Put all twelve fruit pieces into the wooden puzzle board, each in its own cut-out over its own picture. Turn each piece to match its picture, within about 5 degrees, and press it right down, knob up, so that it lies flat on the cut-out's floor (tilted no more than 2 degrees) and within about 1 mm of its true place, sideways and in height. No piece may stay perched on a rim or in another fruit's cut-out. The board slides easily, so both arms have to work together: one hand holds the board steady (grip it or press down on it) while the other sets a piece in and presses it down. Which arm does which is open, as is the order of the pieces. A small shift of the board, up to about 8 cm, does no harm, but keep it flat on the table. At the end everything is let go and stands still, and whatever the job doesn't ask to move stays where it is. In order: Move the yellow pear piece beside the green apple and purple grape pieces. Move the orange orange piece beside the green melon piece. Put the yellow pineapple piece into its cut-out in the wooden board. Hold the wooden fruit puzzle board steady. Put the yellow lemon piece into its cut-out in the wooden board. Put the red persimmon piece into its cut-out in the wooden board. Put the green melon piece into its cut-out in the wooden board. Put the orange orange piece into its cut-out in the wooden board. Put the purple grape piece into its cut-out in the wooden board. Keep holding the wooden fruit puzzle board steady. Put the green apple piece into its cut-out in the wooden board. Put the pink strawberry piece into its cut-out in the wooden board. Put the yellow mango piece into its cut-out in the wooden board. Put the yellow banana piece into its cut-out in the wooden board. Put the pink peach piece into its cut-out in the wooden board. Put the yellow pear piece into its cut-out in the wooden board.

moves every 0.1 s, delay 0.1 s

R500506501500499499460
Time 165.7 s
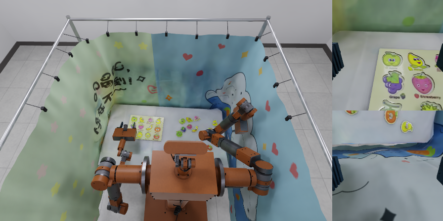C558 R602769393501596527502473596088e564767373 L417816422503536593600500496089e410811277

R501511503501498498460 L500498500
R499524505502493495460 L500498500
R499535508503490492464
R498552509502486488476
R497564511502483486488
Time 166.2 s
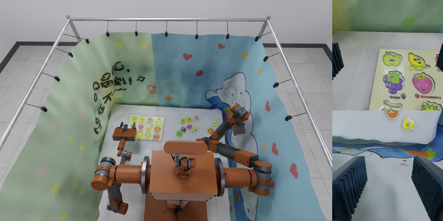C558 R603781396508595530487471595037e561778361 L417816422503536593600500496089e410811277

R496570510501482485500
R497569509500484485500e528557425
R497570513500484485500e543552431
R500568516499483483500
R497558528498484483500
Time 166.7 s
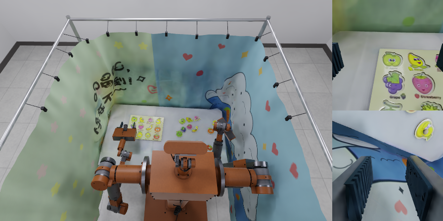C558 R601813403523590537454476586030e565804327 L417816422503536593600500496089e410811277

R494548544498484483500
R494530549499486485500e528504518
R494516550499489487500e521498530
R495508544500493491500
R496505535500495494500
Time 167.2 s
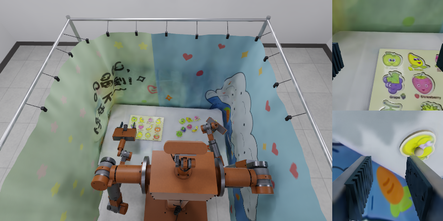C558 R598837426537583542428498569030e579809325 L417816422503536593600500496089e410811277

R498507521500498497500
R500509511
R500507505
R500504504
R500501503
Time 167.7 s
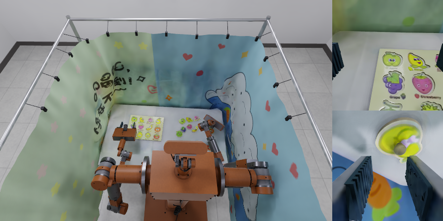C558 R597841434540581543426501567030e580807330 L417816422503536593600500496089e410811277

R501500503
R501499503
R501498502
R501498502
R500498502
R500498501
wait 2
R498502504500500500495
R496504507500500500495
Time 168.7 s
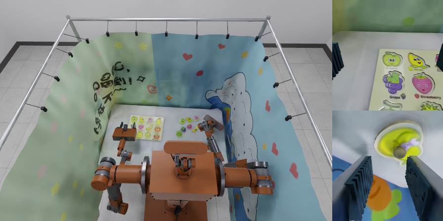C558 R597842434540581543426501567030e580807330 L417816422503536593600500496089e410811277

R498505505500500500495
R499506503500500501495
R500506502500500500495
R500506502500500500495
R500504502500500500495
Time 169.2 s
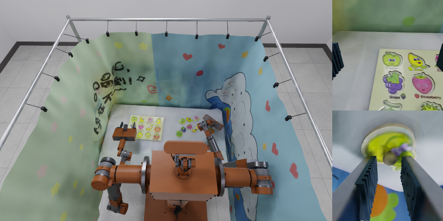C558 R596845437539582543426501567020e580807332 L417816422503536593600500496089e410811277

R500502501500500500495
R500501501500500500495
R500500500500500500495
R500500500500500500495
R500500500500500500495
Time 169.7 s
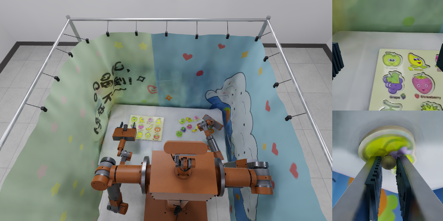C558 R596846438539582543426501567012e581807332 L417816422503536593600500496089e410811277

R501500500500500500495
R501500500500500500495
R500500500500500500495
R500494500500499500504
R500488500499497500500
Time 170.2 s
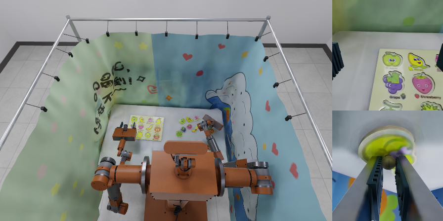C558 R596845438539582543425501567011e581807332 L417816422503536593600500496089e410811277

R486484500498492501500
R473482501497487502500
R456488501496483502500
R443494501496479502500
R437498500497477502500
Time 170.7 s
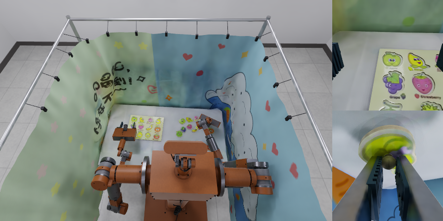C558 R582839438527585546412502548011e579806334 L417816422503536593600500496089e410811277

R438499499497478501500
R438500499498478501500
R438499500500477502500
R438499499501477501500
R439499499502478501500
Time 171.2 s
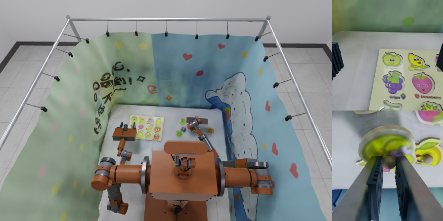C558 R552839439506587549401500511011e574804335 L417816422503536593600500496089e410811277

R438500500503478501500
R439500500504477501500
R443500499504480501500e499495510
R447501499504484500500
R461505500504489500500
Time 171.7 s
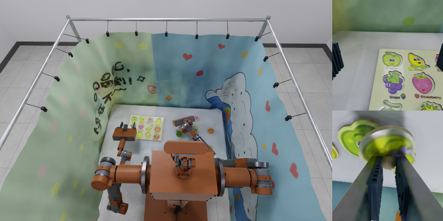C558 R517839440482584552405499468011e572802339 L417816422503536593600500496089e410811277

R473509500503493500500
R488513499
R497514499e507501504
R500511500e508501505
R501508501
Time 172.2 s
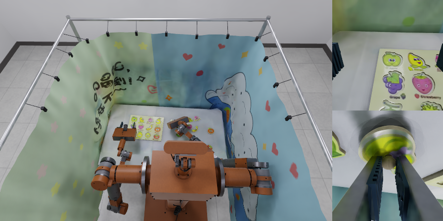C558 R507844440477582553409500459011e571801341 L417816422503536593600500496089e410811277

R500505500
R501504500
hold
hold
hold
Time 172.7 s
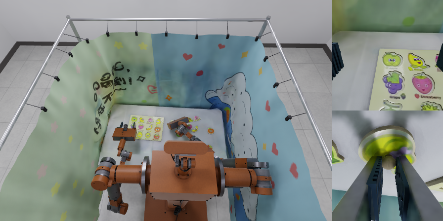C558 R507846440477582553409501459011e572801341 L417816422503536593600500496089e410811277

hold
R500498500500500500519
R500497500500500500519
R500492500499501500512
R500487500498502500500
R512484497497506501500
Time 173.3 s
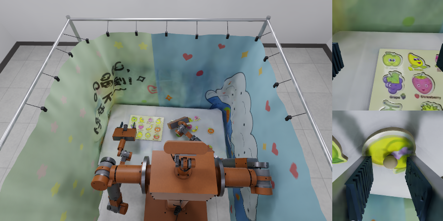C558 R507844440478583552408501460029e572801341 L417816422503536593600500496089e410811277

R526483494495510501500
R542489491494514501500e510506496
R554495489493517501500e515509493
R560500487493518499500
R559500487494518499500
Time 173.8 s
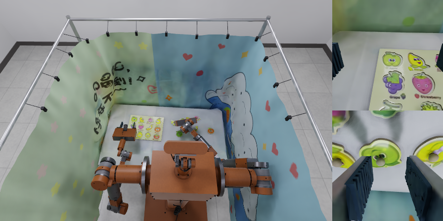C558 R527838435489588547401496483029e575802339 L417816422503536593600500496089e410811277

R558500487494518500500
R559500487495518500500
R559501487495519499500
R559501486496519498500
R555500488497516499500
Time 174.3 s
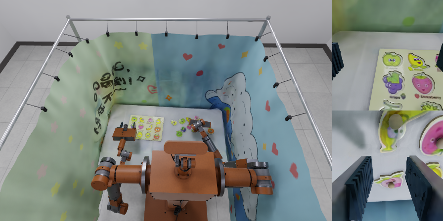C558 R559838427505592539402498519029e580806334 L417816422503536593600500496089e410811277

R552501488498514499500
R543500491499510499500
R533500492499506499500
R520505496
R509511498
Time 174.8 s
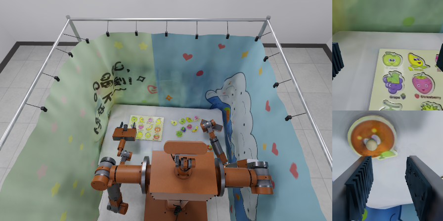C558 R581838421514593534407500537029e586809330 L417816422503536593600500496089e410811277

R504510499
R503507499
R502504499
R501502499
hold
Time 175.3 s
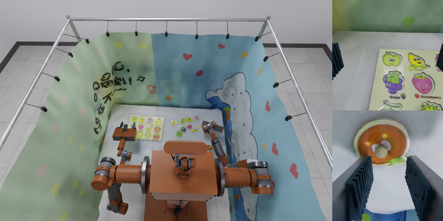C558 R583842420514593534407501538029e588810328 L417816422503536593600500496089e410811277

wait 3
R502506500500500500495
R504512499500500500495
R504511498500500500495
R503508498500500500495
R502505499499500500495
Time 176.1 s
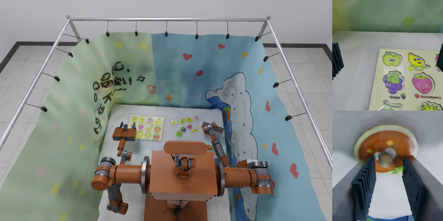C558 R584845420514593534407500537023e589810326 L417816422503536593600500496089e410811277

R501503499499500500495
R501501500500500500495
R501501500500500500495
R500500500500500500495
R500500500500500500495
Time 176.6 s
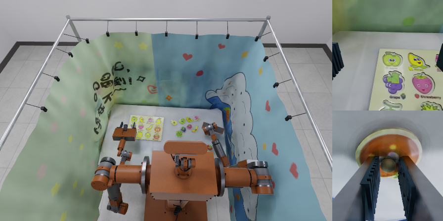C558 R584846420514593534407500537016e590811326 L417816422503536593600500496089e410811277

R500500500500500500495
R500500500500500500495
R500500500500500500495
R500500500500500500495
R500500500500500500495
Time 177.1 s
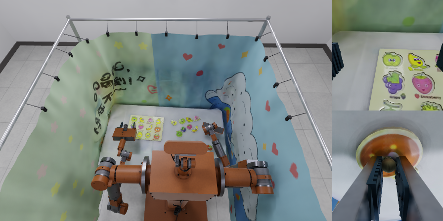C558 R584846420514593534407500537011e590811326 L417816422503536593600500496089e410811277

R500494500500499500504
R500488500
R489482498500495500500
R477478496499491500500
R460484492499489501500
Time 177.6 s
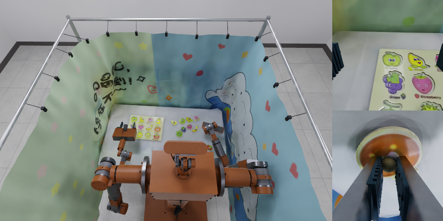C558 R582842418513594533405501532011e589810327 L417816422503536593600500496089e410811277

R447492489500487501500
R443498487499486500500
R443499486499486500500
R443499486500486501500
R443500486500486501500
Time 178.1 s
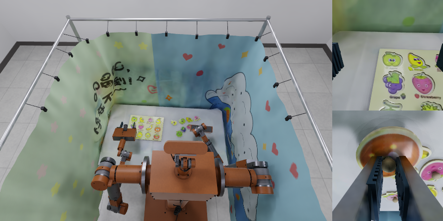C558 R554838414503594534400501508011e579808328 L417816422503536593600500496089e410811277

R444500486500486500500
R443500486500486500500
R443500486501486501500
R443499486501486501500
R447500486501488500500
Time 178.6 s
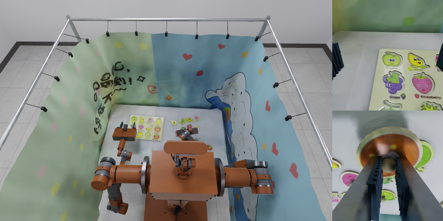C558 R524838407494594534402500482011e570806327 L417816422503536593600500496089e410811277

R447501487501490500500
R462507490500493500500
R475511494500495500500
R489514497
R497514499
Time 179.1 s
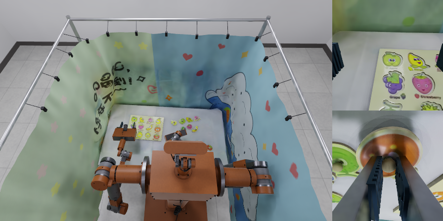C558 R504842403489593534405500468011e562803327 L417816422503536593600500496089e410811277

R500511500
R500507500
R500505500
R500504500
hold
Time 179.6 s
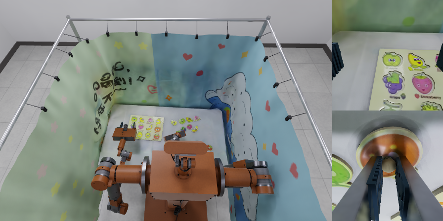C558 R503846403489593534405500468011e563804326 L417816422503536593600500496089e410811277

hold
hold
hold
R500498500500500500514 L506502498499501501460
R500497500500500500511 L511504497498502502460
R500492500500498501505 L523508493494505505460
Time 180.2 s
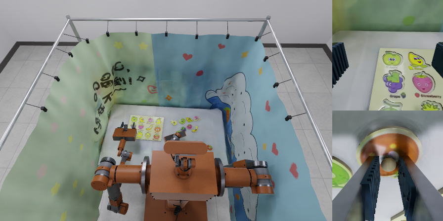C558 R503846403489593534405500468020e564804326 L418817422503536593600501496073e411811277

R500487500500496501500 L533512490491507508464
R494481510501487503500 L547516487488511510476
R489477519501480505500 L559519484485514511488
R482483539503474506500 L561518483486515511500
R474491557505468508500 L563515484487517510500
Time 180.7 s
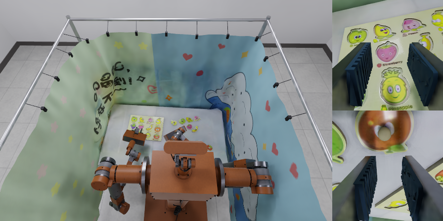C558 R499838408475592530416495445022e566801334 L440826413511558581596516475032e414813283

R474495565508468509500 L564512483487518509500
R474496566510469510500 L565508484488519508500
R477498558509474508500 L566506483489520507500
R481498551509479507500 L564504484490520507500
R483498541507486506500 L565504483490521505500
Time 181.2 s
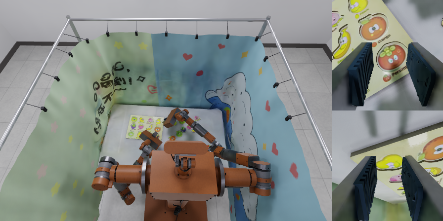C558 R485838439445581519461495408022e573786362 L474833402524578558577521440031e424815299

R488497533505492503500 L565502483490521504500
R492504516502496501500 L564503483491521503500
R500513503 L563503484491522501500
R499509500 L563503484492522500500
R500506500 L564503484493522499500
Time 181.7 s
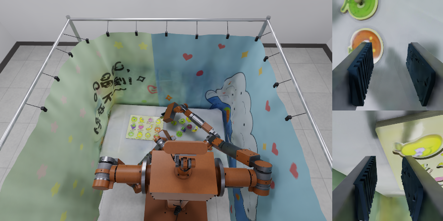C558 R481840450439578518471499404022e569773372 L508836390537588529545510411031e439813317

R500503500 L558503484494520498500
R500502500 L552502486495517498500e528488515
Re506500503 L541502489497511498500e525490507
Re507500504 L533501492498507498500
R502501501 L519507495499504499500
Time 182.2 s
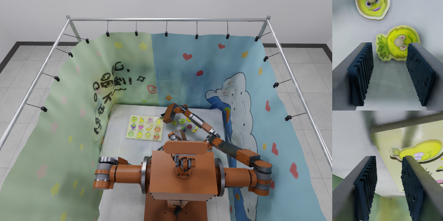C558 R480841450439577517471499404022e569772372 L536838381546588508517500401031e452808325

L508511498
L503510498
L502506499
L501503499
L500502500
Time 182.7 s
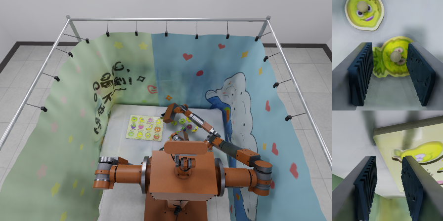C558 R481841450439578517471499404022e569772373 L540841381547588507515500401031e454807326

hold
hold
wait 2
R500502500500500500495 L502506497500500500495
R500505500501500501495 L503513495500500501495
R500505500501500501495 L503512496500500501495
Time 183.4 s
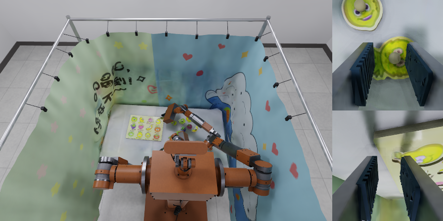C558 R481842450439577518471499404019e569772373 L540843381547588507515501401028e454807325

R501506499500500500495 L503507499500500500495
R500506500500500500495 L501504499500500500495
R500506500500500500495 L501503499500500500495
R501504500500500500495 L500502500500500500495
R502503500500500500495 L500500500500500500495
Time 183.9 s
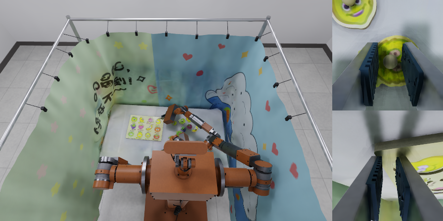C558 R481845450439577518471500404010e569773372 L541846380546588507514501401020e453808324

R502503500 L500500500500500500495
R501502500 L500500500500500500495
L500500500500500500495e504499496
Re503498503 L500500500500500500495e504499496
Re503498503 L500500499499500500495
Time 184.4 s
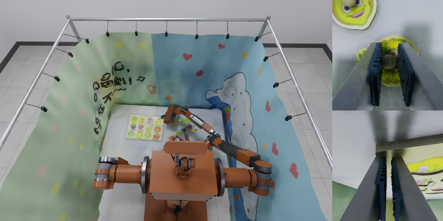C558 R481845450439577518471500404004e569773373 L541846380546588508514501401013e454808323

L500500500500500500495
L500500501500499500495
L500500500500499500495
L500500500500500500507
hold
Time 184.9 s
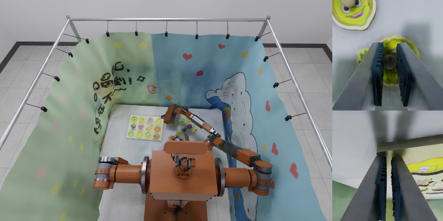C558 R481845451439577519471500404004e570772373 L541846380546588508515501401011e454808323

hold
R501501500 L500494500500500500504
L500488500499501500500
R501501500 L492479503498503499500
R501501500 L484473505498505499500
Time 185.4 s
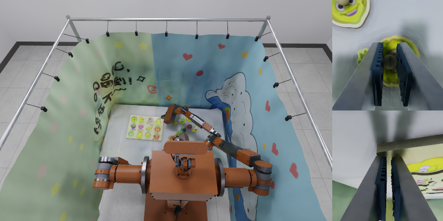C558 R481845451438576519471500404004e570772373 L540844378546589504513498401011e454807324

R502502500 L462480513497506499500
R502502500 L443490518497507499500
L434496521497507499500
L434499521496507498500
L433500521496506498500
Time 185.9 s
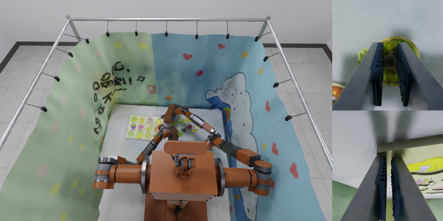C558 R481845451438576519471500404004e570772373 L516837386548587492499491400011e441808334

L433500520497507499500
L436499519497507498500e451494523
Re503497504 L434499521496506498500e450491523
Re503497504 L432500521496507498500
R502501500 L433500521497507498500
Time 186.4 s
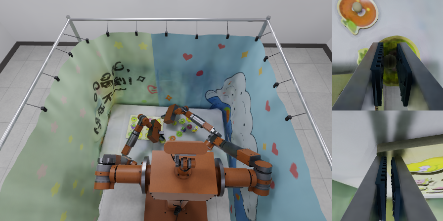C558 R481845451438576519471500404004e571772374 L485837395550584480487484402011e420806345

L433500520497506498500
L434499519496506497500
L440499518496505498500
L446499517497504498500
L458498513498503498500
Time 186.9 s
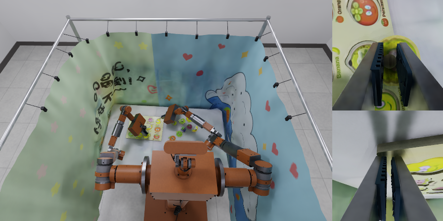C558 R481845451438576519471500404004e571772374 L448837406550579466472478407011e398796357

L466498510499502499500
L483506506503501501500
L496512502506500502500
L500511499505500501500
L500507499503500501500
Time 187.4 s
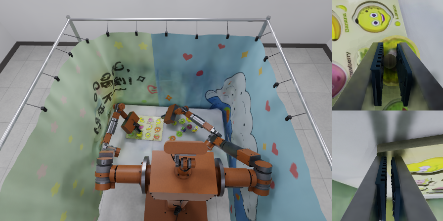C558 R481845451438576519471500404004e571772374 L437838411550581468470481407011e391792359

L500504499
Re502496504 L501502499502500500500
Re502496504
hold
hold
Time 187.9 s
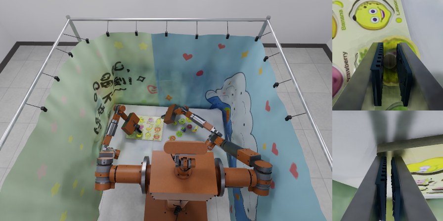C558 R481845451438576519471500404004e572772374 L437840410549582471470485406011e391794356

hold
L501504501
L502508502
L501507501
L500506500
L500505500
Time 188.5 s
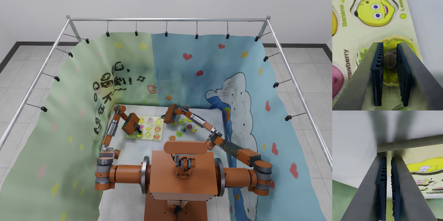C558 R481845451438576519471500404004e572772374 L437843411549582471470485406011e391794356

L500505500501499501500
L499503501502499501500
L499502502503500501500
L499502502505500501500
L499503501505500501500
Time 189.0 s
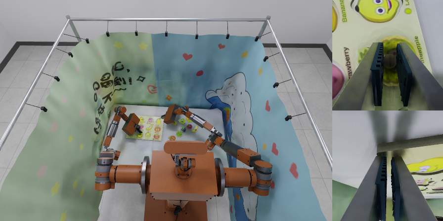C558 R481845451438576519471500404004e572772375 L437844412548584475470488405011e391795355

L499503500505500502500
L500502499506500502500
L500502498506500502500
L500503498505500502500
L500502498503500501500
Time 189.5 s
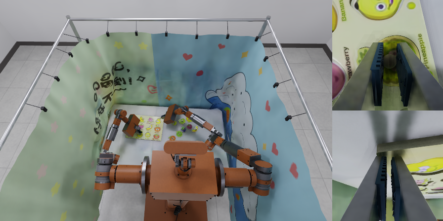C558 R482845451438576519471500404004e572772375 L437845412546587483470497405011e390798350

L500501499
L500501499
hold
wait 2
L500499500501500500519
L500497500501500500519
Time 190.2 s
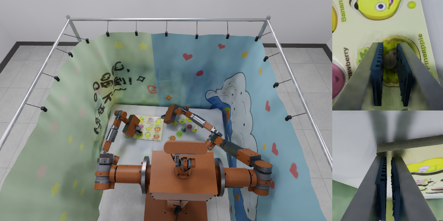C558 R482845451438576519471500404004e572772375 L437846412545588486471500404015e390799348

L500492500500499500512
R499500500 L500487500
L513484497500499499500
L525482494500498498500
L543488488500497497500
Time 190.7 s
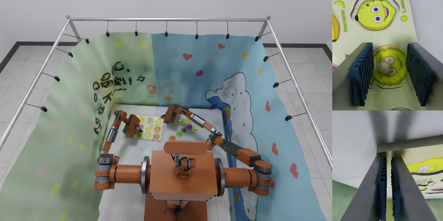C558 R481845451438576519471500404004e572771375 L440841410546588486473500404030e391800347

L556495484500496497500
L559499483500496497500
L559499484500496496500
L562499485500496496500
L561499486500496497500
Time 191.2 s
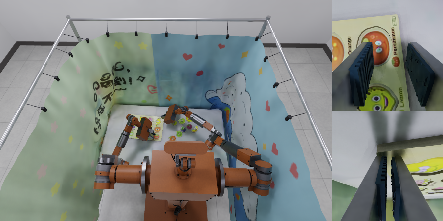C558 R481845451438576519471500404004e572771375 L466838403551586490479501402030e405806343

L562499487499497496500
L562499489499497496500e535504493
L562499491500496497500
L562499490500496497500
L563499491499497496500
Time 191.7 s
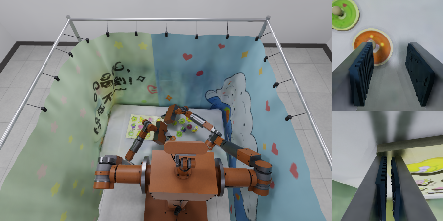C558 R481845451438576519471500404004e572771375 L501838396557582495488502401030e427809337

Re503496504 L562499493499497496500
Re503496504 L562499495499496496500
L562499496499496496500
L559498497499497497500
L555498498499498497500e527490506
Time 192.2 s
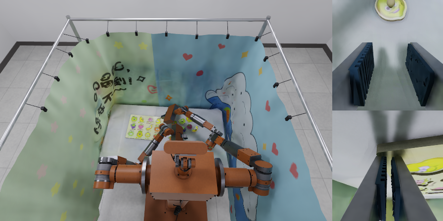C558 R481845451438576519471500404004e573770376 L534838393562578498495501400030e447807333

L544498499e518491509
L532499500500499499500
L520504500
L509510499
L503510499e492501507
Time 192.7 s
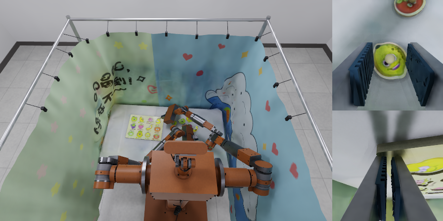C558 R481845451438576519471500404004e573770376 L552839391565576498498500400030e456803334

L502506500e490501510
L500504501
hold
hold
hold
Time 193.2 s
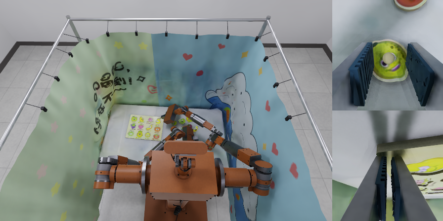C558 R481845451438576519471500404004e573770376 L553843391564576498498500400030e454804336

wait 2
L503504501500500500495
L505507502500501500495
L504507501500501500495
L503505501500500500495
L502504500500500500495e494500506
L501503499500500500495e492500507
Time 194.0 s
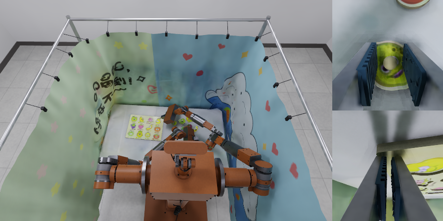C558 R481845451438576519471500404004e573770376 L555845391565576498497499400022e454803337

L499502500500500501495
L500501500500500500495
L500500500500500500495
L500500500500500500495
L500500500500500500495
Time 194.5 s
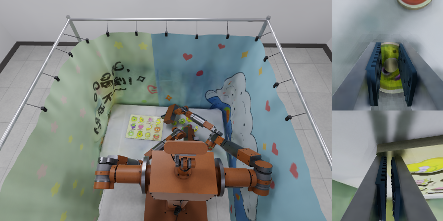C558 R481845451438576519471500404004e573770376 L555846391565576498497500400014e453803338

L500500500500500500495
L500500500500500500495
L500500500500500500495
L500500500500500500495
L500494500500499500504
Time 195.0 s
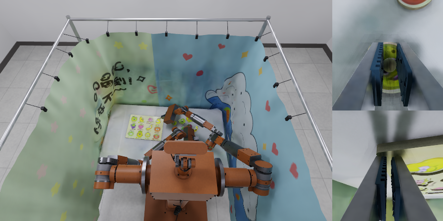C558 R481845451438576519471500404004e573770376 L555846391565576498497500400011e453803338

L500488500500498501500
L488483502498495502500
L476480504497493502500
L459487508496490502500e477508499
L445495510495488503500e470511496
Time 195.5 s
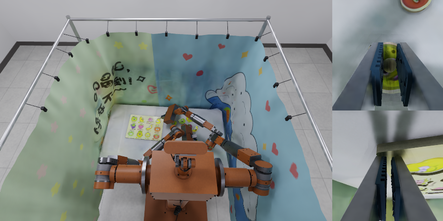C558 R481845451438576519471500404004e573770376 L548838393562578501506497400011e450804338

L438501511495487504500
L440500510496486503500
L439501510496486503500
L441501510495487503500
L439501510496487503500
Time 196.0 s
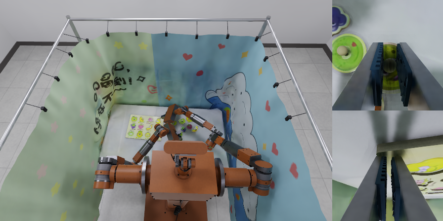C558 R481845451438576519471500404004e573770376 L519837399556582508528490405011e437809334

L439501510497486502500
L439501510496486502500
L441501510496487502500
L440500511497486502500
L440501510497486502500
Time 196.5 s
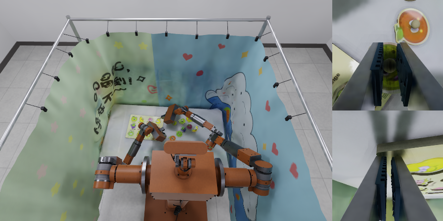C558 R481845451438576519471500404004e573770376 L484837406549586516554485417011e422811331

L444501509498488501500
L446500509498489501500
L456500507498492501500
L466500506499495500500e477497499
L482506503503498500500e484501489
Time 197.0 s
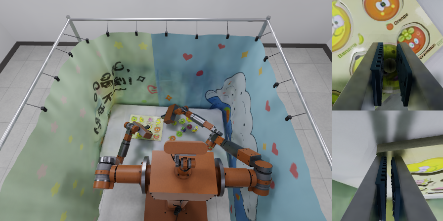C558 R481845451438576519471500404004e573770376 L459838410544587521569483430011e411812328

L494512500506500500500
L500512497504500500500
L499508498503500500500
L500504499
L500502499502500500500
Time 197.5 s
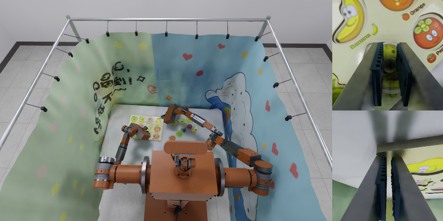C558 R481845451438576519471500404004e573770376 L454842411544585528570487430011e407813322

hold
hold
hold
hold
L499503500500500499500
L499507500501500498500
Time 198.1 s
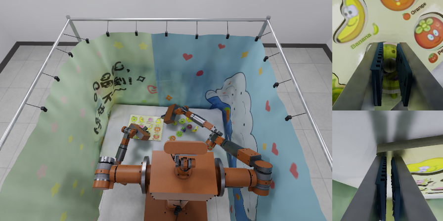C558 R481845451438576519471500404004e573770376 L454842412545584530570488429011e407813320

L499506500
L499506499
L499503501502500500500
L499502502504499500500
L500502501505499500500
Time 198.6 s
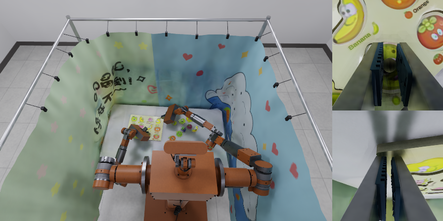C558 R481845451438576519471500404004e573770376 L454844412546583532569489429011e406813318

L500502500505500500500
L500502499505500499500
L500502499506500499500
L500502498506500500500
L500502497505500500500
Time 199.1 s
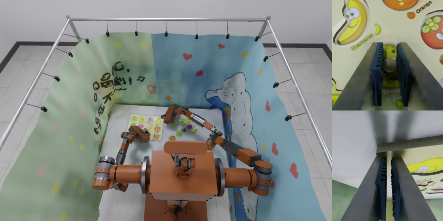C558 R481845451438576519471500404004e573770376 L454845412547578541570496428011e406814310

L500501498503500500500
L500502498
hold
hold
hold
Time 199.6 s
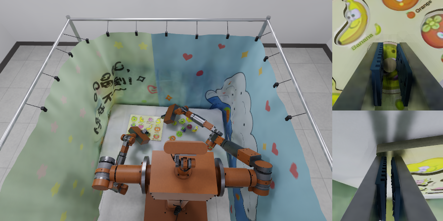C558 R481845451438576519471500404004e573770376 L454845412547576545570499428011e406814306

hold
L500498500501500500519
L500497500501500500519
L500492500500501500512
L500487500
L513485497500504500500
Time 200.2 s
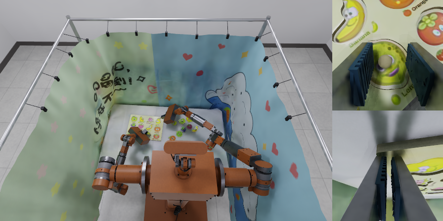C558 R481845451438576519471500404004e573770376 L454844411547577544569499428030e407814306

L526482495500508500500
L546487492499510500500
L561494489499511501500
L568497487500513500500
L567498487500513499500
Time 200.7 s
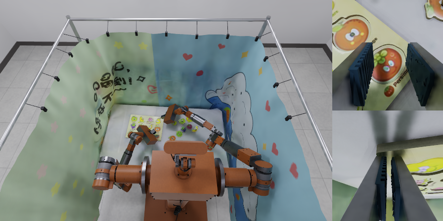C558 R481845451438576519471500404004e573770376 L475838406552578535557499418030e414815313

L566499487500512499500
L566499487500512499500
L566499486500512499500e525496517
L567498487500513498500e525495518
L566499487500513498500
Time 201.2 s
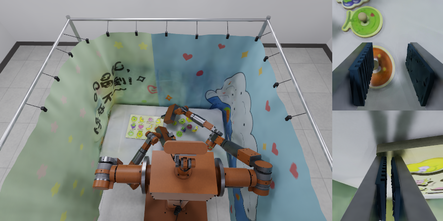C558 R481845451438576519471500404004e573770376 L510838397560577521536497407030e429813320

L565499487501512498500
L566498486502512497500
L566498486501512497500
L566498487501512497500
L566498487502512496500
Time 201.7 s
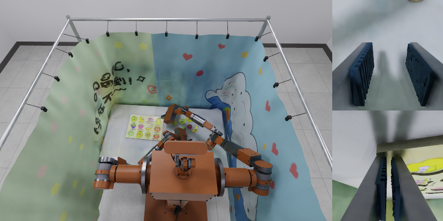C558 R481845451438576519471500404004e573770376 L545838389567574507514497401030e446809327

L560499488502510497500
L553499490501508498500
L543498491501506498500e519486515
L533498493501504498500e513489512
L518505497
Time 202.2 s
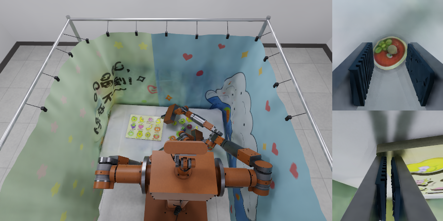C558 R481845451438576519471500404004e573770376 L571838382572570498499499400030e460802334

L509510498
L504509499
L502505499
L502503500
L501502500
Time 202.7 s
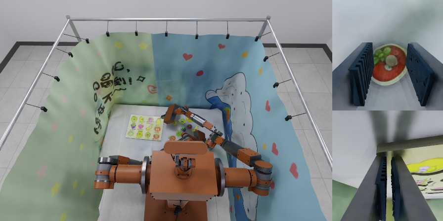C558 R481845451438576519471500404004e573770376 L576842382572570498497500400030e462800335

hold
Le497500504
Le497500504
hold
hold
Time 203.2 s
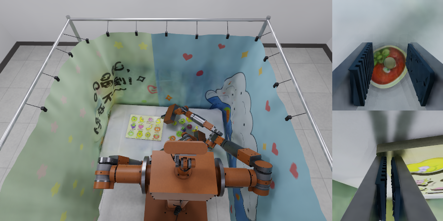C558 R481845451438576519471500404004e573770376 L577842381572569498497500400030e462800336

hold
L501505500500500500495
L502510500500500500495
L503509500500500500495
L503506499500500500495
L502504499500500500495
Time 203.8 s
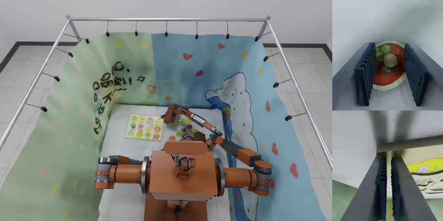C558 R481845451438576519471500404004e573770376 L578845381572570498497500400024e462800336

L501503500500500500495
L500501500500500500495
L500500500500500500495
L500500500500500500495
L500500500500500500495
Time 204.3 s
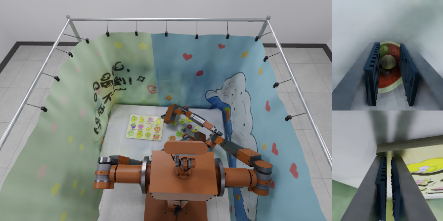C558 R481845451438576519471500404004e573770376 L578846381572569498497500400016e462800336

L500500500500500500495
L500500500500500500495
L500500500500500500495
L500500500500500500495
L500500500500500500495
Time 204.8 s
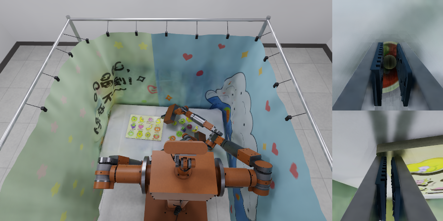C558 R481845451438576519471500404004e573770376 L578846381572569498497500400011e462800335

L500494500500499500495
L500488500500498500504
L488483503501495500500
L475481505502493501500
L457488508503490500500
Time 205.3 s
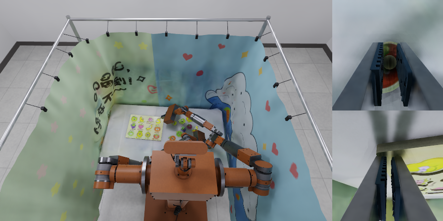C558 R481845451438576519471500404004e573770376 L575840383572570503503502400011e460802333

L442496512503487499500
L435503512503486500500
L435502512503487499500
L435502511503487498500
L436502511503487498500e467512463
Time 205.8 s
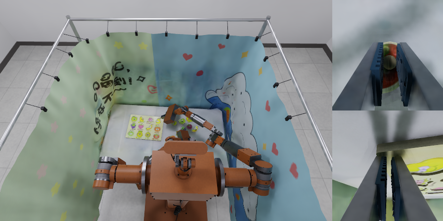C558 R481845451438576519471500404004e573770376 L544837391570568524526508404011e441812320

L435503511503487497500e466509463
L435502512503487496500
L434502512504488496500
L434502512504488496500
L434503511503488496500
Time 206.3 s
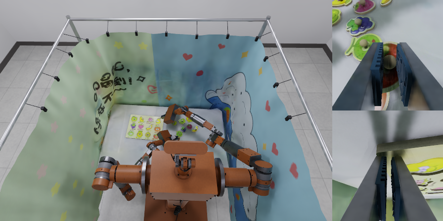C558 R481845451438576519471500404004e573770376 L510837399566560545549511413011e421815303

L435502511504488495500
L440502510504490495500
L445503509503492496500
L457502508502494498500
L466502506501497499500
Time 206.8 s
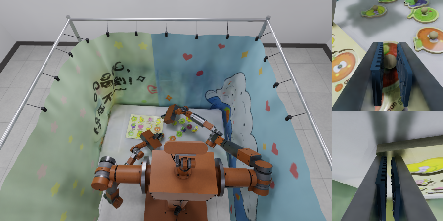C558 R481845451438576519471500404004e573770376 L479837406562551561565511425011e402813292

L482507503498499500500e481496504
L495513501495500503500
L501509501495500502500
L501505501496500501500
L500503500
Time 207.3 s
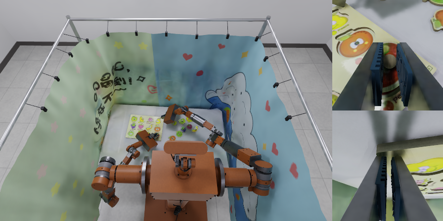C558 R481845451438576519471500404004e573770376 L472841407559555559566508426011e395812293

L500501500499500501500
hold
hold
hold
hold
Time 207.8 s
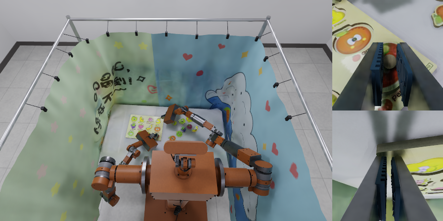C558 R481845451438576519471500404004e573770376 L472842407559557558566507425011e396812294

L500499502500500499500
L500497504500500498500
L500500503
L500504501
L499505499
L499505498499500500500
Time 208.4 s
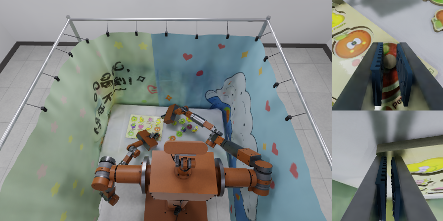C558 R481845451438576519471500404004e573770376 L473842408560555558566506425011e395812295

L498503497497500501500
L498501496497500502500
L498501497496500502500
L499502498495500502500
L500501500495500502500
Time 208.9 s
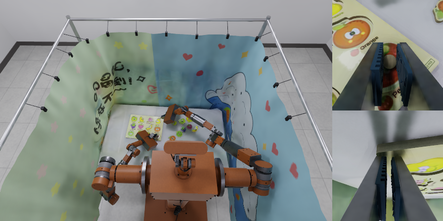C558 R481845451438576519471500404004e573770376 L471844407558560554566504425011e395812296

L500501501494500503500
L501501502495500503500
L502499503496500502500
L501500501497501501500
L500500501498500500500
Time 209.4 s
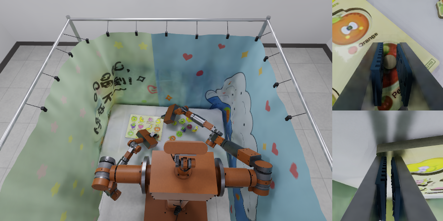C558 R481845451438576519471500404004e573770376 L472844407555568549566500425011e397813302

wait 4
L500501500
L500501500
L500501500
L500502500
hold
hold
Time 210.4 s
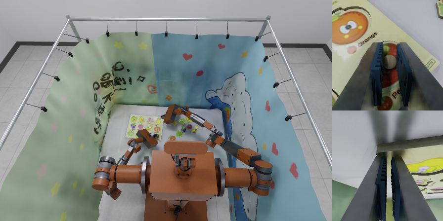C558 R481845451438576519471500404004e573770376 L472845407555568548566499425011e397813303

hold
hold
L500499500500501500519
L500497500500500500519
L499492500499499501512
L500487499498498501500
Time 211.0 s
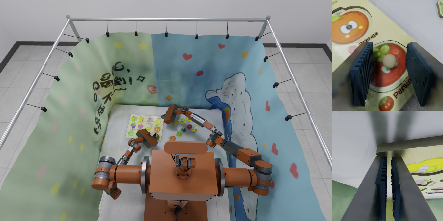C558 R481845451438576519471500404004e573770376 L471845407555569547566499425030e400813304

L514484499494493503500
L528484496490489504500
L544488497488484504500
L550495499486480506500
L556496503486479506500
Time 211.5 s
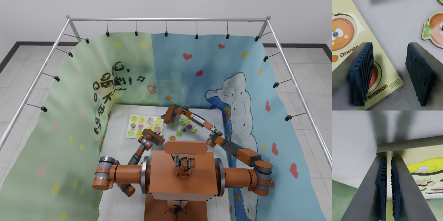C558 R481845451438576519471500404004e573770376 L483840405537581545582495442030e425814310

L554496509488478507500
L552497515491481507500
L550497519493484506500
L540497518496489504500e528479537
L531497517498493502500e510485536
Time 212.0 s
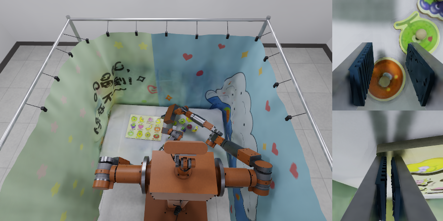C558 R481845451438576519471500404004e573770376 L509839410511592537597499475030e463804321

L515505512499497502500
L508510504
L503509501e487503510
L502506500e484504513
L500502502
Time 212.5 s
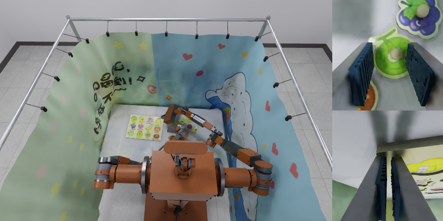C558 R481845451438576519471500404004e573770376 L516843413507593536598500481030e463801331

L500502500
hold
Le493501505
Le493501505
hold
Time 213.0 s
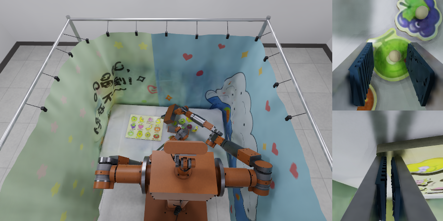C558 R481845451438576519471500404004e573770376 L516843414507593536598500480030e461802333

hold
hold
hold
hold
L504504501501500500495
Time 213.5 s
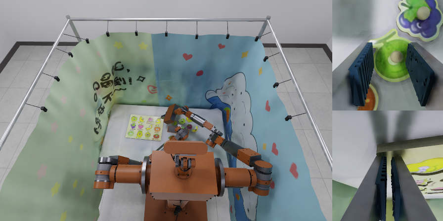C558 R481845451438576519471500404004e573770376 L516843414507593536598500480030e461802334

L507508501501500500495
L505508499500501500495
L503507499499500500495e491501509
L501505500500500500495e490500511
L499502503501500501495
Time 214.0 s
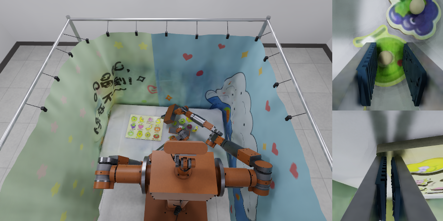C558 R481845451438576519471500404004e573770376 L519847414508593536598500480022e459802335

L500501500500500500495
L500500500500500500495
L500500500500500500495
L500500500500500500495
L500500500500500500495
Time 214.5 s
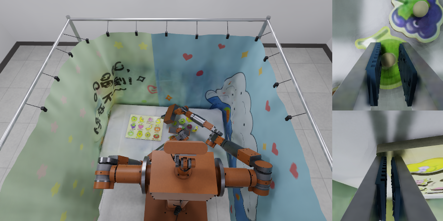C558 R481845451438576519471500404004e573770376 L518847414507593537598500480015e458802336

L500500500500500500495
L500500500500500500495
L500500500500500500495
L500500500500500500495
L500494500500501500504
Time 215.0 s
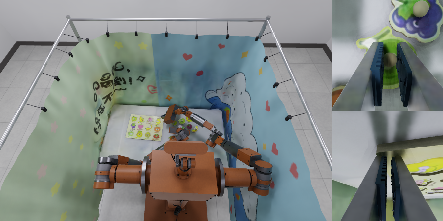C558 R481845451438576519471500404004e573770376 L518847414507593537598500480011e458802337

L500488500499501501500
L490482497498503501500
L481477493498505501500
L462485487497507502500
L446494482496508503500e461515497
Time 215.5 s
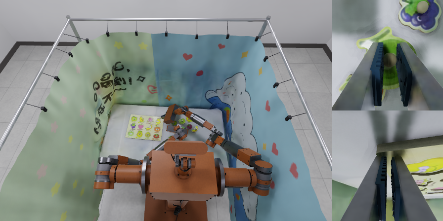C558 R481845451438576519471500404004e573770376 L512839412507594533596502473011e455802338

L439499483496508503500e456516496
L439501485496509503500
L439502489496508503500
L437501493496508503500
L438500497496508502500
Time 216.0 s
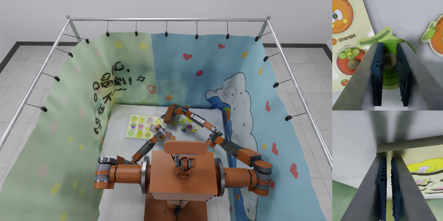C558 R481845451438576519471500404004e573770376 L484838405507596526591504459011e435808337

L436500500497508502500
L435500503497508503500
L435500505496508503500
L436499510496508502500
L436499513496509502500
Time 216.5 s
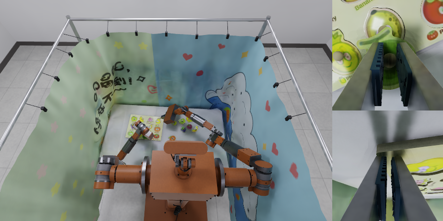C558 R481845451438576519471500404004e573770376 L447838406506599515582503443011e408808339

L441499515497507502500
L448499515497506501500e467487507
L457499513498504501500
L465499511499502501500
L482506506501501498500
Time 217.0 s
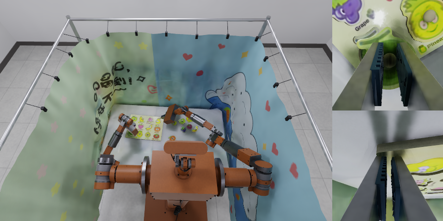C558 R481845451438576519471500404004e573770376 L420838413506599509575502433011e390802343

L495511502504500496500
L499511498503500497500
L499508498502500498500
L500504499502500498500
L500502499
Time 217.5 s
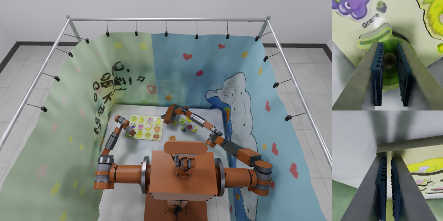C558 R481845451438576519471500404004e573770376 L418842415511599513574501433011e386802338

hold
hold
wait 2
L499505499501499499500
L498510498501498498500
L499509498
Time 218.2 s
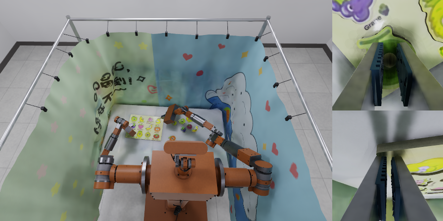C558 R481845451438576519471500404004e573770376 L418843415512598516575501434011e386803337

L501506499501500499500
L503503500502500498500
L503502500502500498500
L502501501503500497500
L502502500504500496500
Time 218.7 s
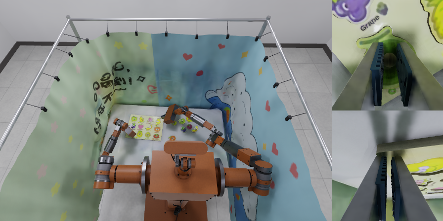C558 R481845451438576519471500404004e573770376 L418845415516597519575501434011e386804332

L501502499504500495500
L500502499504500495500
L499502499504500496500
L499502498504500497500
L499502498502500498500
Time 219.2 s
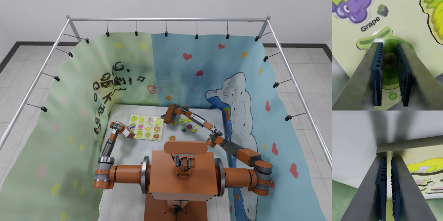C558 R481845451438576519471500404004e573770376 L418846415524593527575500434011e384805326

L499502498501500498500
hold
hold
hold
hold
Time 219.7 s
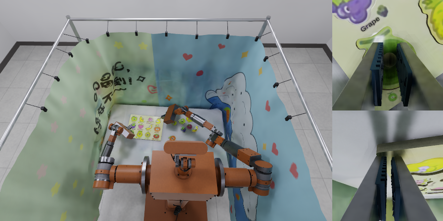C558 R481845451438576519471500404004e573770376 L418846415526592529575499434011e384806323

L501499500500500500519
L501497500500500500519
L500492500500500500512
L499487500
L513483499
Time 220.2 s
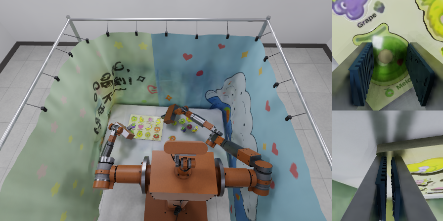C558 R481845451438576519471500404004e573770376 L418846414526593527575498434030e383806323

L526481499502500499500
L543487497
L553494495502500499500
L558497494
L558499493501501498500
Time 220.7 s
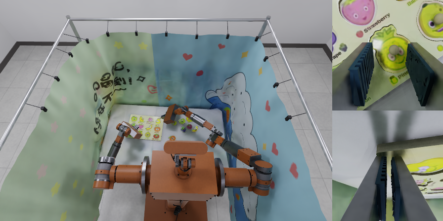C558 R481845451438576519471500404004e573770376 L436839412526592530576500435030e394809326

L558499494502501498500
L558499494
L559500493501500498500
L558500494502500498500
L558500493
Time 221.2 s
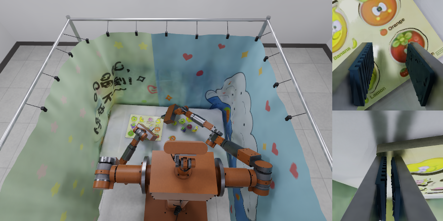C558 R481845451438576519471500404004e573770376 L466838409529590533575500434030e414813326

L558499492501501499500
L555499494502501498500
L554499493
L544499494
L535499496
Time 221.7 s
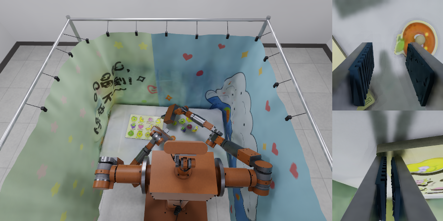C558 R481845451438576519471500404004e573770376 L495838404531589535575501434030e432813324

L520505498
L510510499
L504510499
L502506499
L501503500
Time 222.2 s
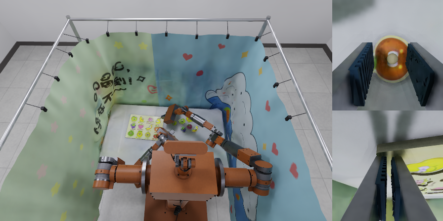C558 R481845451438576519471500404004e573770376 L503841403531588535574500433030e438812323

hold
hold
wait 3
L500507500501500500495
L501514500501500500495
L501513498500500501495
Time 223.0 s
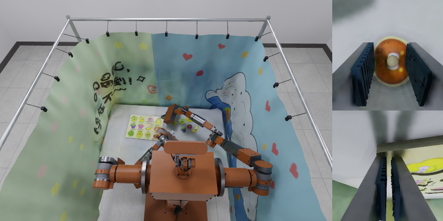C558 R481845451438576519471500404004e573770376 L504843404531588536575501433027e437812322

L502508499500500500495
L502504500500500500495
L500503500500500500495
L500501500500500500495
L500501499499500500495
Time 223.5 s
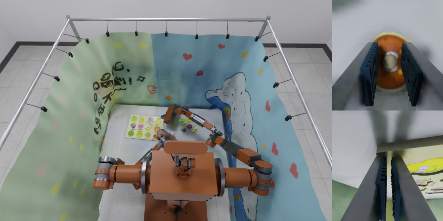C558 R481845451438576519471500404004e573770376 L504847403531588536575501434019e436813321

L500500500500500500495
L500500500500500500495
L500501499500500500495
L500500500500500500495
L500500500500500500495
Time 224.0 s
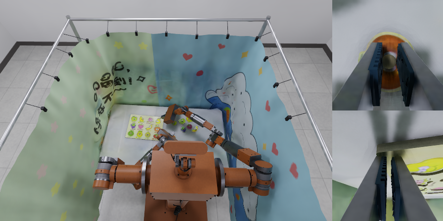C558 R481845451438576519471500404004e573770376 L504847404531588536575501434012e436813321

L500500500500500500495
L500500500500500500495
L500494500500502500495
L500488500500504500504
L492481506501512499500
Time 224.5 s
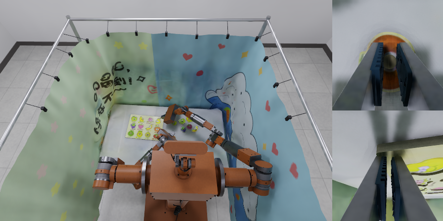C558 R481845451438576519471500404004e573770376 L504846402531589534573500432011e434812323

L484475513502519497500
L472482520504524496500
L466491524505529495500
L462497526507529494500
L462498526509529492500
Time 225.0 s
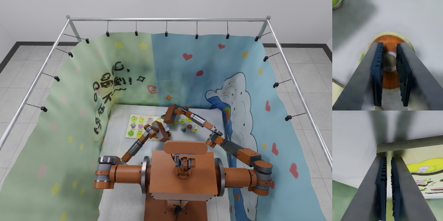C558 R481845451438576519471500404004e573770376 L494838409552583520536500407011e415809337

L463498524509524493500
L461498526508519493500
L467499523506513495500
L471500520504507498500
L484506511501504502500
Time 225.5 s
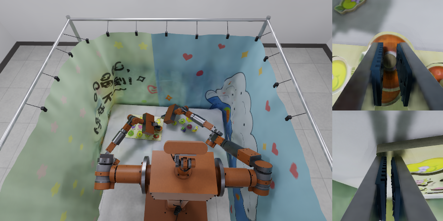C558 R481845451438576519471500404004e573770376 L476838422567574507500510401011e391800348

L495512504498501505500
L500510501498500504500
L501506501499500503500
L501503501499500503500
hold
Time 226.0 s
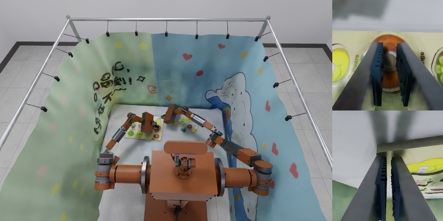C558 R481845451438576519471500404004e573770376 L474842424563578505497509400011e391798352

hold
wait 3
L500502500499499500500
L499505499
L499505499
L498505499499500501500
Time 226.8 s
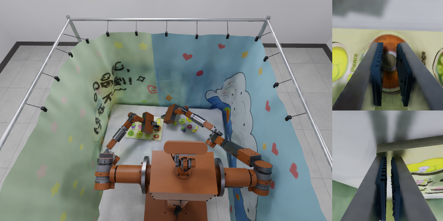C558 R481845451438576519471500404004e573770376 L474843424562578505498508400011e392797353

L496504498498500502500
L496502498499500503500
L497501498498500504500
L498501499497500505500
L499501500497500506500
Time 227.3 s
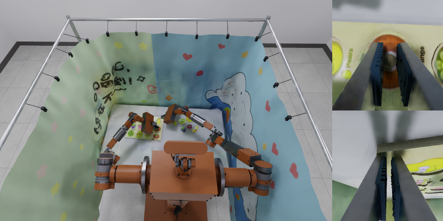C558 R481845451438576519471500404004e573770376 L473844423559581503497506400011e392797354

L501502501498501506500
L501502501498500505500
L501502501498500504500
L501501500499500503500
L500501500499500502500
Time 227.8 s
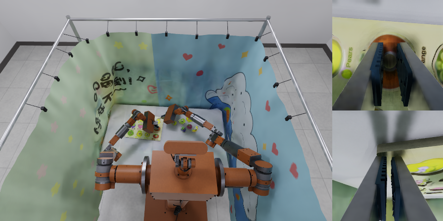C558 R481845451438576519471500404004e573770376 L473845424550586499497501400011e395794359

hold
hold
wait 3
L500502500
L500502500
L500502500
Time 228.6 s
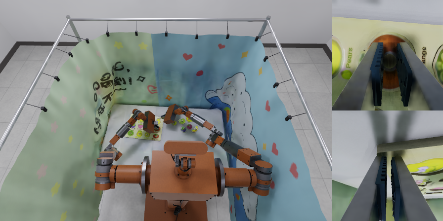C558 R481845451438576519471500404004e573770376 L473845424549587499496500400011e396794360

L499502500
hold
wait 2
L500495499501500498500
L500489499502500496500
L501486500505501489500
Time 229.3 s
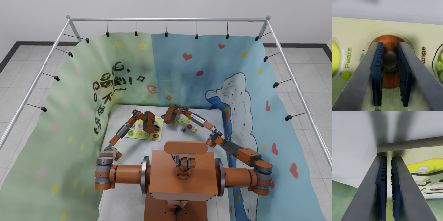C558 R481845451438576519471500404004e573770376 L473844424550586499496501400011e395795358

L501485501508501482500
L500487501506501486500
L500489501504500491500
L500500501501500498500
L499511501498500504500
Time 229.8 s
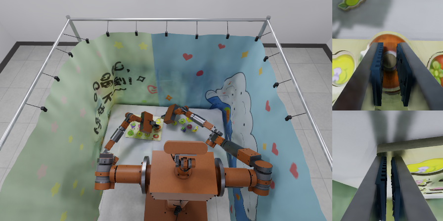C558 R481845451438576519471500404004e573770376 L473838424568573505496511401011e390797351

L501510500498500505500
L501506500498500504500
L501503500
hold
hold
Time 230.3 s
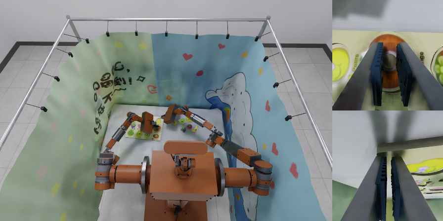C558 R481845451438576519471500404004e573770376 L473842424563577503496508400011e391797353

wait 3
L500503500499500501500
L500507499
L500506499
L498505498499500501500
L497503498499500502500
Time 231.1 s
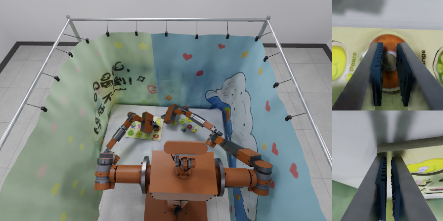C558 R481845451438576519471500404004e573770376 L473844424562578503496507400011e392797353

L496502499499500503500
L496502499498501504500
L497501499498501505500
L499501500497500506500
L501502500497500506500
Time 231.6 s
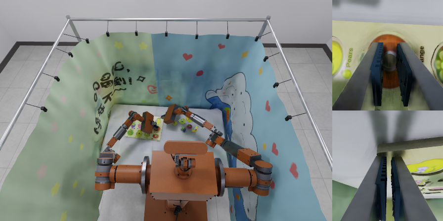C558 R481845451438576519471500404004e573770376 L472844424557582500495504400011e393796356

L502501501498500505500
L502501501498500505500
L501501500499500503500
L500501500499500502500
hold
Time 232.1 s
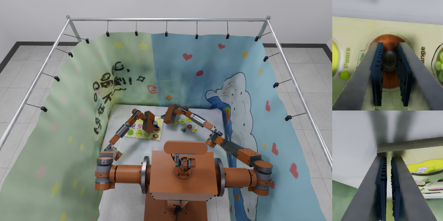C558 R481845451438576519471500404004e573770376 L472845424550587497495500400011e395794360

hold
hold
hold
R498497500 L500498500500500500519
R495494500 L500497500500500500519
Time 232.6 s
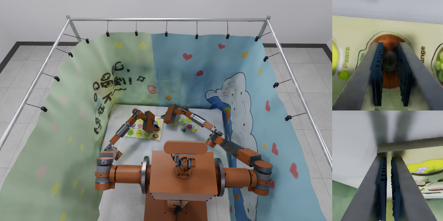C558 R481845451438576519471500404004e573771376 L472845424549587497495499400015e396794360

R497490500 L500498501500500500512
R499486500500502500500
R505483489501506501500
R511482477501509501500
R517492464501511501500e531554461
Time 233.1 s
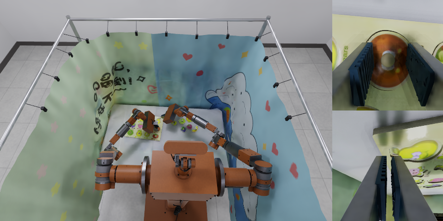C558 R481839449440577522466500406004e578774375 L472845423549587496495498400030e396794360

R518497457502513503500e521560444
R510501450501515505500
R504502448502515504500
R494501447502513505500 L500494500
R488501449501513506500e472530422 L500488500501501500500
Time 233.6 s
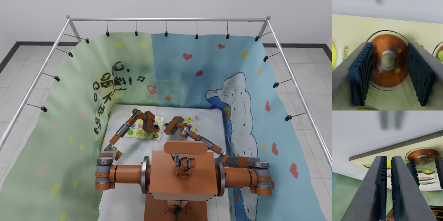C558 R488837425446573542441503419004e586802345 L472845423549587496495498400030e397793361

R479500452501512505500e460521419 L512484504501503501500
R472500453500510506500 L524483509501505502500
R474499463501506504500 L538488512502508503500
R478501470500504502500e474498458 L545496512501509504500
R487505485e482497471 L549498509501509503500
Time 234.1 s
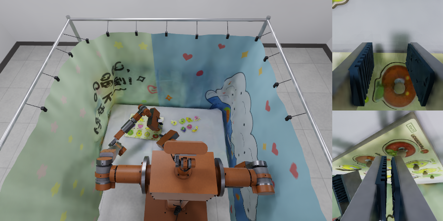C558 R477837403449567554428501431004e571810313 L483839426545589493486499401030e406789369

R496512496 L548498506502509503500
R500509501 L549498502501509503500
R501506500 L550498499501509503500
R500502500e496499493 L549499495501508503500
R500501501e495499492 L549499491500507502500
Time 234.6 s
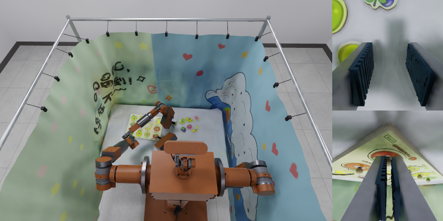C558 R474841401449567554427500432004e567809307 L509839426538592488470500405030e428781378

L541499490500505501500
L532499491501503501500
L520505495
L510511498
L504509500
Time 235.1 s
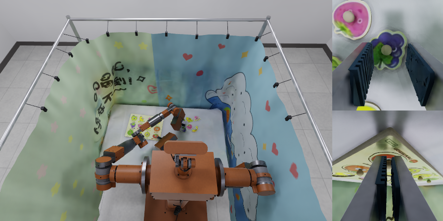C558 R474842401449567554427500432004e566809305 L525841422535593487464500407030e443777378

L502506500
L501503500
Re497499495 L500502500
Re497499495
hold
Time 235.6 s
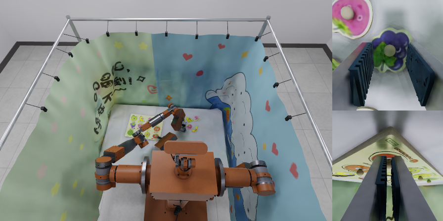C558 R474842401449567554427500432004e565809305 L526843423535593487464500407030e445777378

hold
hold
R501504500 L504505498500500500495
R501508499 L507510496500501500495
R501508499 L505510496499501500495
R500507500 L503507499500500500495
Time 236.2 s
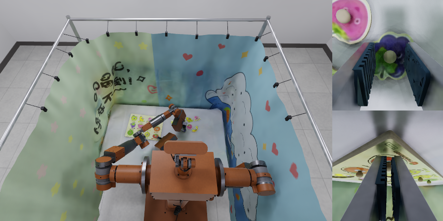C558 R474843401449567554427500432004e565809304 L528845422535593487463500407026e446777377

R500504500 L502504500500500500495
R501503499 L501503499500500500495
R500502500 L500501500500500500495
R500502500 L500500500500500500495
L500500500500500500495
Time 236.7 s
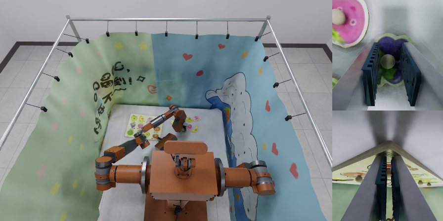C558 R474845400449566555427500432004e566809304 L528847422535593486463500407019e447777377

L500500500500500500495
L500500500500500500495
L500501500500500500495
L500500500500500500495
L500500500500500500495
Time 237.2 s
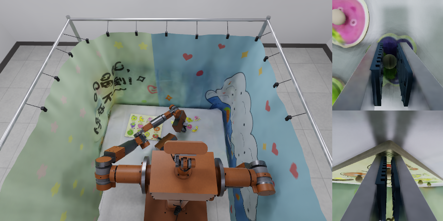C558 R474845401449566555427500432004e566809304 L528847422535593486463500407012e447777377

L500500500500500500495
R500501500 L500494500500500500495
L500488500500501500504
R500501499 L489482501499503502500
R500502499 L477478502499505503500
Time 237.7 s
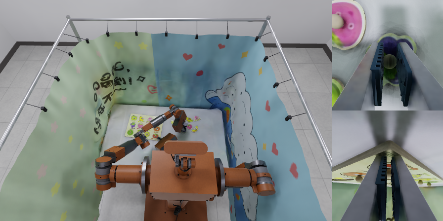C558 R474845401449566555427500432004e566809304 L528845421534593485461499408011e446777378

L457485506499507503500
L439493507498508504500
L434498507498508505500
L433500507498509504500
L432500507498509504500
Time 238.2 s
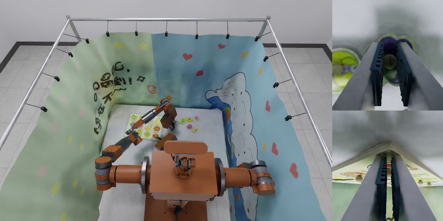C558 R474845401449566555427500432004e566809304 L501839424524594477448492415011e431775382

L433500506498508504500
L434500506498508504500
L432500506497508504500
L434500506497508504500
L434500507497509504500
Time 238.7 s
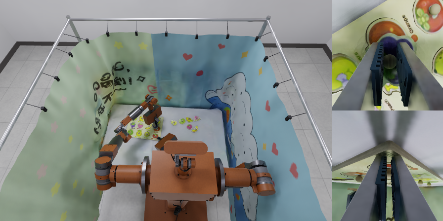C558 R474845401449566555427500432004e566809304 L465839427513594470435485426011e413771385

L432500506496509503500
L432499506496508503500
L440499506497507503500
L445499505497506503500
L457499504498504502500
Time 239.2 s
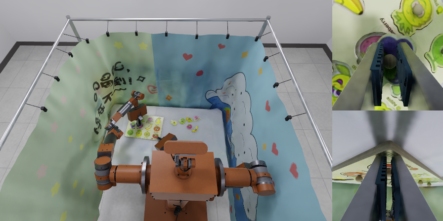C558 R474845401449566555427500432004e566809304 L431839431502593462425476438011e401765387

L466499503
L482506501500501498500
L495512500501500495500
L500510500502500495500
L499507499502500497500
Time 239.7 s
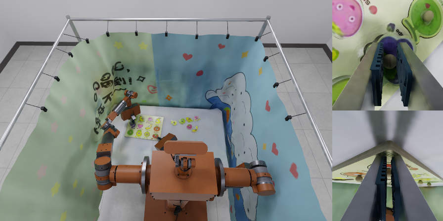C558 R474845401449566555427500432004e566809304 L419841433503593462423479440011e395763387

L499504499
L500502499500500498500
hold
hold
hold
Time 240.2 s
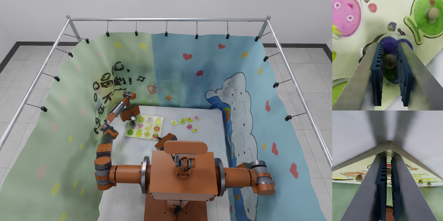C558 R474845401449566555427500432004e566809304 L419842433506593464422482440011e393764385

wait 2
L500505500
L500509500501499499500
L500508500
L500506499500500499500
L501503500500500497500
L502501501501500497500
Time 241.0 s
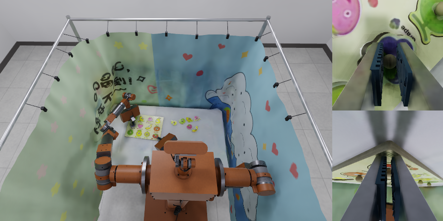C558 R474845401449566555427500432004e566809304 L419845433508593465422484440011e393766385

L502502501502500496500
L502502500503500495500
L500502500503500494500
L499503499502500494500
L498502499502500495500
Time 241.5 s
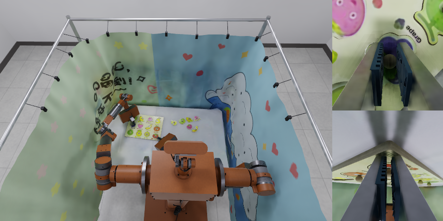C558 R474845401449566555427500432004e566809304 L420846433516593468421493439011e389767382

L498502499502500495500
L499502499501500497500
L499501499501499498500
hold
hold
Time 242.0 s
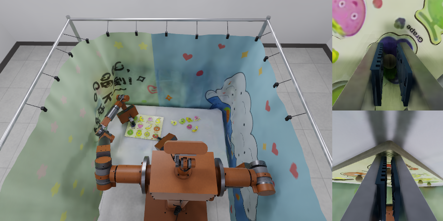C558 R474845401449566555427500432004e566809304 L420846433524593471421501439011e386769379

hold
hold
L500499500500500500519
L500498500500500500519
L500492500500499501512
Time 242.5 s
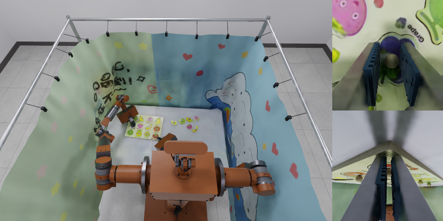C558 R474845401449566555427500432004e566809304 L420846434524593471421502439023e385769379

L500487500500497501500
L512483503501490503500
L524481504501485505500
L544487506501480505500
L557495507501475506500
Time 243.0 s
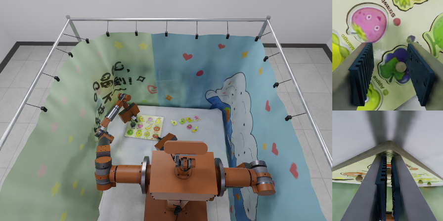C558 R474845401449566555427500432004e566809304 L427839434523594476434497425030e386771378

L563499507502475505500
L563500507502475504500
L564500507502475503500
L564500507502475503500
L563500507501474502500
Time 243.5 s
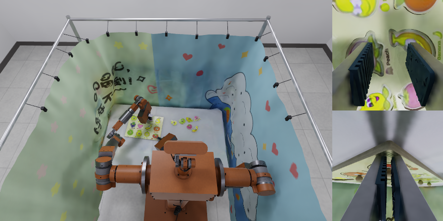C558 R474845401449566555427500432004e566809304 L459839438522597491479496402030e404779378

L564500507501474501500
L564499507502474500500
L564499506502474500500
L563500506502474499500
L564500506502474498500
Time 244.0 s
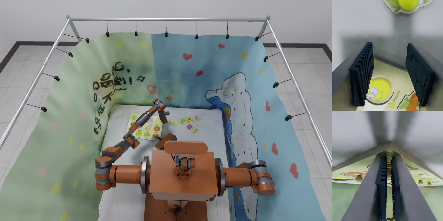C558 R474845401449566555427500432004e566809304 L492839442521598506530500405030e430782377

L560499505501478498500
L555499505501482498500
L544499504501487498500
L535498503501493498500
L520504502501497499500
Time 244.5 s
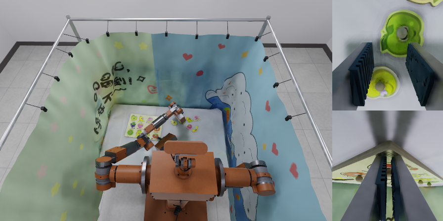C558 R474845401449566555427500432004e566809304 L520840444521597515561500421030e453778374

L508510501
L504509500
L503505500
L502502500
L500501500
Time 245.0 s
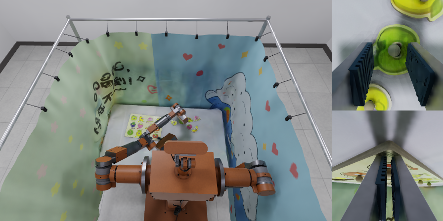C558 R474845401449566555427500432004e566809304 L524844444521597516562500422030e457776373

Le496497504
Le496497504
hold
hold
hold
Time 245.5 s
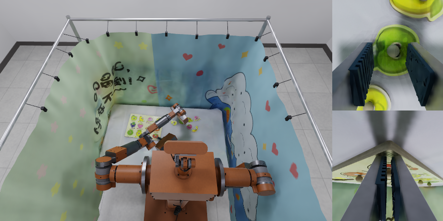C558 R474845401449566555427500432004e566809304 L524844444520597516562500422030e456775374

hold
hold
L503504500500500500495
L506508500500500500495
L505507500500500500495
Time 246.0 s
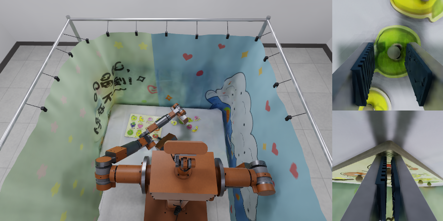C558 R474845401449566555427500432004e566809304 L525845444521596516562500422027e456775374

L504506500500500500495
L502504500500500500495
L501502500500500500495
L500501500500500500495e497496504
L500501500500500500495e497496504
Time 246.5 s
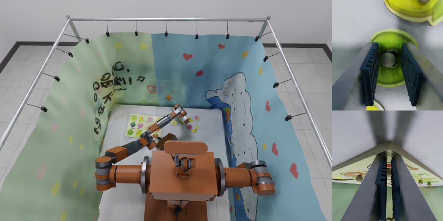C558 R474845401449566555427500432004e566809304 L526847444521596516562500422019e458774374

L499500501500500501495
L500500500500500500495
L500500500500500500495
L500500500500500500495
L500500500500500500495
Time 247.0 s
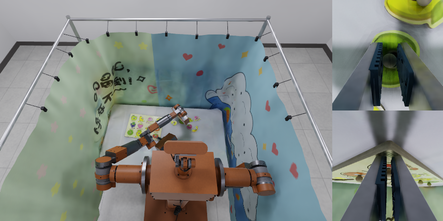C558 R474845401449566555427500432004e566809304 L526847444521596517562500422012e458773375

L500500500500500500495
L500500500500500500495
L500494500499501500495
L500489500499502501504
L488483501500505502500
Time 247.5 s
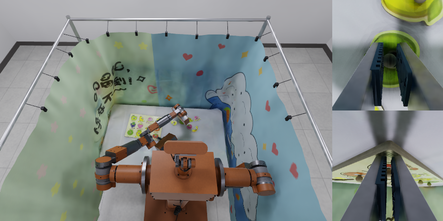C558 R474845401449566555427500432004e566809304 L526846444520597515561500421011e456773376

L476479501499508503500
L455487503498510504500
L441494505498512504500
L434499505497512505500
L435500504497512505500
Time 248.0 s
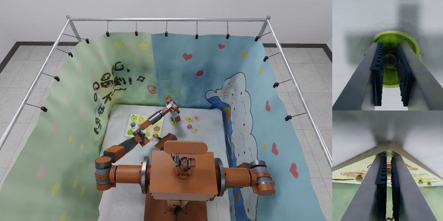C558 R474845401449566555427500432004e566809304 L509839445517598510547501412011e445774380

L436500505498512504500
L435500504497513504500
L435500504497513504500
L435500504497512504500
L434500503496512503500
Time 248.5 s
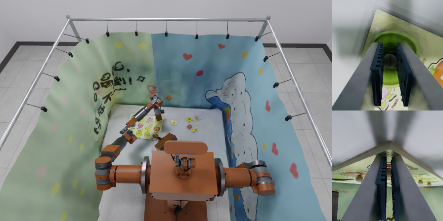C558 R474845401449566555427500432004e566809304 L476840447510599500524498403011e424774383

L434500504496513503500
L434499504496513503500
L437499503496512502500
L440499504496511502500
L444500503497509502500
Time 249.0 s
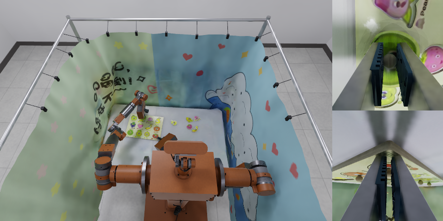C558 R474845401449566555427500432004e566809304 L439840450503599490497490401011e404768386

L456499503498506501500e484494500
L465499502499503501500
L483505501501501498500
L495512500502500495500
L499510500502500495500
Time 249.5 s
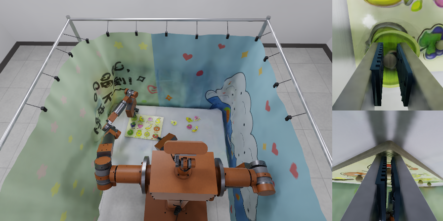C558 R474845401449566555427500432004e566809304 L421840452503599489489489401011e396765386

L500507499501500496500
L500503500
L499502500
hold
hold
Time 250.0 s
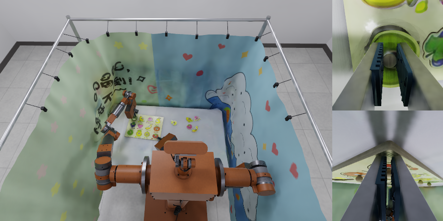C558 R474845401449566555427500432004e566809304 L421843452508599490488491401011e394768384

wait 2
L500504499501499499500
L500508499501499498500
L499508498
L500505499500500499500
L502503501501500497500
L503502501501500497500
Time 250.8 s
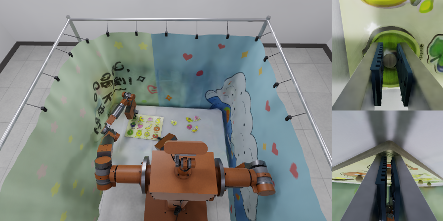C558 R474845401449566555427500432004e566809304 L421845451511599491489493401011e393769382

L502501500502499496500
L501501500502499495500
L499503499502500494500
L499502500503500494500
L499502499502500495500
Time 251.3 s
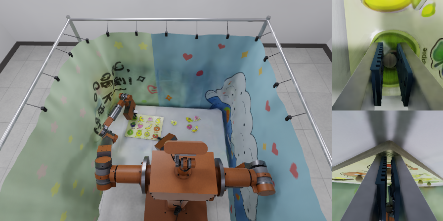C558 R474845401449566555427500432004e566809304 L422846452519598494489497401012e390771380

L498502499502500496500
L499501499501500497500
L499501499500500498500
hold
hold
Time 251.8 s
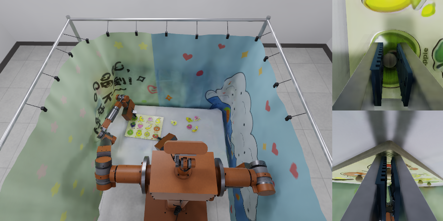C558 R474845401449566555427500432004e566809304 L422846452526596497489500401012e387773377

hold
hold
L500499499500500500519
L500498500500500500519
L500492500501499500512
L501487500
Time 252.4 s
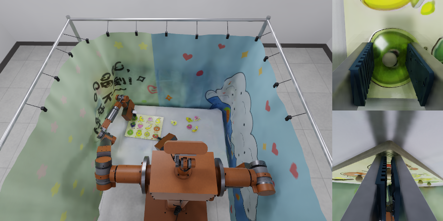C558 R474845401449566555427500432004e566809304 L422846451526596497489500401030e387773377

L512483498500499499500
L525480497500498498500
L544487495501497497500
L558495492501496496500
L565499489500497496500
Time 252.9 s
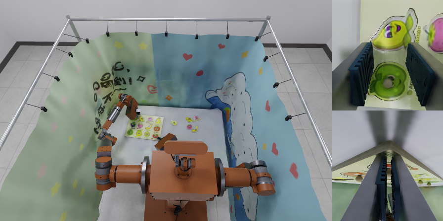C558 R474845401449566555427500432004e566809304 L431838450529596500494501400030e388775376

L564499489500497497500
L564499490500497497500
L563500490500497496500
L564500489501497496500
L562500490500496497500
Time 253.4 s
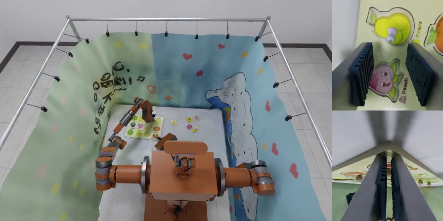C558 R474845401449566555427500432004e566809304 L468838444535594502501502400030e406783375

L565499489500496496500
L565498490500497496500
L564500489500497496500
L564499489500497496500e545505494
L564499488500497496500e546502493
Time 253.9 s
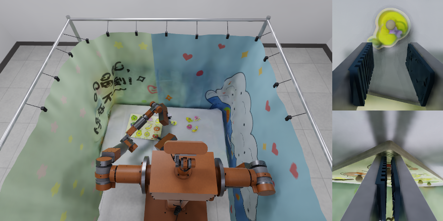C558 R474845401449566555427500432004e566809304 L501838438541591505509502400030e425787372

L566499489499497496500
L560499489499497497500
L555498491500497497500
L543499493
L534499493
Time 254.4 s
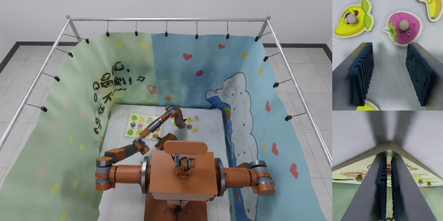C558 R474845401449566555427500432004e566809304 L530839433546589507515501401030e445786369

L520505496
L509510499
L504508499
L501505500
L501503500
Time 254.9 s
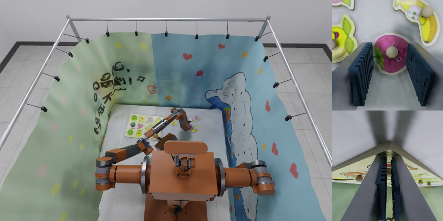C558 R474845401449566555427500432004e566809304 L539843430546589507515500401030e452784368

hold
hold
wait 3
L504504499500500499495
L507509498500500499495
L505508498500500500495
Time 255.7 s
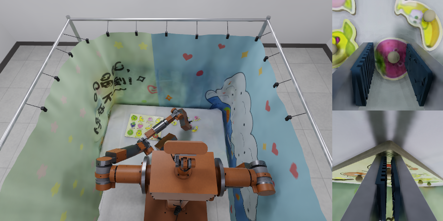C558 R474845401449566555427500432004e566809304 L541844430547588507515500401027e453784368

L503506499500500500495
L502504499500500500495
L501503499500500500495
L501501500500500500495
L500501500500500500495e497498504
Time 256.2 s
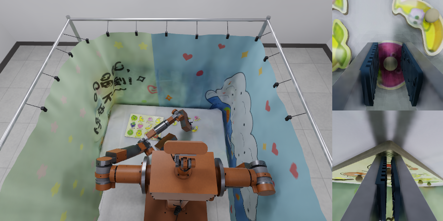C558 R474845401449566555427500432004e566809304 L542846430547588507515500401019e454784367

L500500500500500500495e497498504
L499500501500500501495
L500500500500500500495
L500500500500500500495
L500500500500500500495
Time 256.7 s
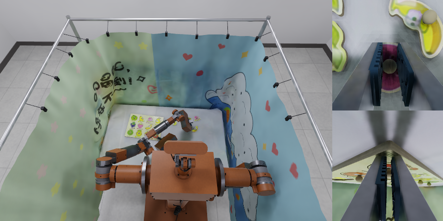C558 R474845401449566555427500432004e566809304 L543847429547588507515500401012e453784368

L500500500500500500495
L500500500500500500495
L500494500500501500495
L500488500499501501504
L487484500498503501500
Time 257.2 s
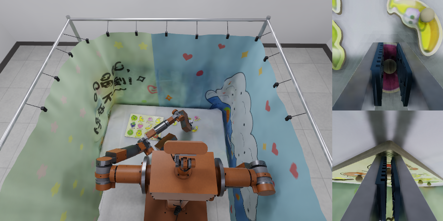C558 R474845401449566555427500432004e566809304 L542846429546589506514499401011e452784368

L475480501498506501500
L455487502497508502500
L442494501496509503500
L436499502496509503500
L437500502496509502500
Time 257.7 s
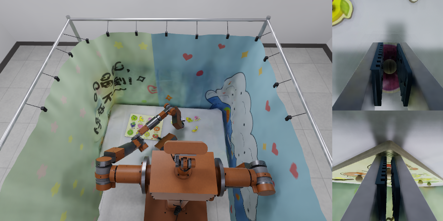C558 R474845401449566555427500432004e566809304 L522839428543590494500493400011e440783374

L435501502496509502500
L437500501496509501500
L436500501496509501500
L436500501496509501500
L436500501495509501500
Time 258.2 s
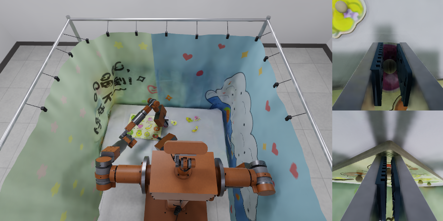C558 R474845401449566555427500432004e565809304 L489839429538590479481485403011e420781378

L437500501495509500500
L437499501495509500500
L438499501495509500500
L441499502496508500500
L445500501496506500500
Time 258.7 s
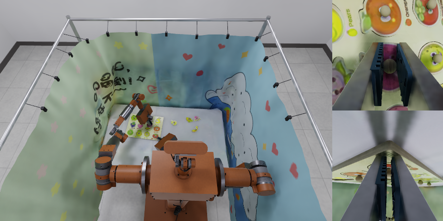C558 R474845401449566555427500432004e565809304 L455839429533587464464476410011e406773383

L456500501497504500500
L467499501499502499500
L483505500502501498500
L495512500505500498500
L499511499505500498500
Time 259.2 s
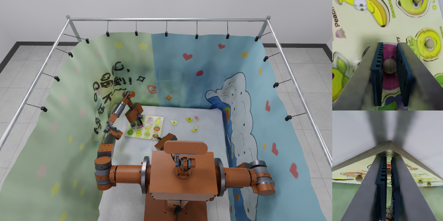C558 R474845401449566555427500432004e565809304 L437839431532586460459475412011e398768385

L500507499503500498500
L499504500
L499502500502500499500
Le501506496
Le504504498
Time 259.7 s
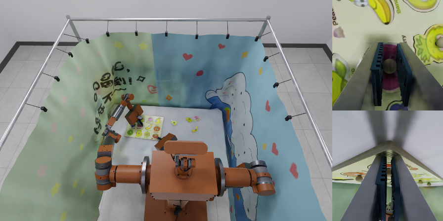C558 R474845401449566555427500432004e565809304 L437843431534587466458482411011e395772381

hold
hold
hold
hold
L501503499
L501506499
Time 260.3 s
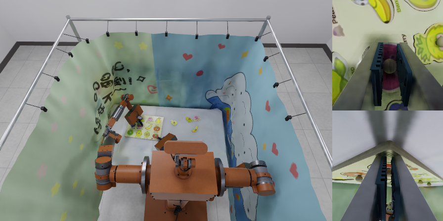C558 R474845401449566555427500432004e565809304 L437843431535587466458482411011e395774380

L501506499
L500505500500501499500
L500503501502501498500
L501501503503500498500
L500502502504499498500
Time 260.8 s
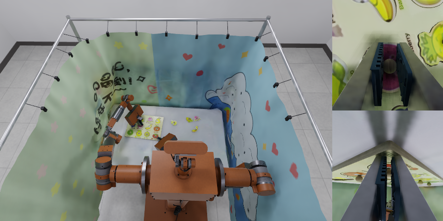C558 R474845401449566555427500432004e565809304 L438845431536587467457485411011e395775379

L500502501505500498500
L500503499505500497500
L499503499505500497500
L499503498505500498500
L499502498505499498500
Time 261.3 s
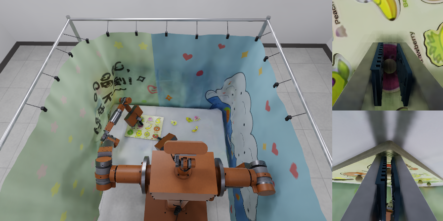C558 R474845401449566555427500432004e565809304 L438846431540588475456495410011e391779374

L499502498503500498500
L499502498
hold
hold
hold
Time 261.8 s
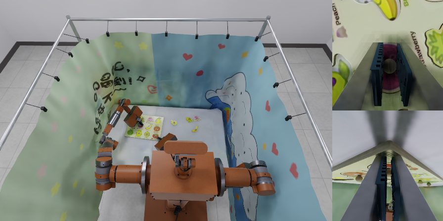C558 R474845401449566555427500432004e565809304 L438846431543588479456499410011e389781371

hold
L499499500501500500519
L500497500501500500519
L500493500500498500512
L500487501
L512483503501494501500
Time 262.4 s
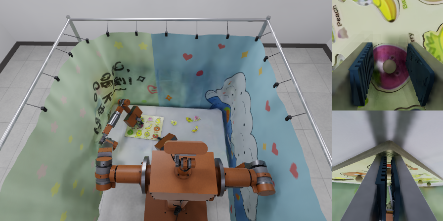C558 R474845401449566555427500432004e565809304 L438844431543588479457499410030e389782370

L525481505501490501500
L542488507501488500500
L555495510502485501500
L562498510501485500500
L562499509501485499500
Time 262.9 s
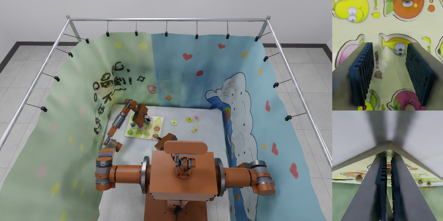C558 R474845401449566555427500432004e565809304 L457838435544589491480501402030e397786369

L561499510501484499500
L561499509501485498500
L562498509501485498500
L562498509501485497500
L562498510501485496500
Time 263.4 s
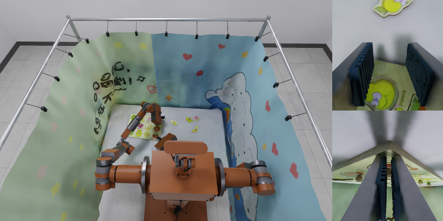C558 R474845401449566555427500432004e565809304 L489838440547588507510503401030e419791368

L560499509500485497500
L562498509500485496500
L562498509501485495500
L558499508500487495500
L555499507500489496500
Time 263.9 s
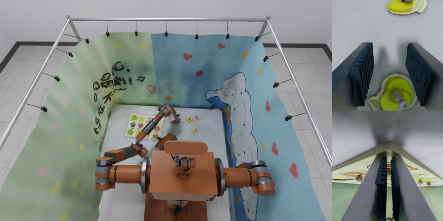C558 R474845401449566555427500432004e565809304 L521838445548585522539502408030e442790365

L544498506500493497500
L535498503500496498500
L520503504
L509509501
L504508501
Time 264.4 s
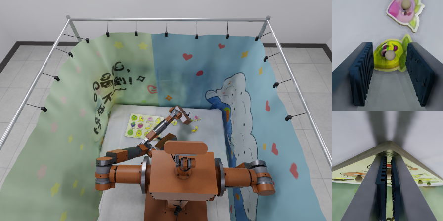C558 R474845401449566555427500432004e565809304 L539841446549583526548500412030e456786364

L502505501e494499505
L501502501e492499506
L499501501
hold
hold
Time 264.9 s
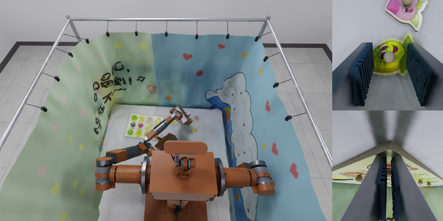C558 R474845401449566555427500432004e565809304 L540843446549583526548500412030e455785365

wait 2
L502503502500500499495
L504507502500500499495
L504507501501501500495
L504506500500501500495
L502504500500500500495
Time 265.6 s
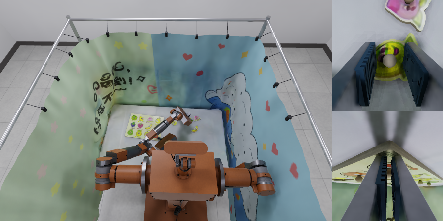C558 R474845401449566555427500432004e565809304 L541846447550583526547500412024e455785366

L501502501500500500495
L500501500500500500495e495499504
L500500500500500500495e494500504
L499501500500500500495
L500500500500500500495
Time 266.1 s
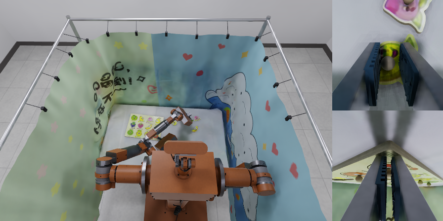C558 R474845401449566555427500432004e565809304 L542846447550583526547500412016e455784367

L500500500500500500495
L500499500500500500495
L500500500500500500495
L500500500500500500495
L500500500500500500495
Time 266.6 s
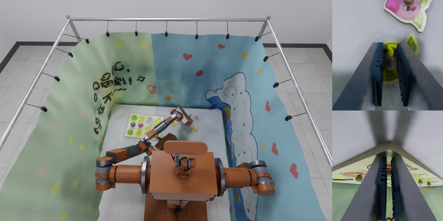C558 R474845401449566555427500432004e565809304 L542846447550583526547500412011e455784367

L500494500500500500504
L500488500
L488484500499503501500
L475481500498505503500
L455487501497506504500
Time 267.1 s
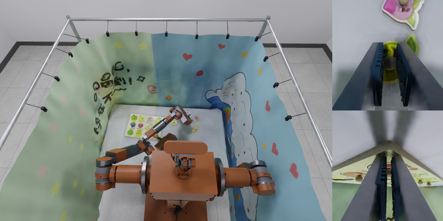C558 R474845401449566555427500432004e565809304 L538842446549584523544499410011e451784368

L442494501497507503500
L436500502497507503500
L437501501497507504500
L436500501497508504500
L436500501496508503500
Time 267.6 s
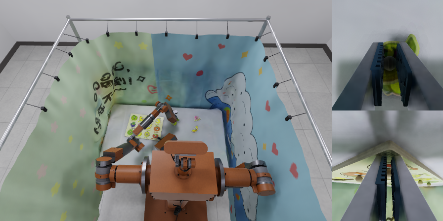C558 R474845401449566555427500432004e565809304 L508839446546588511531495405011e432785373

L436500501496507503500
L436499501496507503500
L436500501496508502500
L438500501497507502500
L438500500496507502500
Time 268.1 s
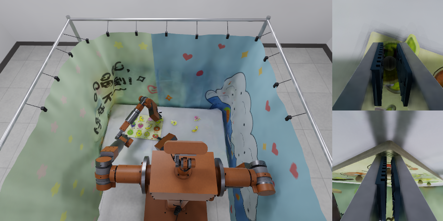C558 R474845401449566555427500432004e565809304 L479839447543590498517490402011e415781378

L437500500496508502500
L440499501497506501500
L444499501497505501500
L457499501498504501500
L466499501
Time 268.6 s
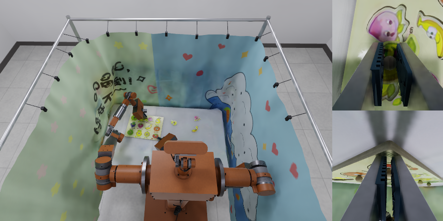C558 R474845401449566555427500432004e565809304 L447840447539591486505483402011e400773381

L481506500501501498500
L494512500503500496500
L500510500503500497500
L500507498502500498500
L499503500502500498500
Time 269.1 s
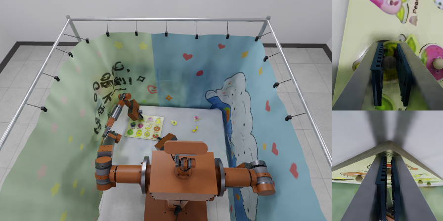C558 R474845401449566555427500432004e565809304 L438843447542590488502485401011e395774379

hold
hold
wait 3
L500503500501499498500
L500506501502498498500
L499507499
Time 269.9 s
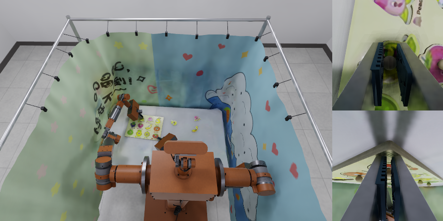C558 R474845401449566555427500432004e565809304 L438843448545589491503488401011e393775378

L500506499500500499500
L501504501501500498500
L501501502502500497500
L501501501503500496500
L500501501504500496500
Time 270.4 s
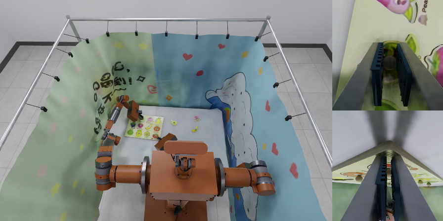C558 R474845401449566555427500432004e565809304 L438845449549587494503491400011e393777376

L499502500504500496500
L499502499504500496500
L499502499504500496500
L498502498504500496500
L499502498503500497500
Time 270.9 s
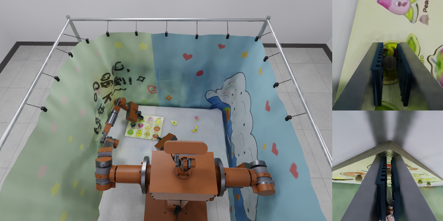C558 R474845401449566555427500432004e565809304 L438845449556583500502498400011e390781372

L499502498
hold
hold
hold
hold
L499498500500500500519
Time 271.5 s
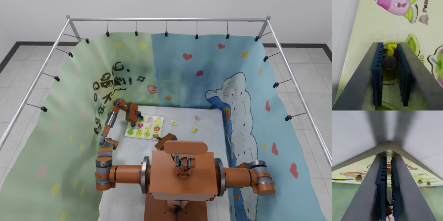C558 R474845401449566555427500432004e565809304 L438845449557582502502501400011e389782370

L500497500500500500519
L500492501500499500512
L500487501
L513485497
L526484495
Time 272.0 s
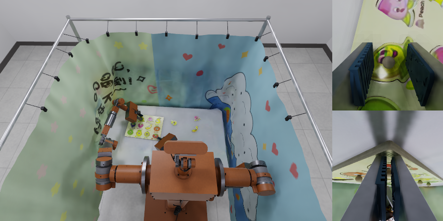C558 R474845401449566555427500432004e565809304 L439842449557582502504500400030e389783369

L544490492500499500500
L557496489500498500500
L562499486
L562500486500499500500
L562500487500498500500
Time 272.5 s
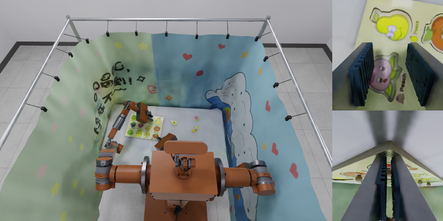C558 R474845401449566555427500432004e565809304 L460838444557582504506500400030e397788367

L562500487
L561500487500499500500
L562499486500498500500
L562499486
L562499487500499499500
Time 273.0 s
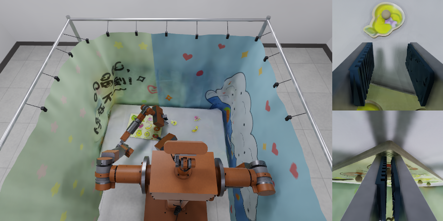C558 R474845401449566555427500432004e565809304 L496838436556583506510500401030e417794365

L563499487
L562500486500499500500
L562499486500498500500e547498494
L562499486e547495494
L558499487500499499500
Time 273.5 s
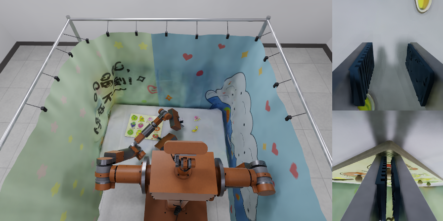C558 R474845401449566555427500432004e565809304 L528838428556583508513501401030e439794362

L554499488500498500500
L544499490
L535498492
L520504495
L509510498
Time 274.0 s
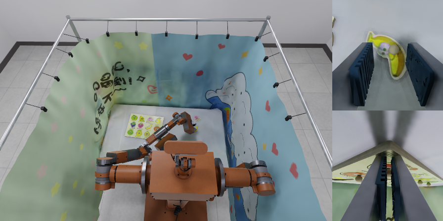C558 R474845401449566555427500432004e565809304 L551839422556583509515500401030e455790360

L504509499e496498505
L503505499e494498506
L500504501
L500502501
hold
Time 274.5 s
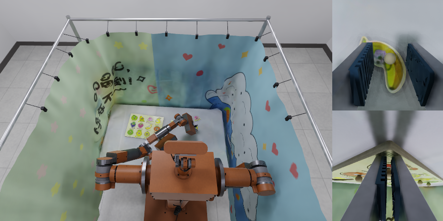C558 R474845401449566555427500432004e565809304 L553843421556583509515500401030e455789361

hold
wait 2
L502503501500500500495
L504506501500501500495
L504506500500501500495
L503505500500500500495
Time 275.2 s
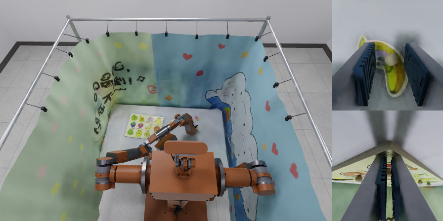C558 R474845401449566555427500432004e565809304 L553844422556583508515500401026e456788361

L502504500500500500495
L501503500500500500495e495498506
L501501500500500500495e495498506
L499500501500500500495
L500500500500500500495
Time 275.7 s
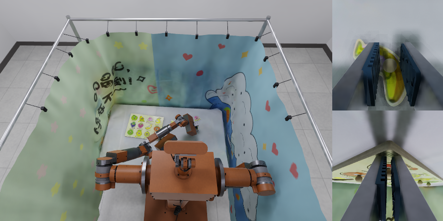C558 R474845401449566555427500432004e565809304 L555846421556582508514500401018e456787363

L500500500500500500495
L500500500500500500495
L500500500500500500495
L500500500500500500495
L500500500500500500495
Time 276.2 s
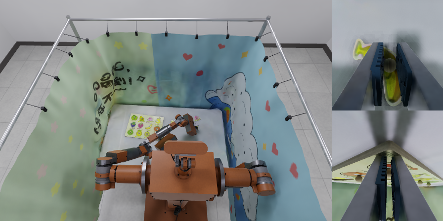C558 R474845401449566555427500432004e565809304 L555846421556582508514500401011e456787363

L500500500500500500495
L500500500500500500495
L500494500500500500504
L500488500
L489482501498501502500
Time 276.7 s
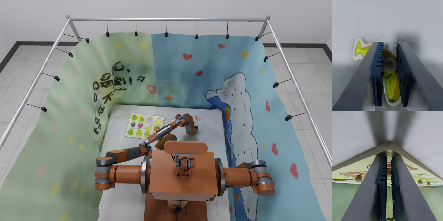C558 R474845401449566555427500432004e565809304 L555845421556583508514500401011e454787363

L477479501497501503500
L455484503498501503500
L437494503497502503500
L431499504497502503500
L431499504497502504500
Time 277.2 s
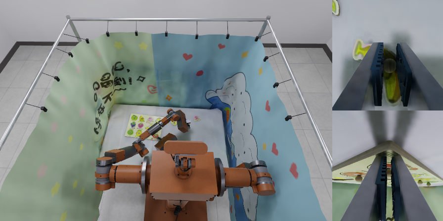C558 R474845401449566555427500432004e565809304 L533837423551586502511496401011e442789367

L430501504497502504500
L430501504497501504500
L429501503496501504500
L430501503496502504500
L429500504497502504500
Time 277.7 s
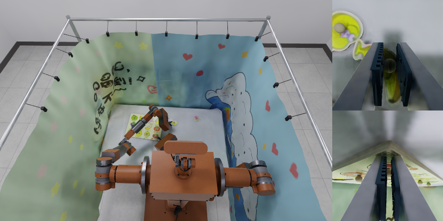C558 R474845401449566555427500432004e565809304 L496838424545589493508489401011e418790369

L429500504497502504500
L436500504497501503500
L444499504497501503500
L456500502498501502500
L465500502
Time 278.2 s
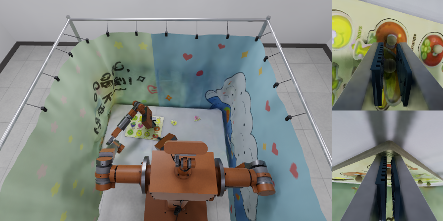C558 R474845401449566555427500432004e565809304 L464837426539591487505484401011e399787369

L481506500501500499500
L494513500503500497500
L499512499503500496500
L499508499503500497500
L499504500
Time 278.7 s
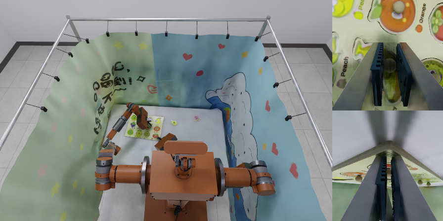C558 R474845401449566555427500432004e565809304 L457841427542590490504487401011e393788366

L500502499501500499500
hold
hold
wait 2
L500503500500499499500
L499506499500499498500
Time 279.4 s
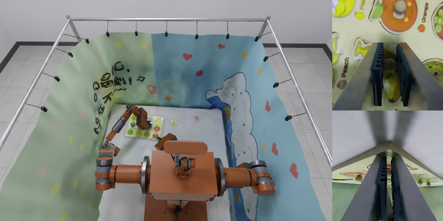C558 R474845401449566555427500432004e565809304 L457842427544589492504489401011e392789364

L499507499
L500505500501500499500
L501503500502500498500
L502502500502500498500
L501502500503499497500
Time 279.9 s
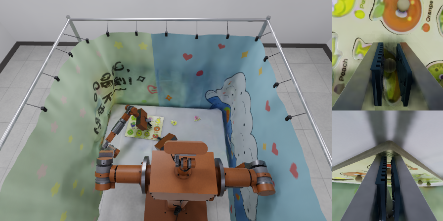C558 R474845401449566555427500432004e565809304 L457844427547588494504491401011e391791362

L501502500503499496500
L500503499504500495500
L499503499504500495500
L499503498504500496500
L499503498503500497500
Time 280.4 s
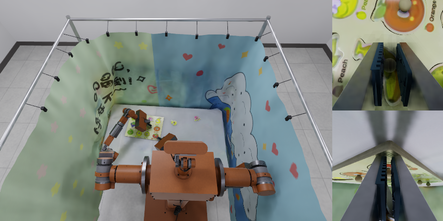C558 R474845401449566555427500432004e565809304 L458845428554584500504497400011e389794356

L499502498502500498500
L499502498501500498500
hold
hold
hold
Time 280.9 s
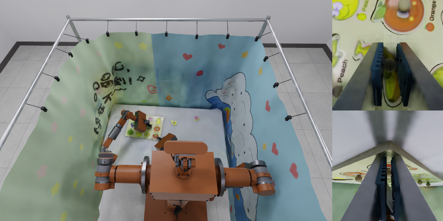C558 R474845401449566555427500432004e565809304 L457845428557582503504500400011e387795353

hold
L500498500500500500519
L500497500500500500519
L500492500500499500512
L500487500
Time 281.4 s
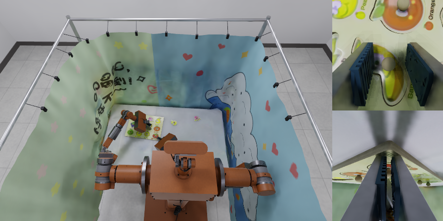C558 R474845401449566555427500432004e565809304 L457845427557582502504500400029e387795353

L513484504501497499500
L526483508501495499500
L544488512502494498500
L556494515502493497500
L560498514501493497500
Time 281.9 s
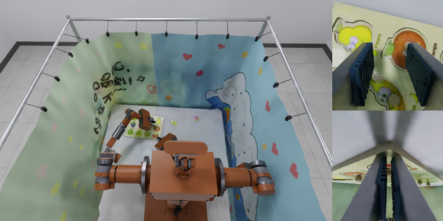C558 R474845401449566555427500432004e565809304 L467839430557582508513501401030e393796355

L560499514501493497500
L560499514501493497500
L560499514501493496500
L561498513501493496500
L559499513501493497500
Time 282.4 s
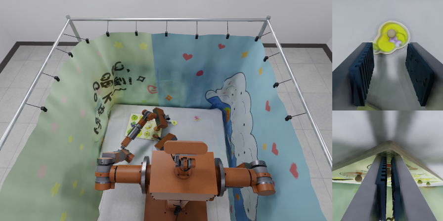C558 R474845401449566555427500432004e565809304 L501838438560577519528502404030e418799358

L560499514501493496500
L560498514501493496500
L560498513501493496500
L561498513501493495500
L557498513500494496500
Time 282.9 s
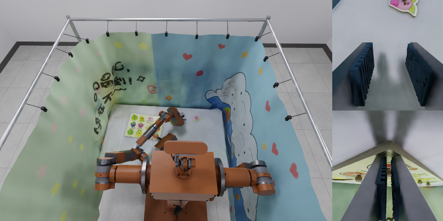C558 R474845401449566555427500432004e565809304 L533839445562573530542502409030e442795359

L554498512500495497500
L544497510501497497500
L534498507
L519505505
L509509503
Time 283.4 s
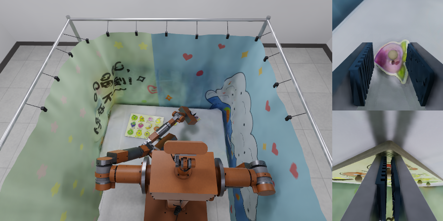C558 R474845401449566555427500432004e565809304 L556839449563569534547500412030e460785362

L504508501e496496507
L502506500e494497507
L500503501
L501501500
hold
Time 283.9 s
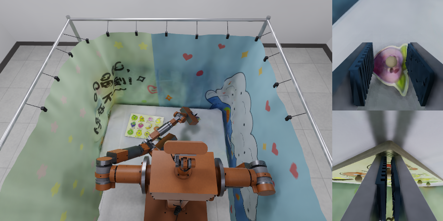C558 R474845401449566555427500432004e565809304 L558842450564569534547500412030e460783365

hold
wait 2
L503504500500499500495
L506508500500499500495
L506508500500500500495
L503506501500500500495
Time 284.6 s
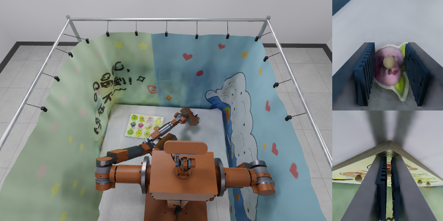C558 R474845401449566555427500432004e565809304 L559845450563569535548500412025e462782365

L501504501500500500495e496496507
L501502500500501500495e494497507
L500501500500501500495
L499500501500500500495
L500500500500500500495
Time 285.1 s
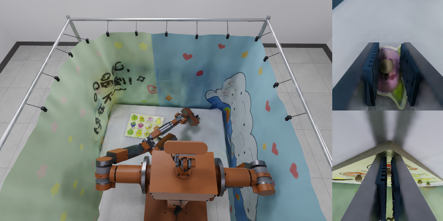C558 R474845401449566555427500432004e565809304 L560846450564569534547500412018e461780367

L500500500500500500495
L500500500500500500495
L500500500500500500495
L500500500500500500495
L500500500500500500495
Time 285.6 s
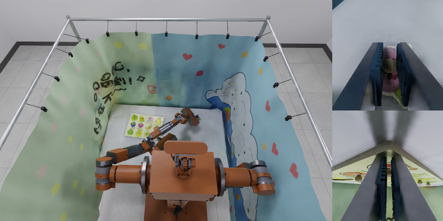C558 R474845401449566555427500432004e565809304 L560846450564569534547500412011e461780367

L500500500500500500495
L500494500500500500504
L500488500
L487484499498502500500
L474482498497504501500
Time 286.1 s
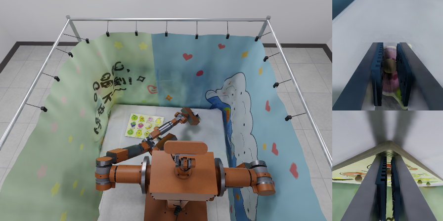C558 R474845401449566555427500432004e565809304 L559842450564570533547499412011e459781367

L455489499496506501500
L444496498496507500500e450511509
L440499499496506500500
L438502498496506501500
L439500498496506501500
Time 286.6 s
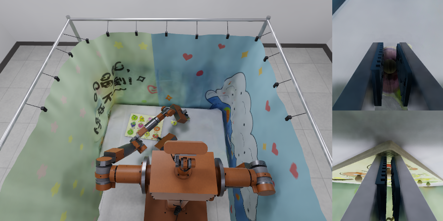C558 R474845401449566555427500432004e565809304 L534839448566573519536492407011e438786372

L438500498495506500500
L438500498495506500500
L439501498496507500500
L438500498496507499500
L439499499496506499500
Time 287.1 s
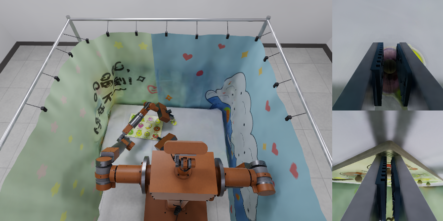C558 R474845401449566555427500432004e565809304 L502838447568573503523483404011e416784375

L439500498496506500500
L439499498496506500500
L443499498496505499500
L445499499497504499500
L457500499498503499500e488491503
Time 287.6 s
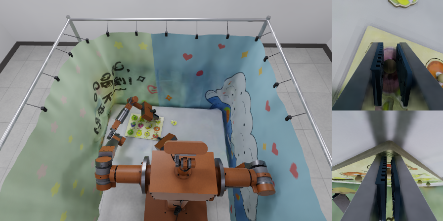C558 R474845401449566555427500432004e565809304 L471838445568572490511476404011e401778378

L465500499e491494502
L483505500502500499500
L495512500505500500500
L500510500505500500500
L500507499504500499500
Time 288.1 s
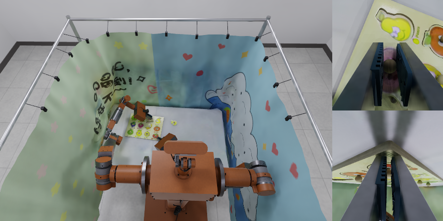C558 R474845401449566555427500432004e565809304 L459840446569572491509479403011e396778377

L500504499
L500502499501500500500
hold
hold
hold
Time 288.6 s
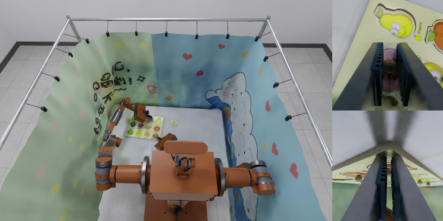C558 R474845401449566555427500432004e565809304 L459842446569572493509482402011e395780375

hold
L499503500501500499500
L499507500
L499507500
L500505500501500500500
L500503501503500499500
L500502502503500499500
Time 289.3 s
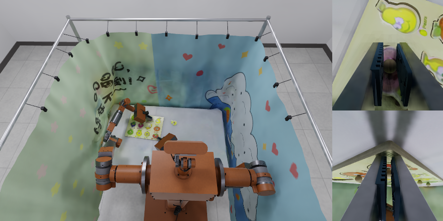C558 R474845401449566555427500432004e565809304 L458844446570571495508484402011e395781374

L500502502504500500500
L500501501506500500500
L499502499506500499500
L499503498506500499500
L500502498506500499500
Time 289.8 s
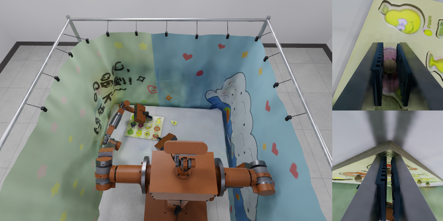C558 R474845401449566555427500432004e565809304 L459844447571570500508492401011e393784370

L500502498505501499500
L499502498503501500500
L499502499503500500500
hold
L499502499
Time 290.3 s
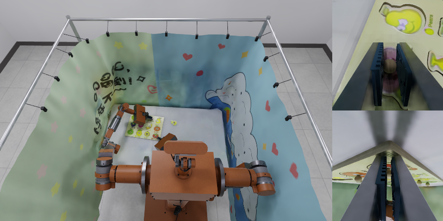C558 R474845401449566555427500432004e565809304 L459844447573568506508500400011e391787366

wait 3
L500502500
L500503500
L499503500
L499502500
hold
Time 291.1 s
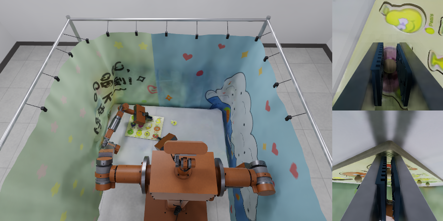C558 R474845401449566555427500432004e565809304 L459844447573568506509500400011e391787366

L499502500
L499502500
hold
hold
hold
L499502500
L499502500
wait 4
L499496499498501501500
L499490499496501502500
L499486500488501504500
L500485500481501506500
L504483503486501505500
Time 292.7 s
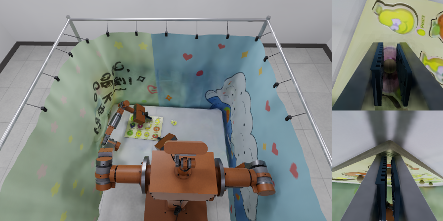C558 R474845401449566555427500432004e565809304 L457843445569572495508486401011e393783370

L506484504491501503500
L503498502498501501500
L502509501505500500500
L501511498505500499500
L499508498504500499500
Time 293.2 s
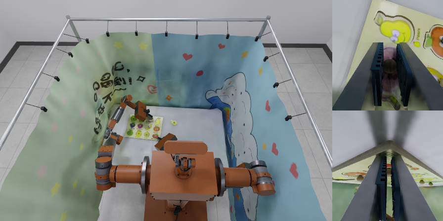C558 R474845401449566555427500432004e565809304 L460840446566574490507480402011e397777378

L499504499
L500502499
hold
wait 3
L496501499500498501500
L492502498500496501500
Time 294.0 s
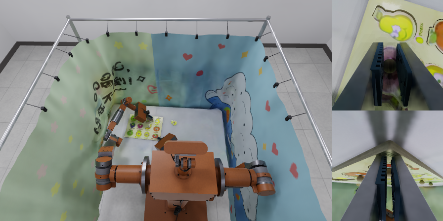C558 R474845401449566555427500432004e565809304 L459842446567574492507483402011e396779375

L493505497
L498506498
L500505500
L500504500501500500500
L500503501503500500500
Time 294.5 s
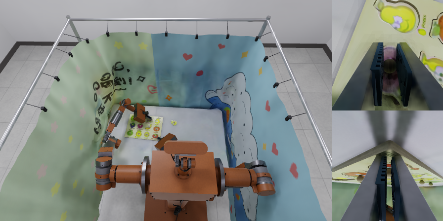C558 R474845401449566555427500432004e565809304 L457844445566575495511484402011e394781373

L500502502503500499500
L500502501504500499500
L500501501506500500500
L499502499506500500500
L499503498506500499500
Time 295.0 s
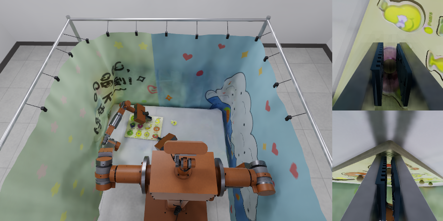C558 R474845401449566555427500432004e565809304 L457845446567574501510492401011e392784369

L499503498505500499500
L500503498504500500500
L500502498503500500500
L500501498502500500500
hold
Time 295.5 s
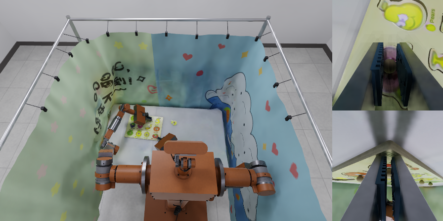C558 R474845401449566555427500432004e565809304 L457845446568573507510500401011e390788365

hold
hold
hold
L500499500500500500519
L500497500500500500519
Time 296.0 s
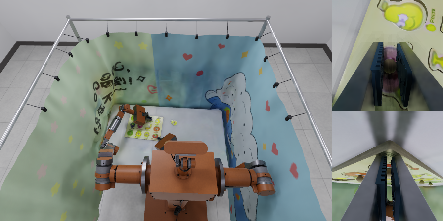C558 R474845401449566555427500432004e565809304 L457845446568573508510501401014e390788364

L499492500499498501512
L500487500498497501500
L514485499496491504500
L527485499493484508500
L538490496491479510500
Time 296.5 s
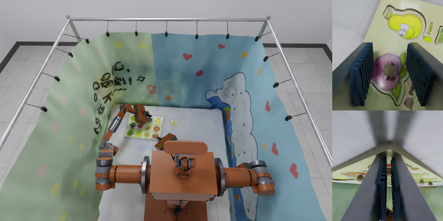C558 R474845401449566555427500432004e565809304 L458841446564576510519498402030e389788364

L542495496491474511500
L543498495492472510500
L545499496494472509500
L546499496496472508500
L546499495497471508500
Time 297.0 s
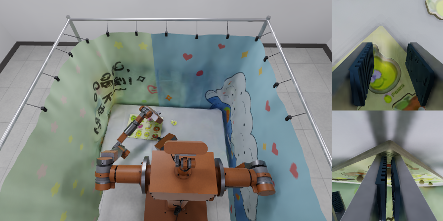C558 R474845401449566555427500432004e565809304 L478839444538589524565493424030e409794363

L546499494499474506500
L547498495500478504500
L541499495500485502500
L536499496501492501500
L521505498500496501500
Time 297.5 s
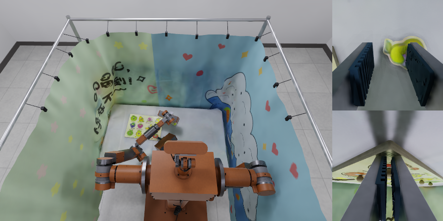C558 R474845401449566555427500432004e565809304 L502838441515592535592500461030e440794361

L510511498
L504509499
L502505499
L501503500
L501502500
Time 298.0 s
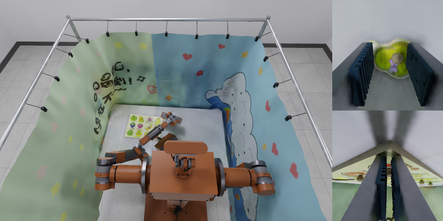C558 R474845401449566555427500432004e565809304 L506842441513593535593501463030e444794360

hold
hold
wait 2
L503506499501500500495
L506512497501500500495
L505512497499500500495
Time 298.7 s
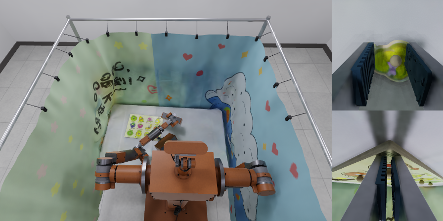C558 R474845401449566555427500432004e565809304 L507843441513592536593501463028e444794360

L503507499499500500495
L502504500500500500495
L501502500500500500495
L500501500500500500495
L500500500500500500495
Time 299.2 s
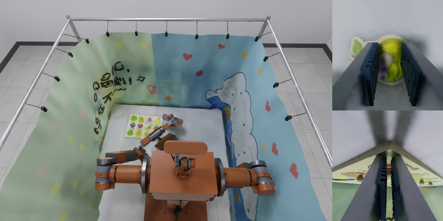C558 R474845401449566555427500432004e565809304 L509847440513593535593501463020e445795359

L500500500500500500495
L500500500500500500495
L500500500500500500495
L500500500500500500495
L500501500500500500495
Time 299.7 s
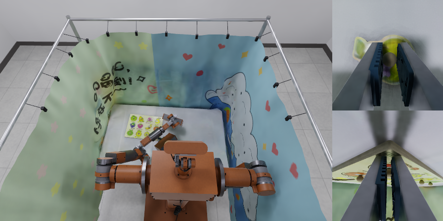C558 R474845401449566555427500432004e565809304 L509847440513592536593501463012e445795359

L500500500500500500495
L500500499500500500495
L500494500500502500504
L500488500500505500500
L494482501500513499500
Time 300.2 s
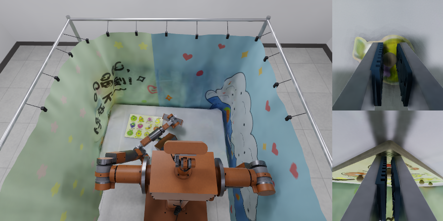C558 R474845401449566555427500432004e565809304 L509846439514593534592500461011e444794359

L487479501500521498500
L477485503501528498500
L471491504503533497500
L468495504505533496500
L466498504506533495500
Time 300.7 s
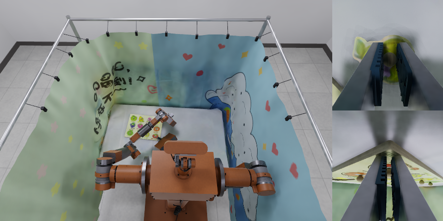C558 R474845401449566555427500432004e565809304 L502840439531592525567497426011e429794365

L467499503508533495500
L467499504509532494500
L466500504509527494500
L465500504509522494500
L468500503506515496500
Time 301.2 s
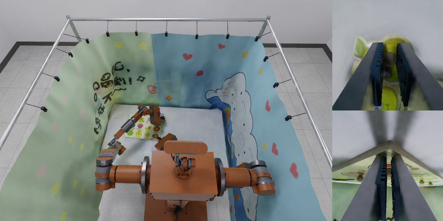C558 R474845401449566555427500432004e565809304 L485838440555583510507507401011e402789368

L467500503504509497500
L482506502501504501500
L493513502498500505500
L501510500498500505500
L502505500499500504500
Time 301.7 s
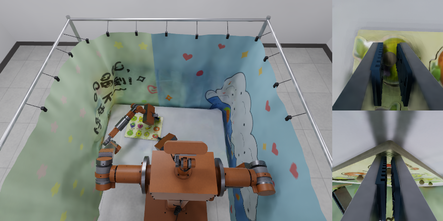C558 R474845401449566555427500432004e565809304 L474841442556583506496510401011e395786369

L501503500
L500502500499500501500
hold
hold
hold
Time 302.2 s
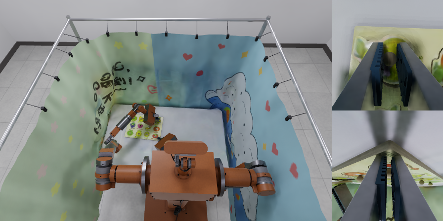C558 R474845401449566555427500432004e565809304 L474843442553584505496509400011e396785370

hold
L499502501
L498505501499499500500
L498506500
L498505499500500501500
L497503498499500503500
L496501498498500503500
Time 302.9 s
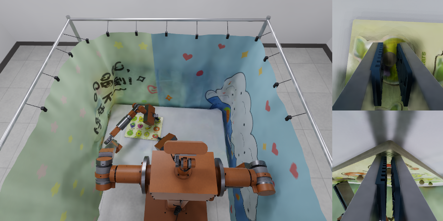C558 R474845401449566555427500432004e565809304 L473845442552585505497508400011e397785371

L497501499498501504500
L497502499498500505500
L499502500498500506500
L501502500497500506500
L502500501498500505500
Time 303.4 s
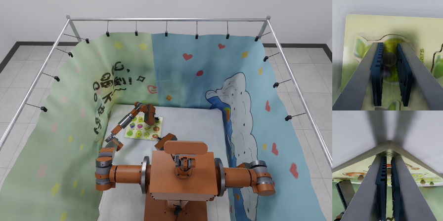C558 R474845401448566555427500431004e565809304 L472845442544590502496504400011e399783374

L501501501498500505500
L501501500498500503500
L500500500499501502500
hold
hold
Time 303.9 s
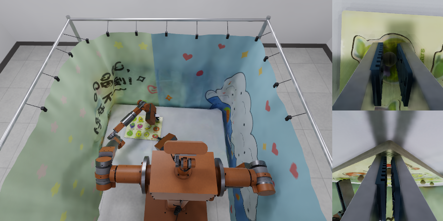C558 R474845401448566555427500431004e565809304 L472846442539592499496500400012e402780377

hold
hold
R501498500 L500499500500500500539
R500494501 L500497500500500500539
R500490501 L500492500500500500530
R499486501 L500487500500500500518
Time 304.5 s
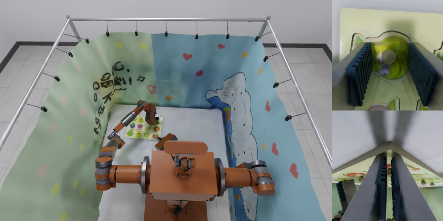C558 R475845400449567554427500432004e565809304 L472846441538592498495500400039e402780377

R503480498 L499481496500500500505
R507474495 L497476492
R512471491 L494473486
R515471489 L493472482
R513477490 L493479484
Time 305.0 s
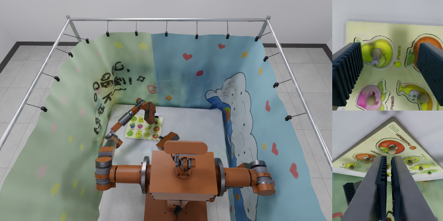C558 R479833398450567554427500432004e565809302 L471833437538593498495500400050e398779377

R511483492e499500487 L494485487
R506491496e497499490 L497492493
R500497499 L499498499
hold
hold
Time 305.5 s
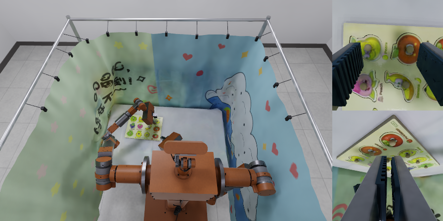C558 R482827395449567554427500432004e566809299 L469828433538593498495500400050e394779376

R500499500500500500531
R500499500500500501531
R500499500500500501522
R500500500500500500509
hold
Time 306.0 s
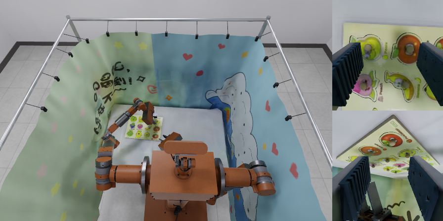C558 R482827394449567554427500432035e566809298 L469827433538593499495500400050e394779376

hold
hold
hold
hold
hold
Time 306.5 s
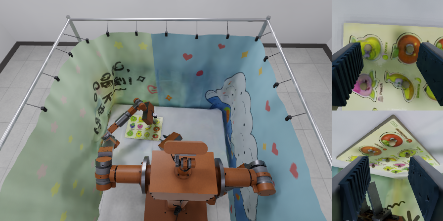C558 R482827395449567554427500432035e566809298 L469827433538593499495500400050e394779376

hold
hold
hold
hold
hold
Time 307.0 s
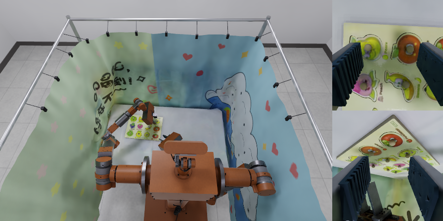C558 R482827395449567554427500432035e566809298 L469827433538593499495500400050e394779376

hold
hold
hold
hold
hold
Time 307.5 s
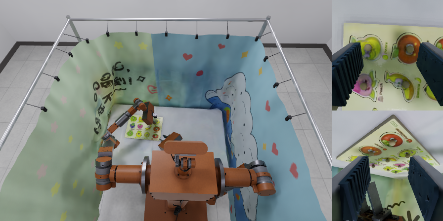C558 R482827395449567554427500432035e566809298 L469827433538593499495500400050e394779376

done
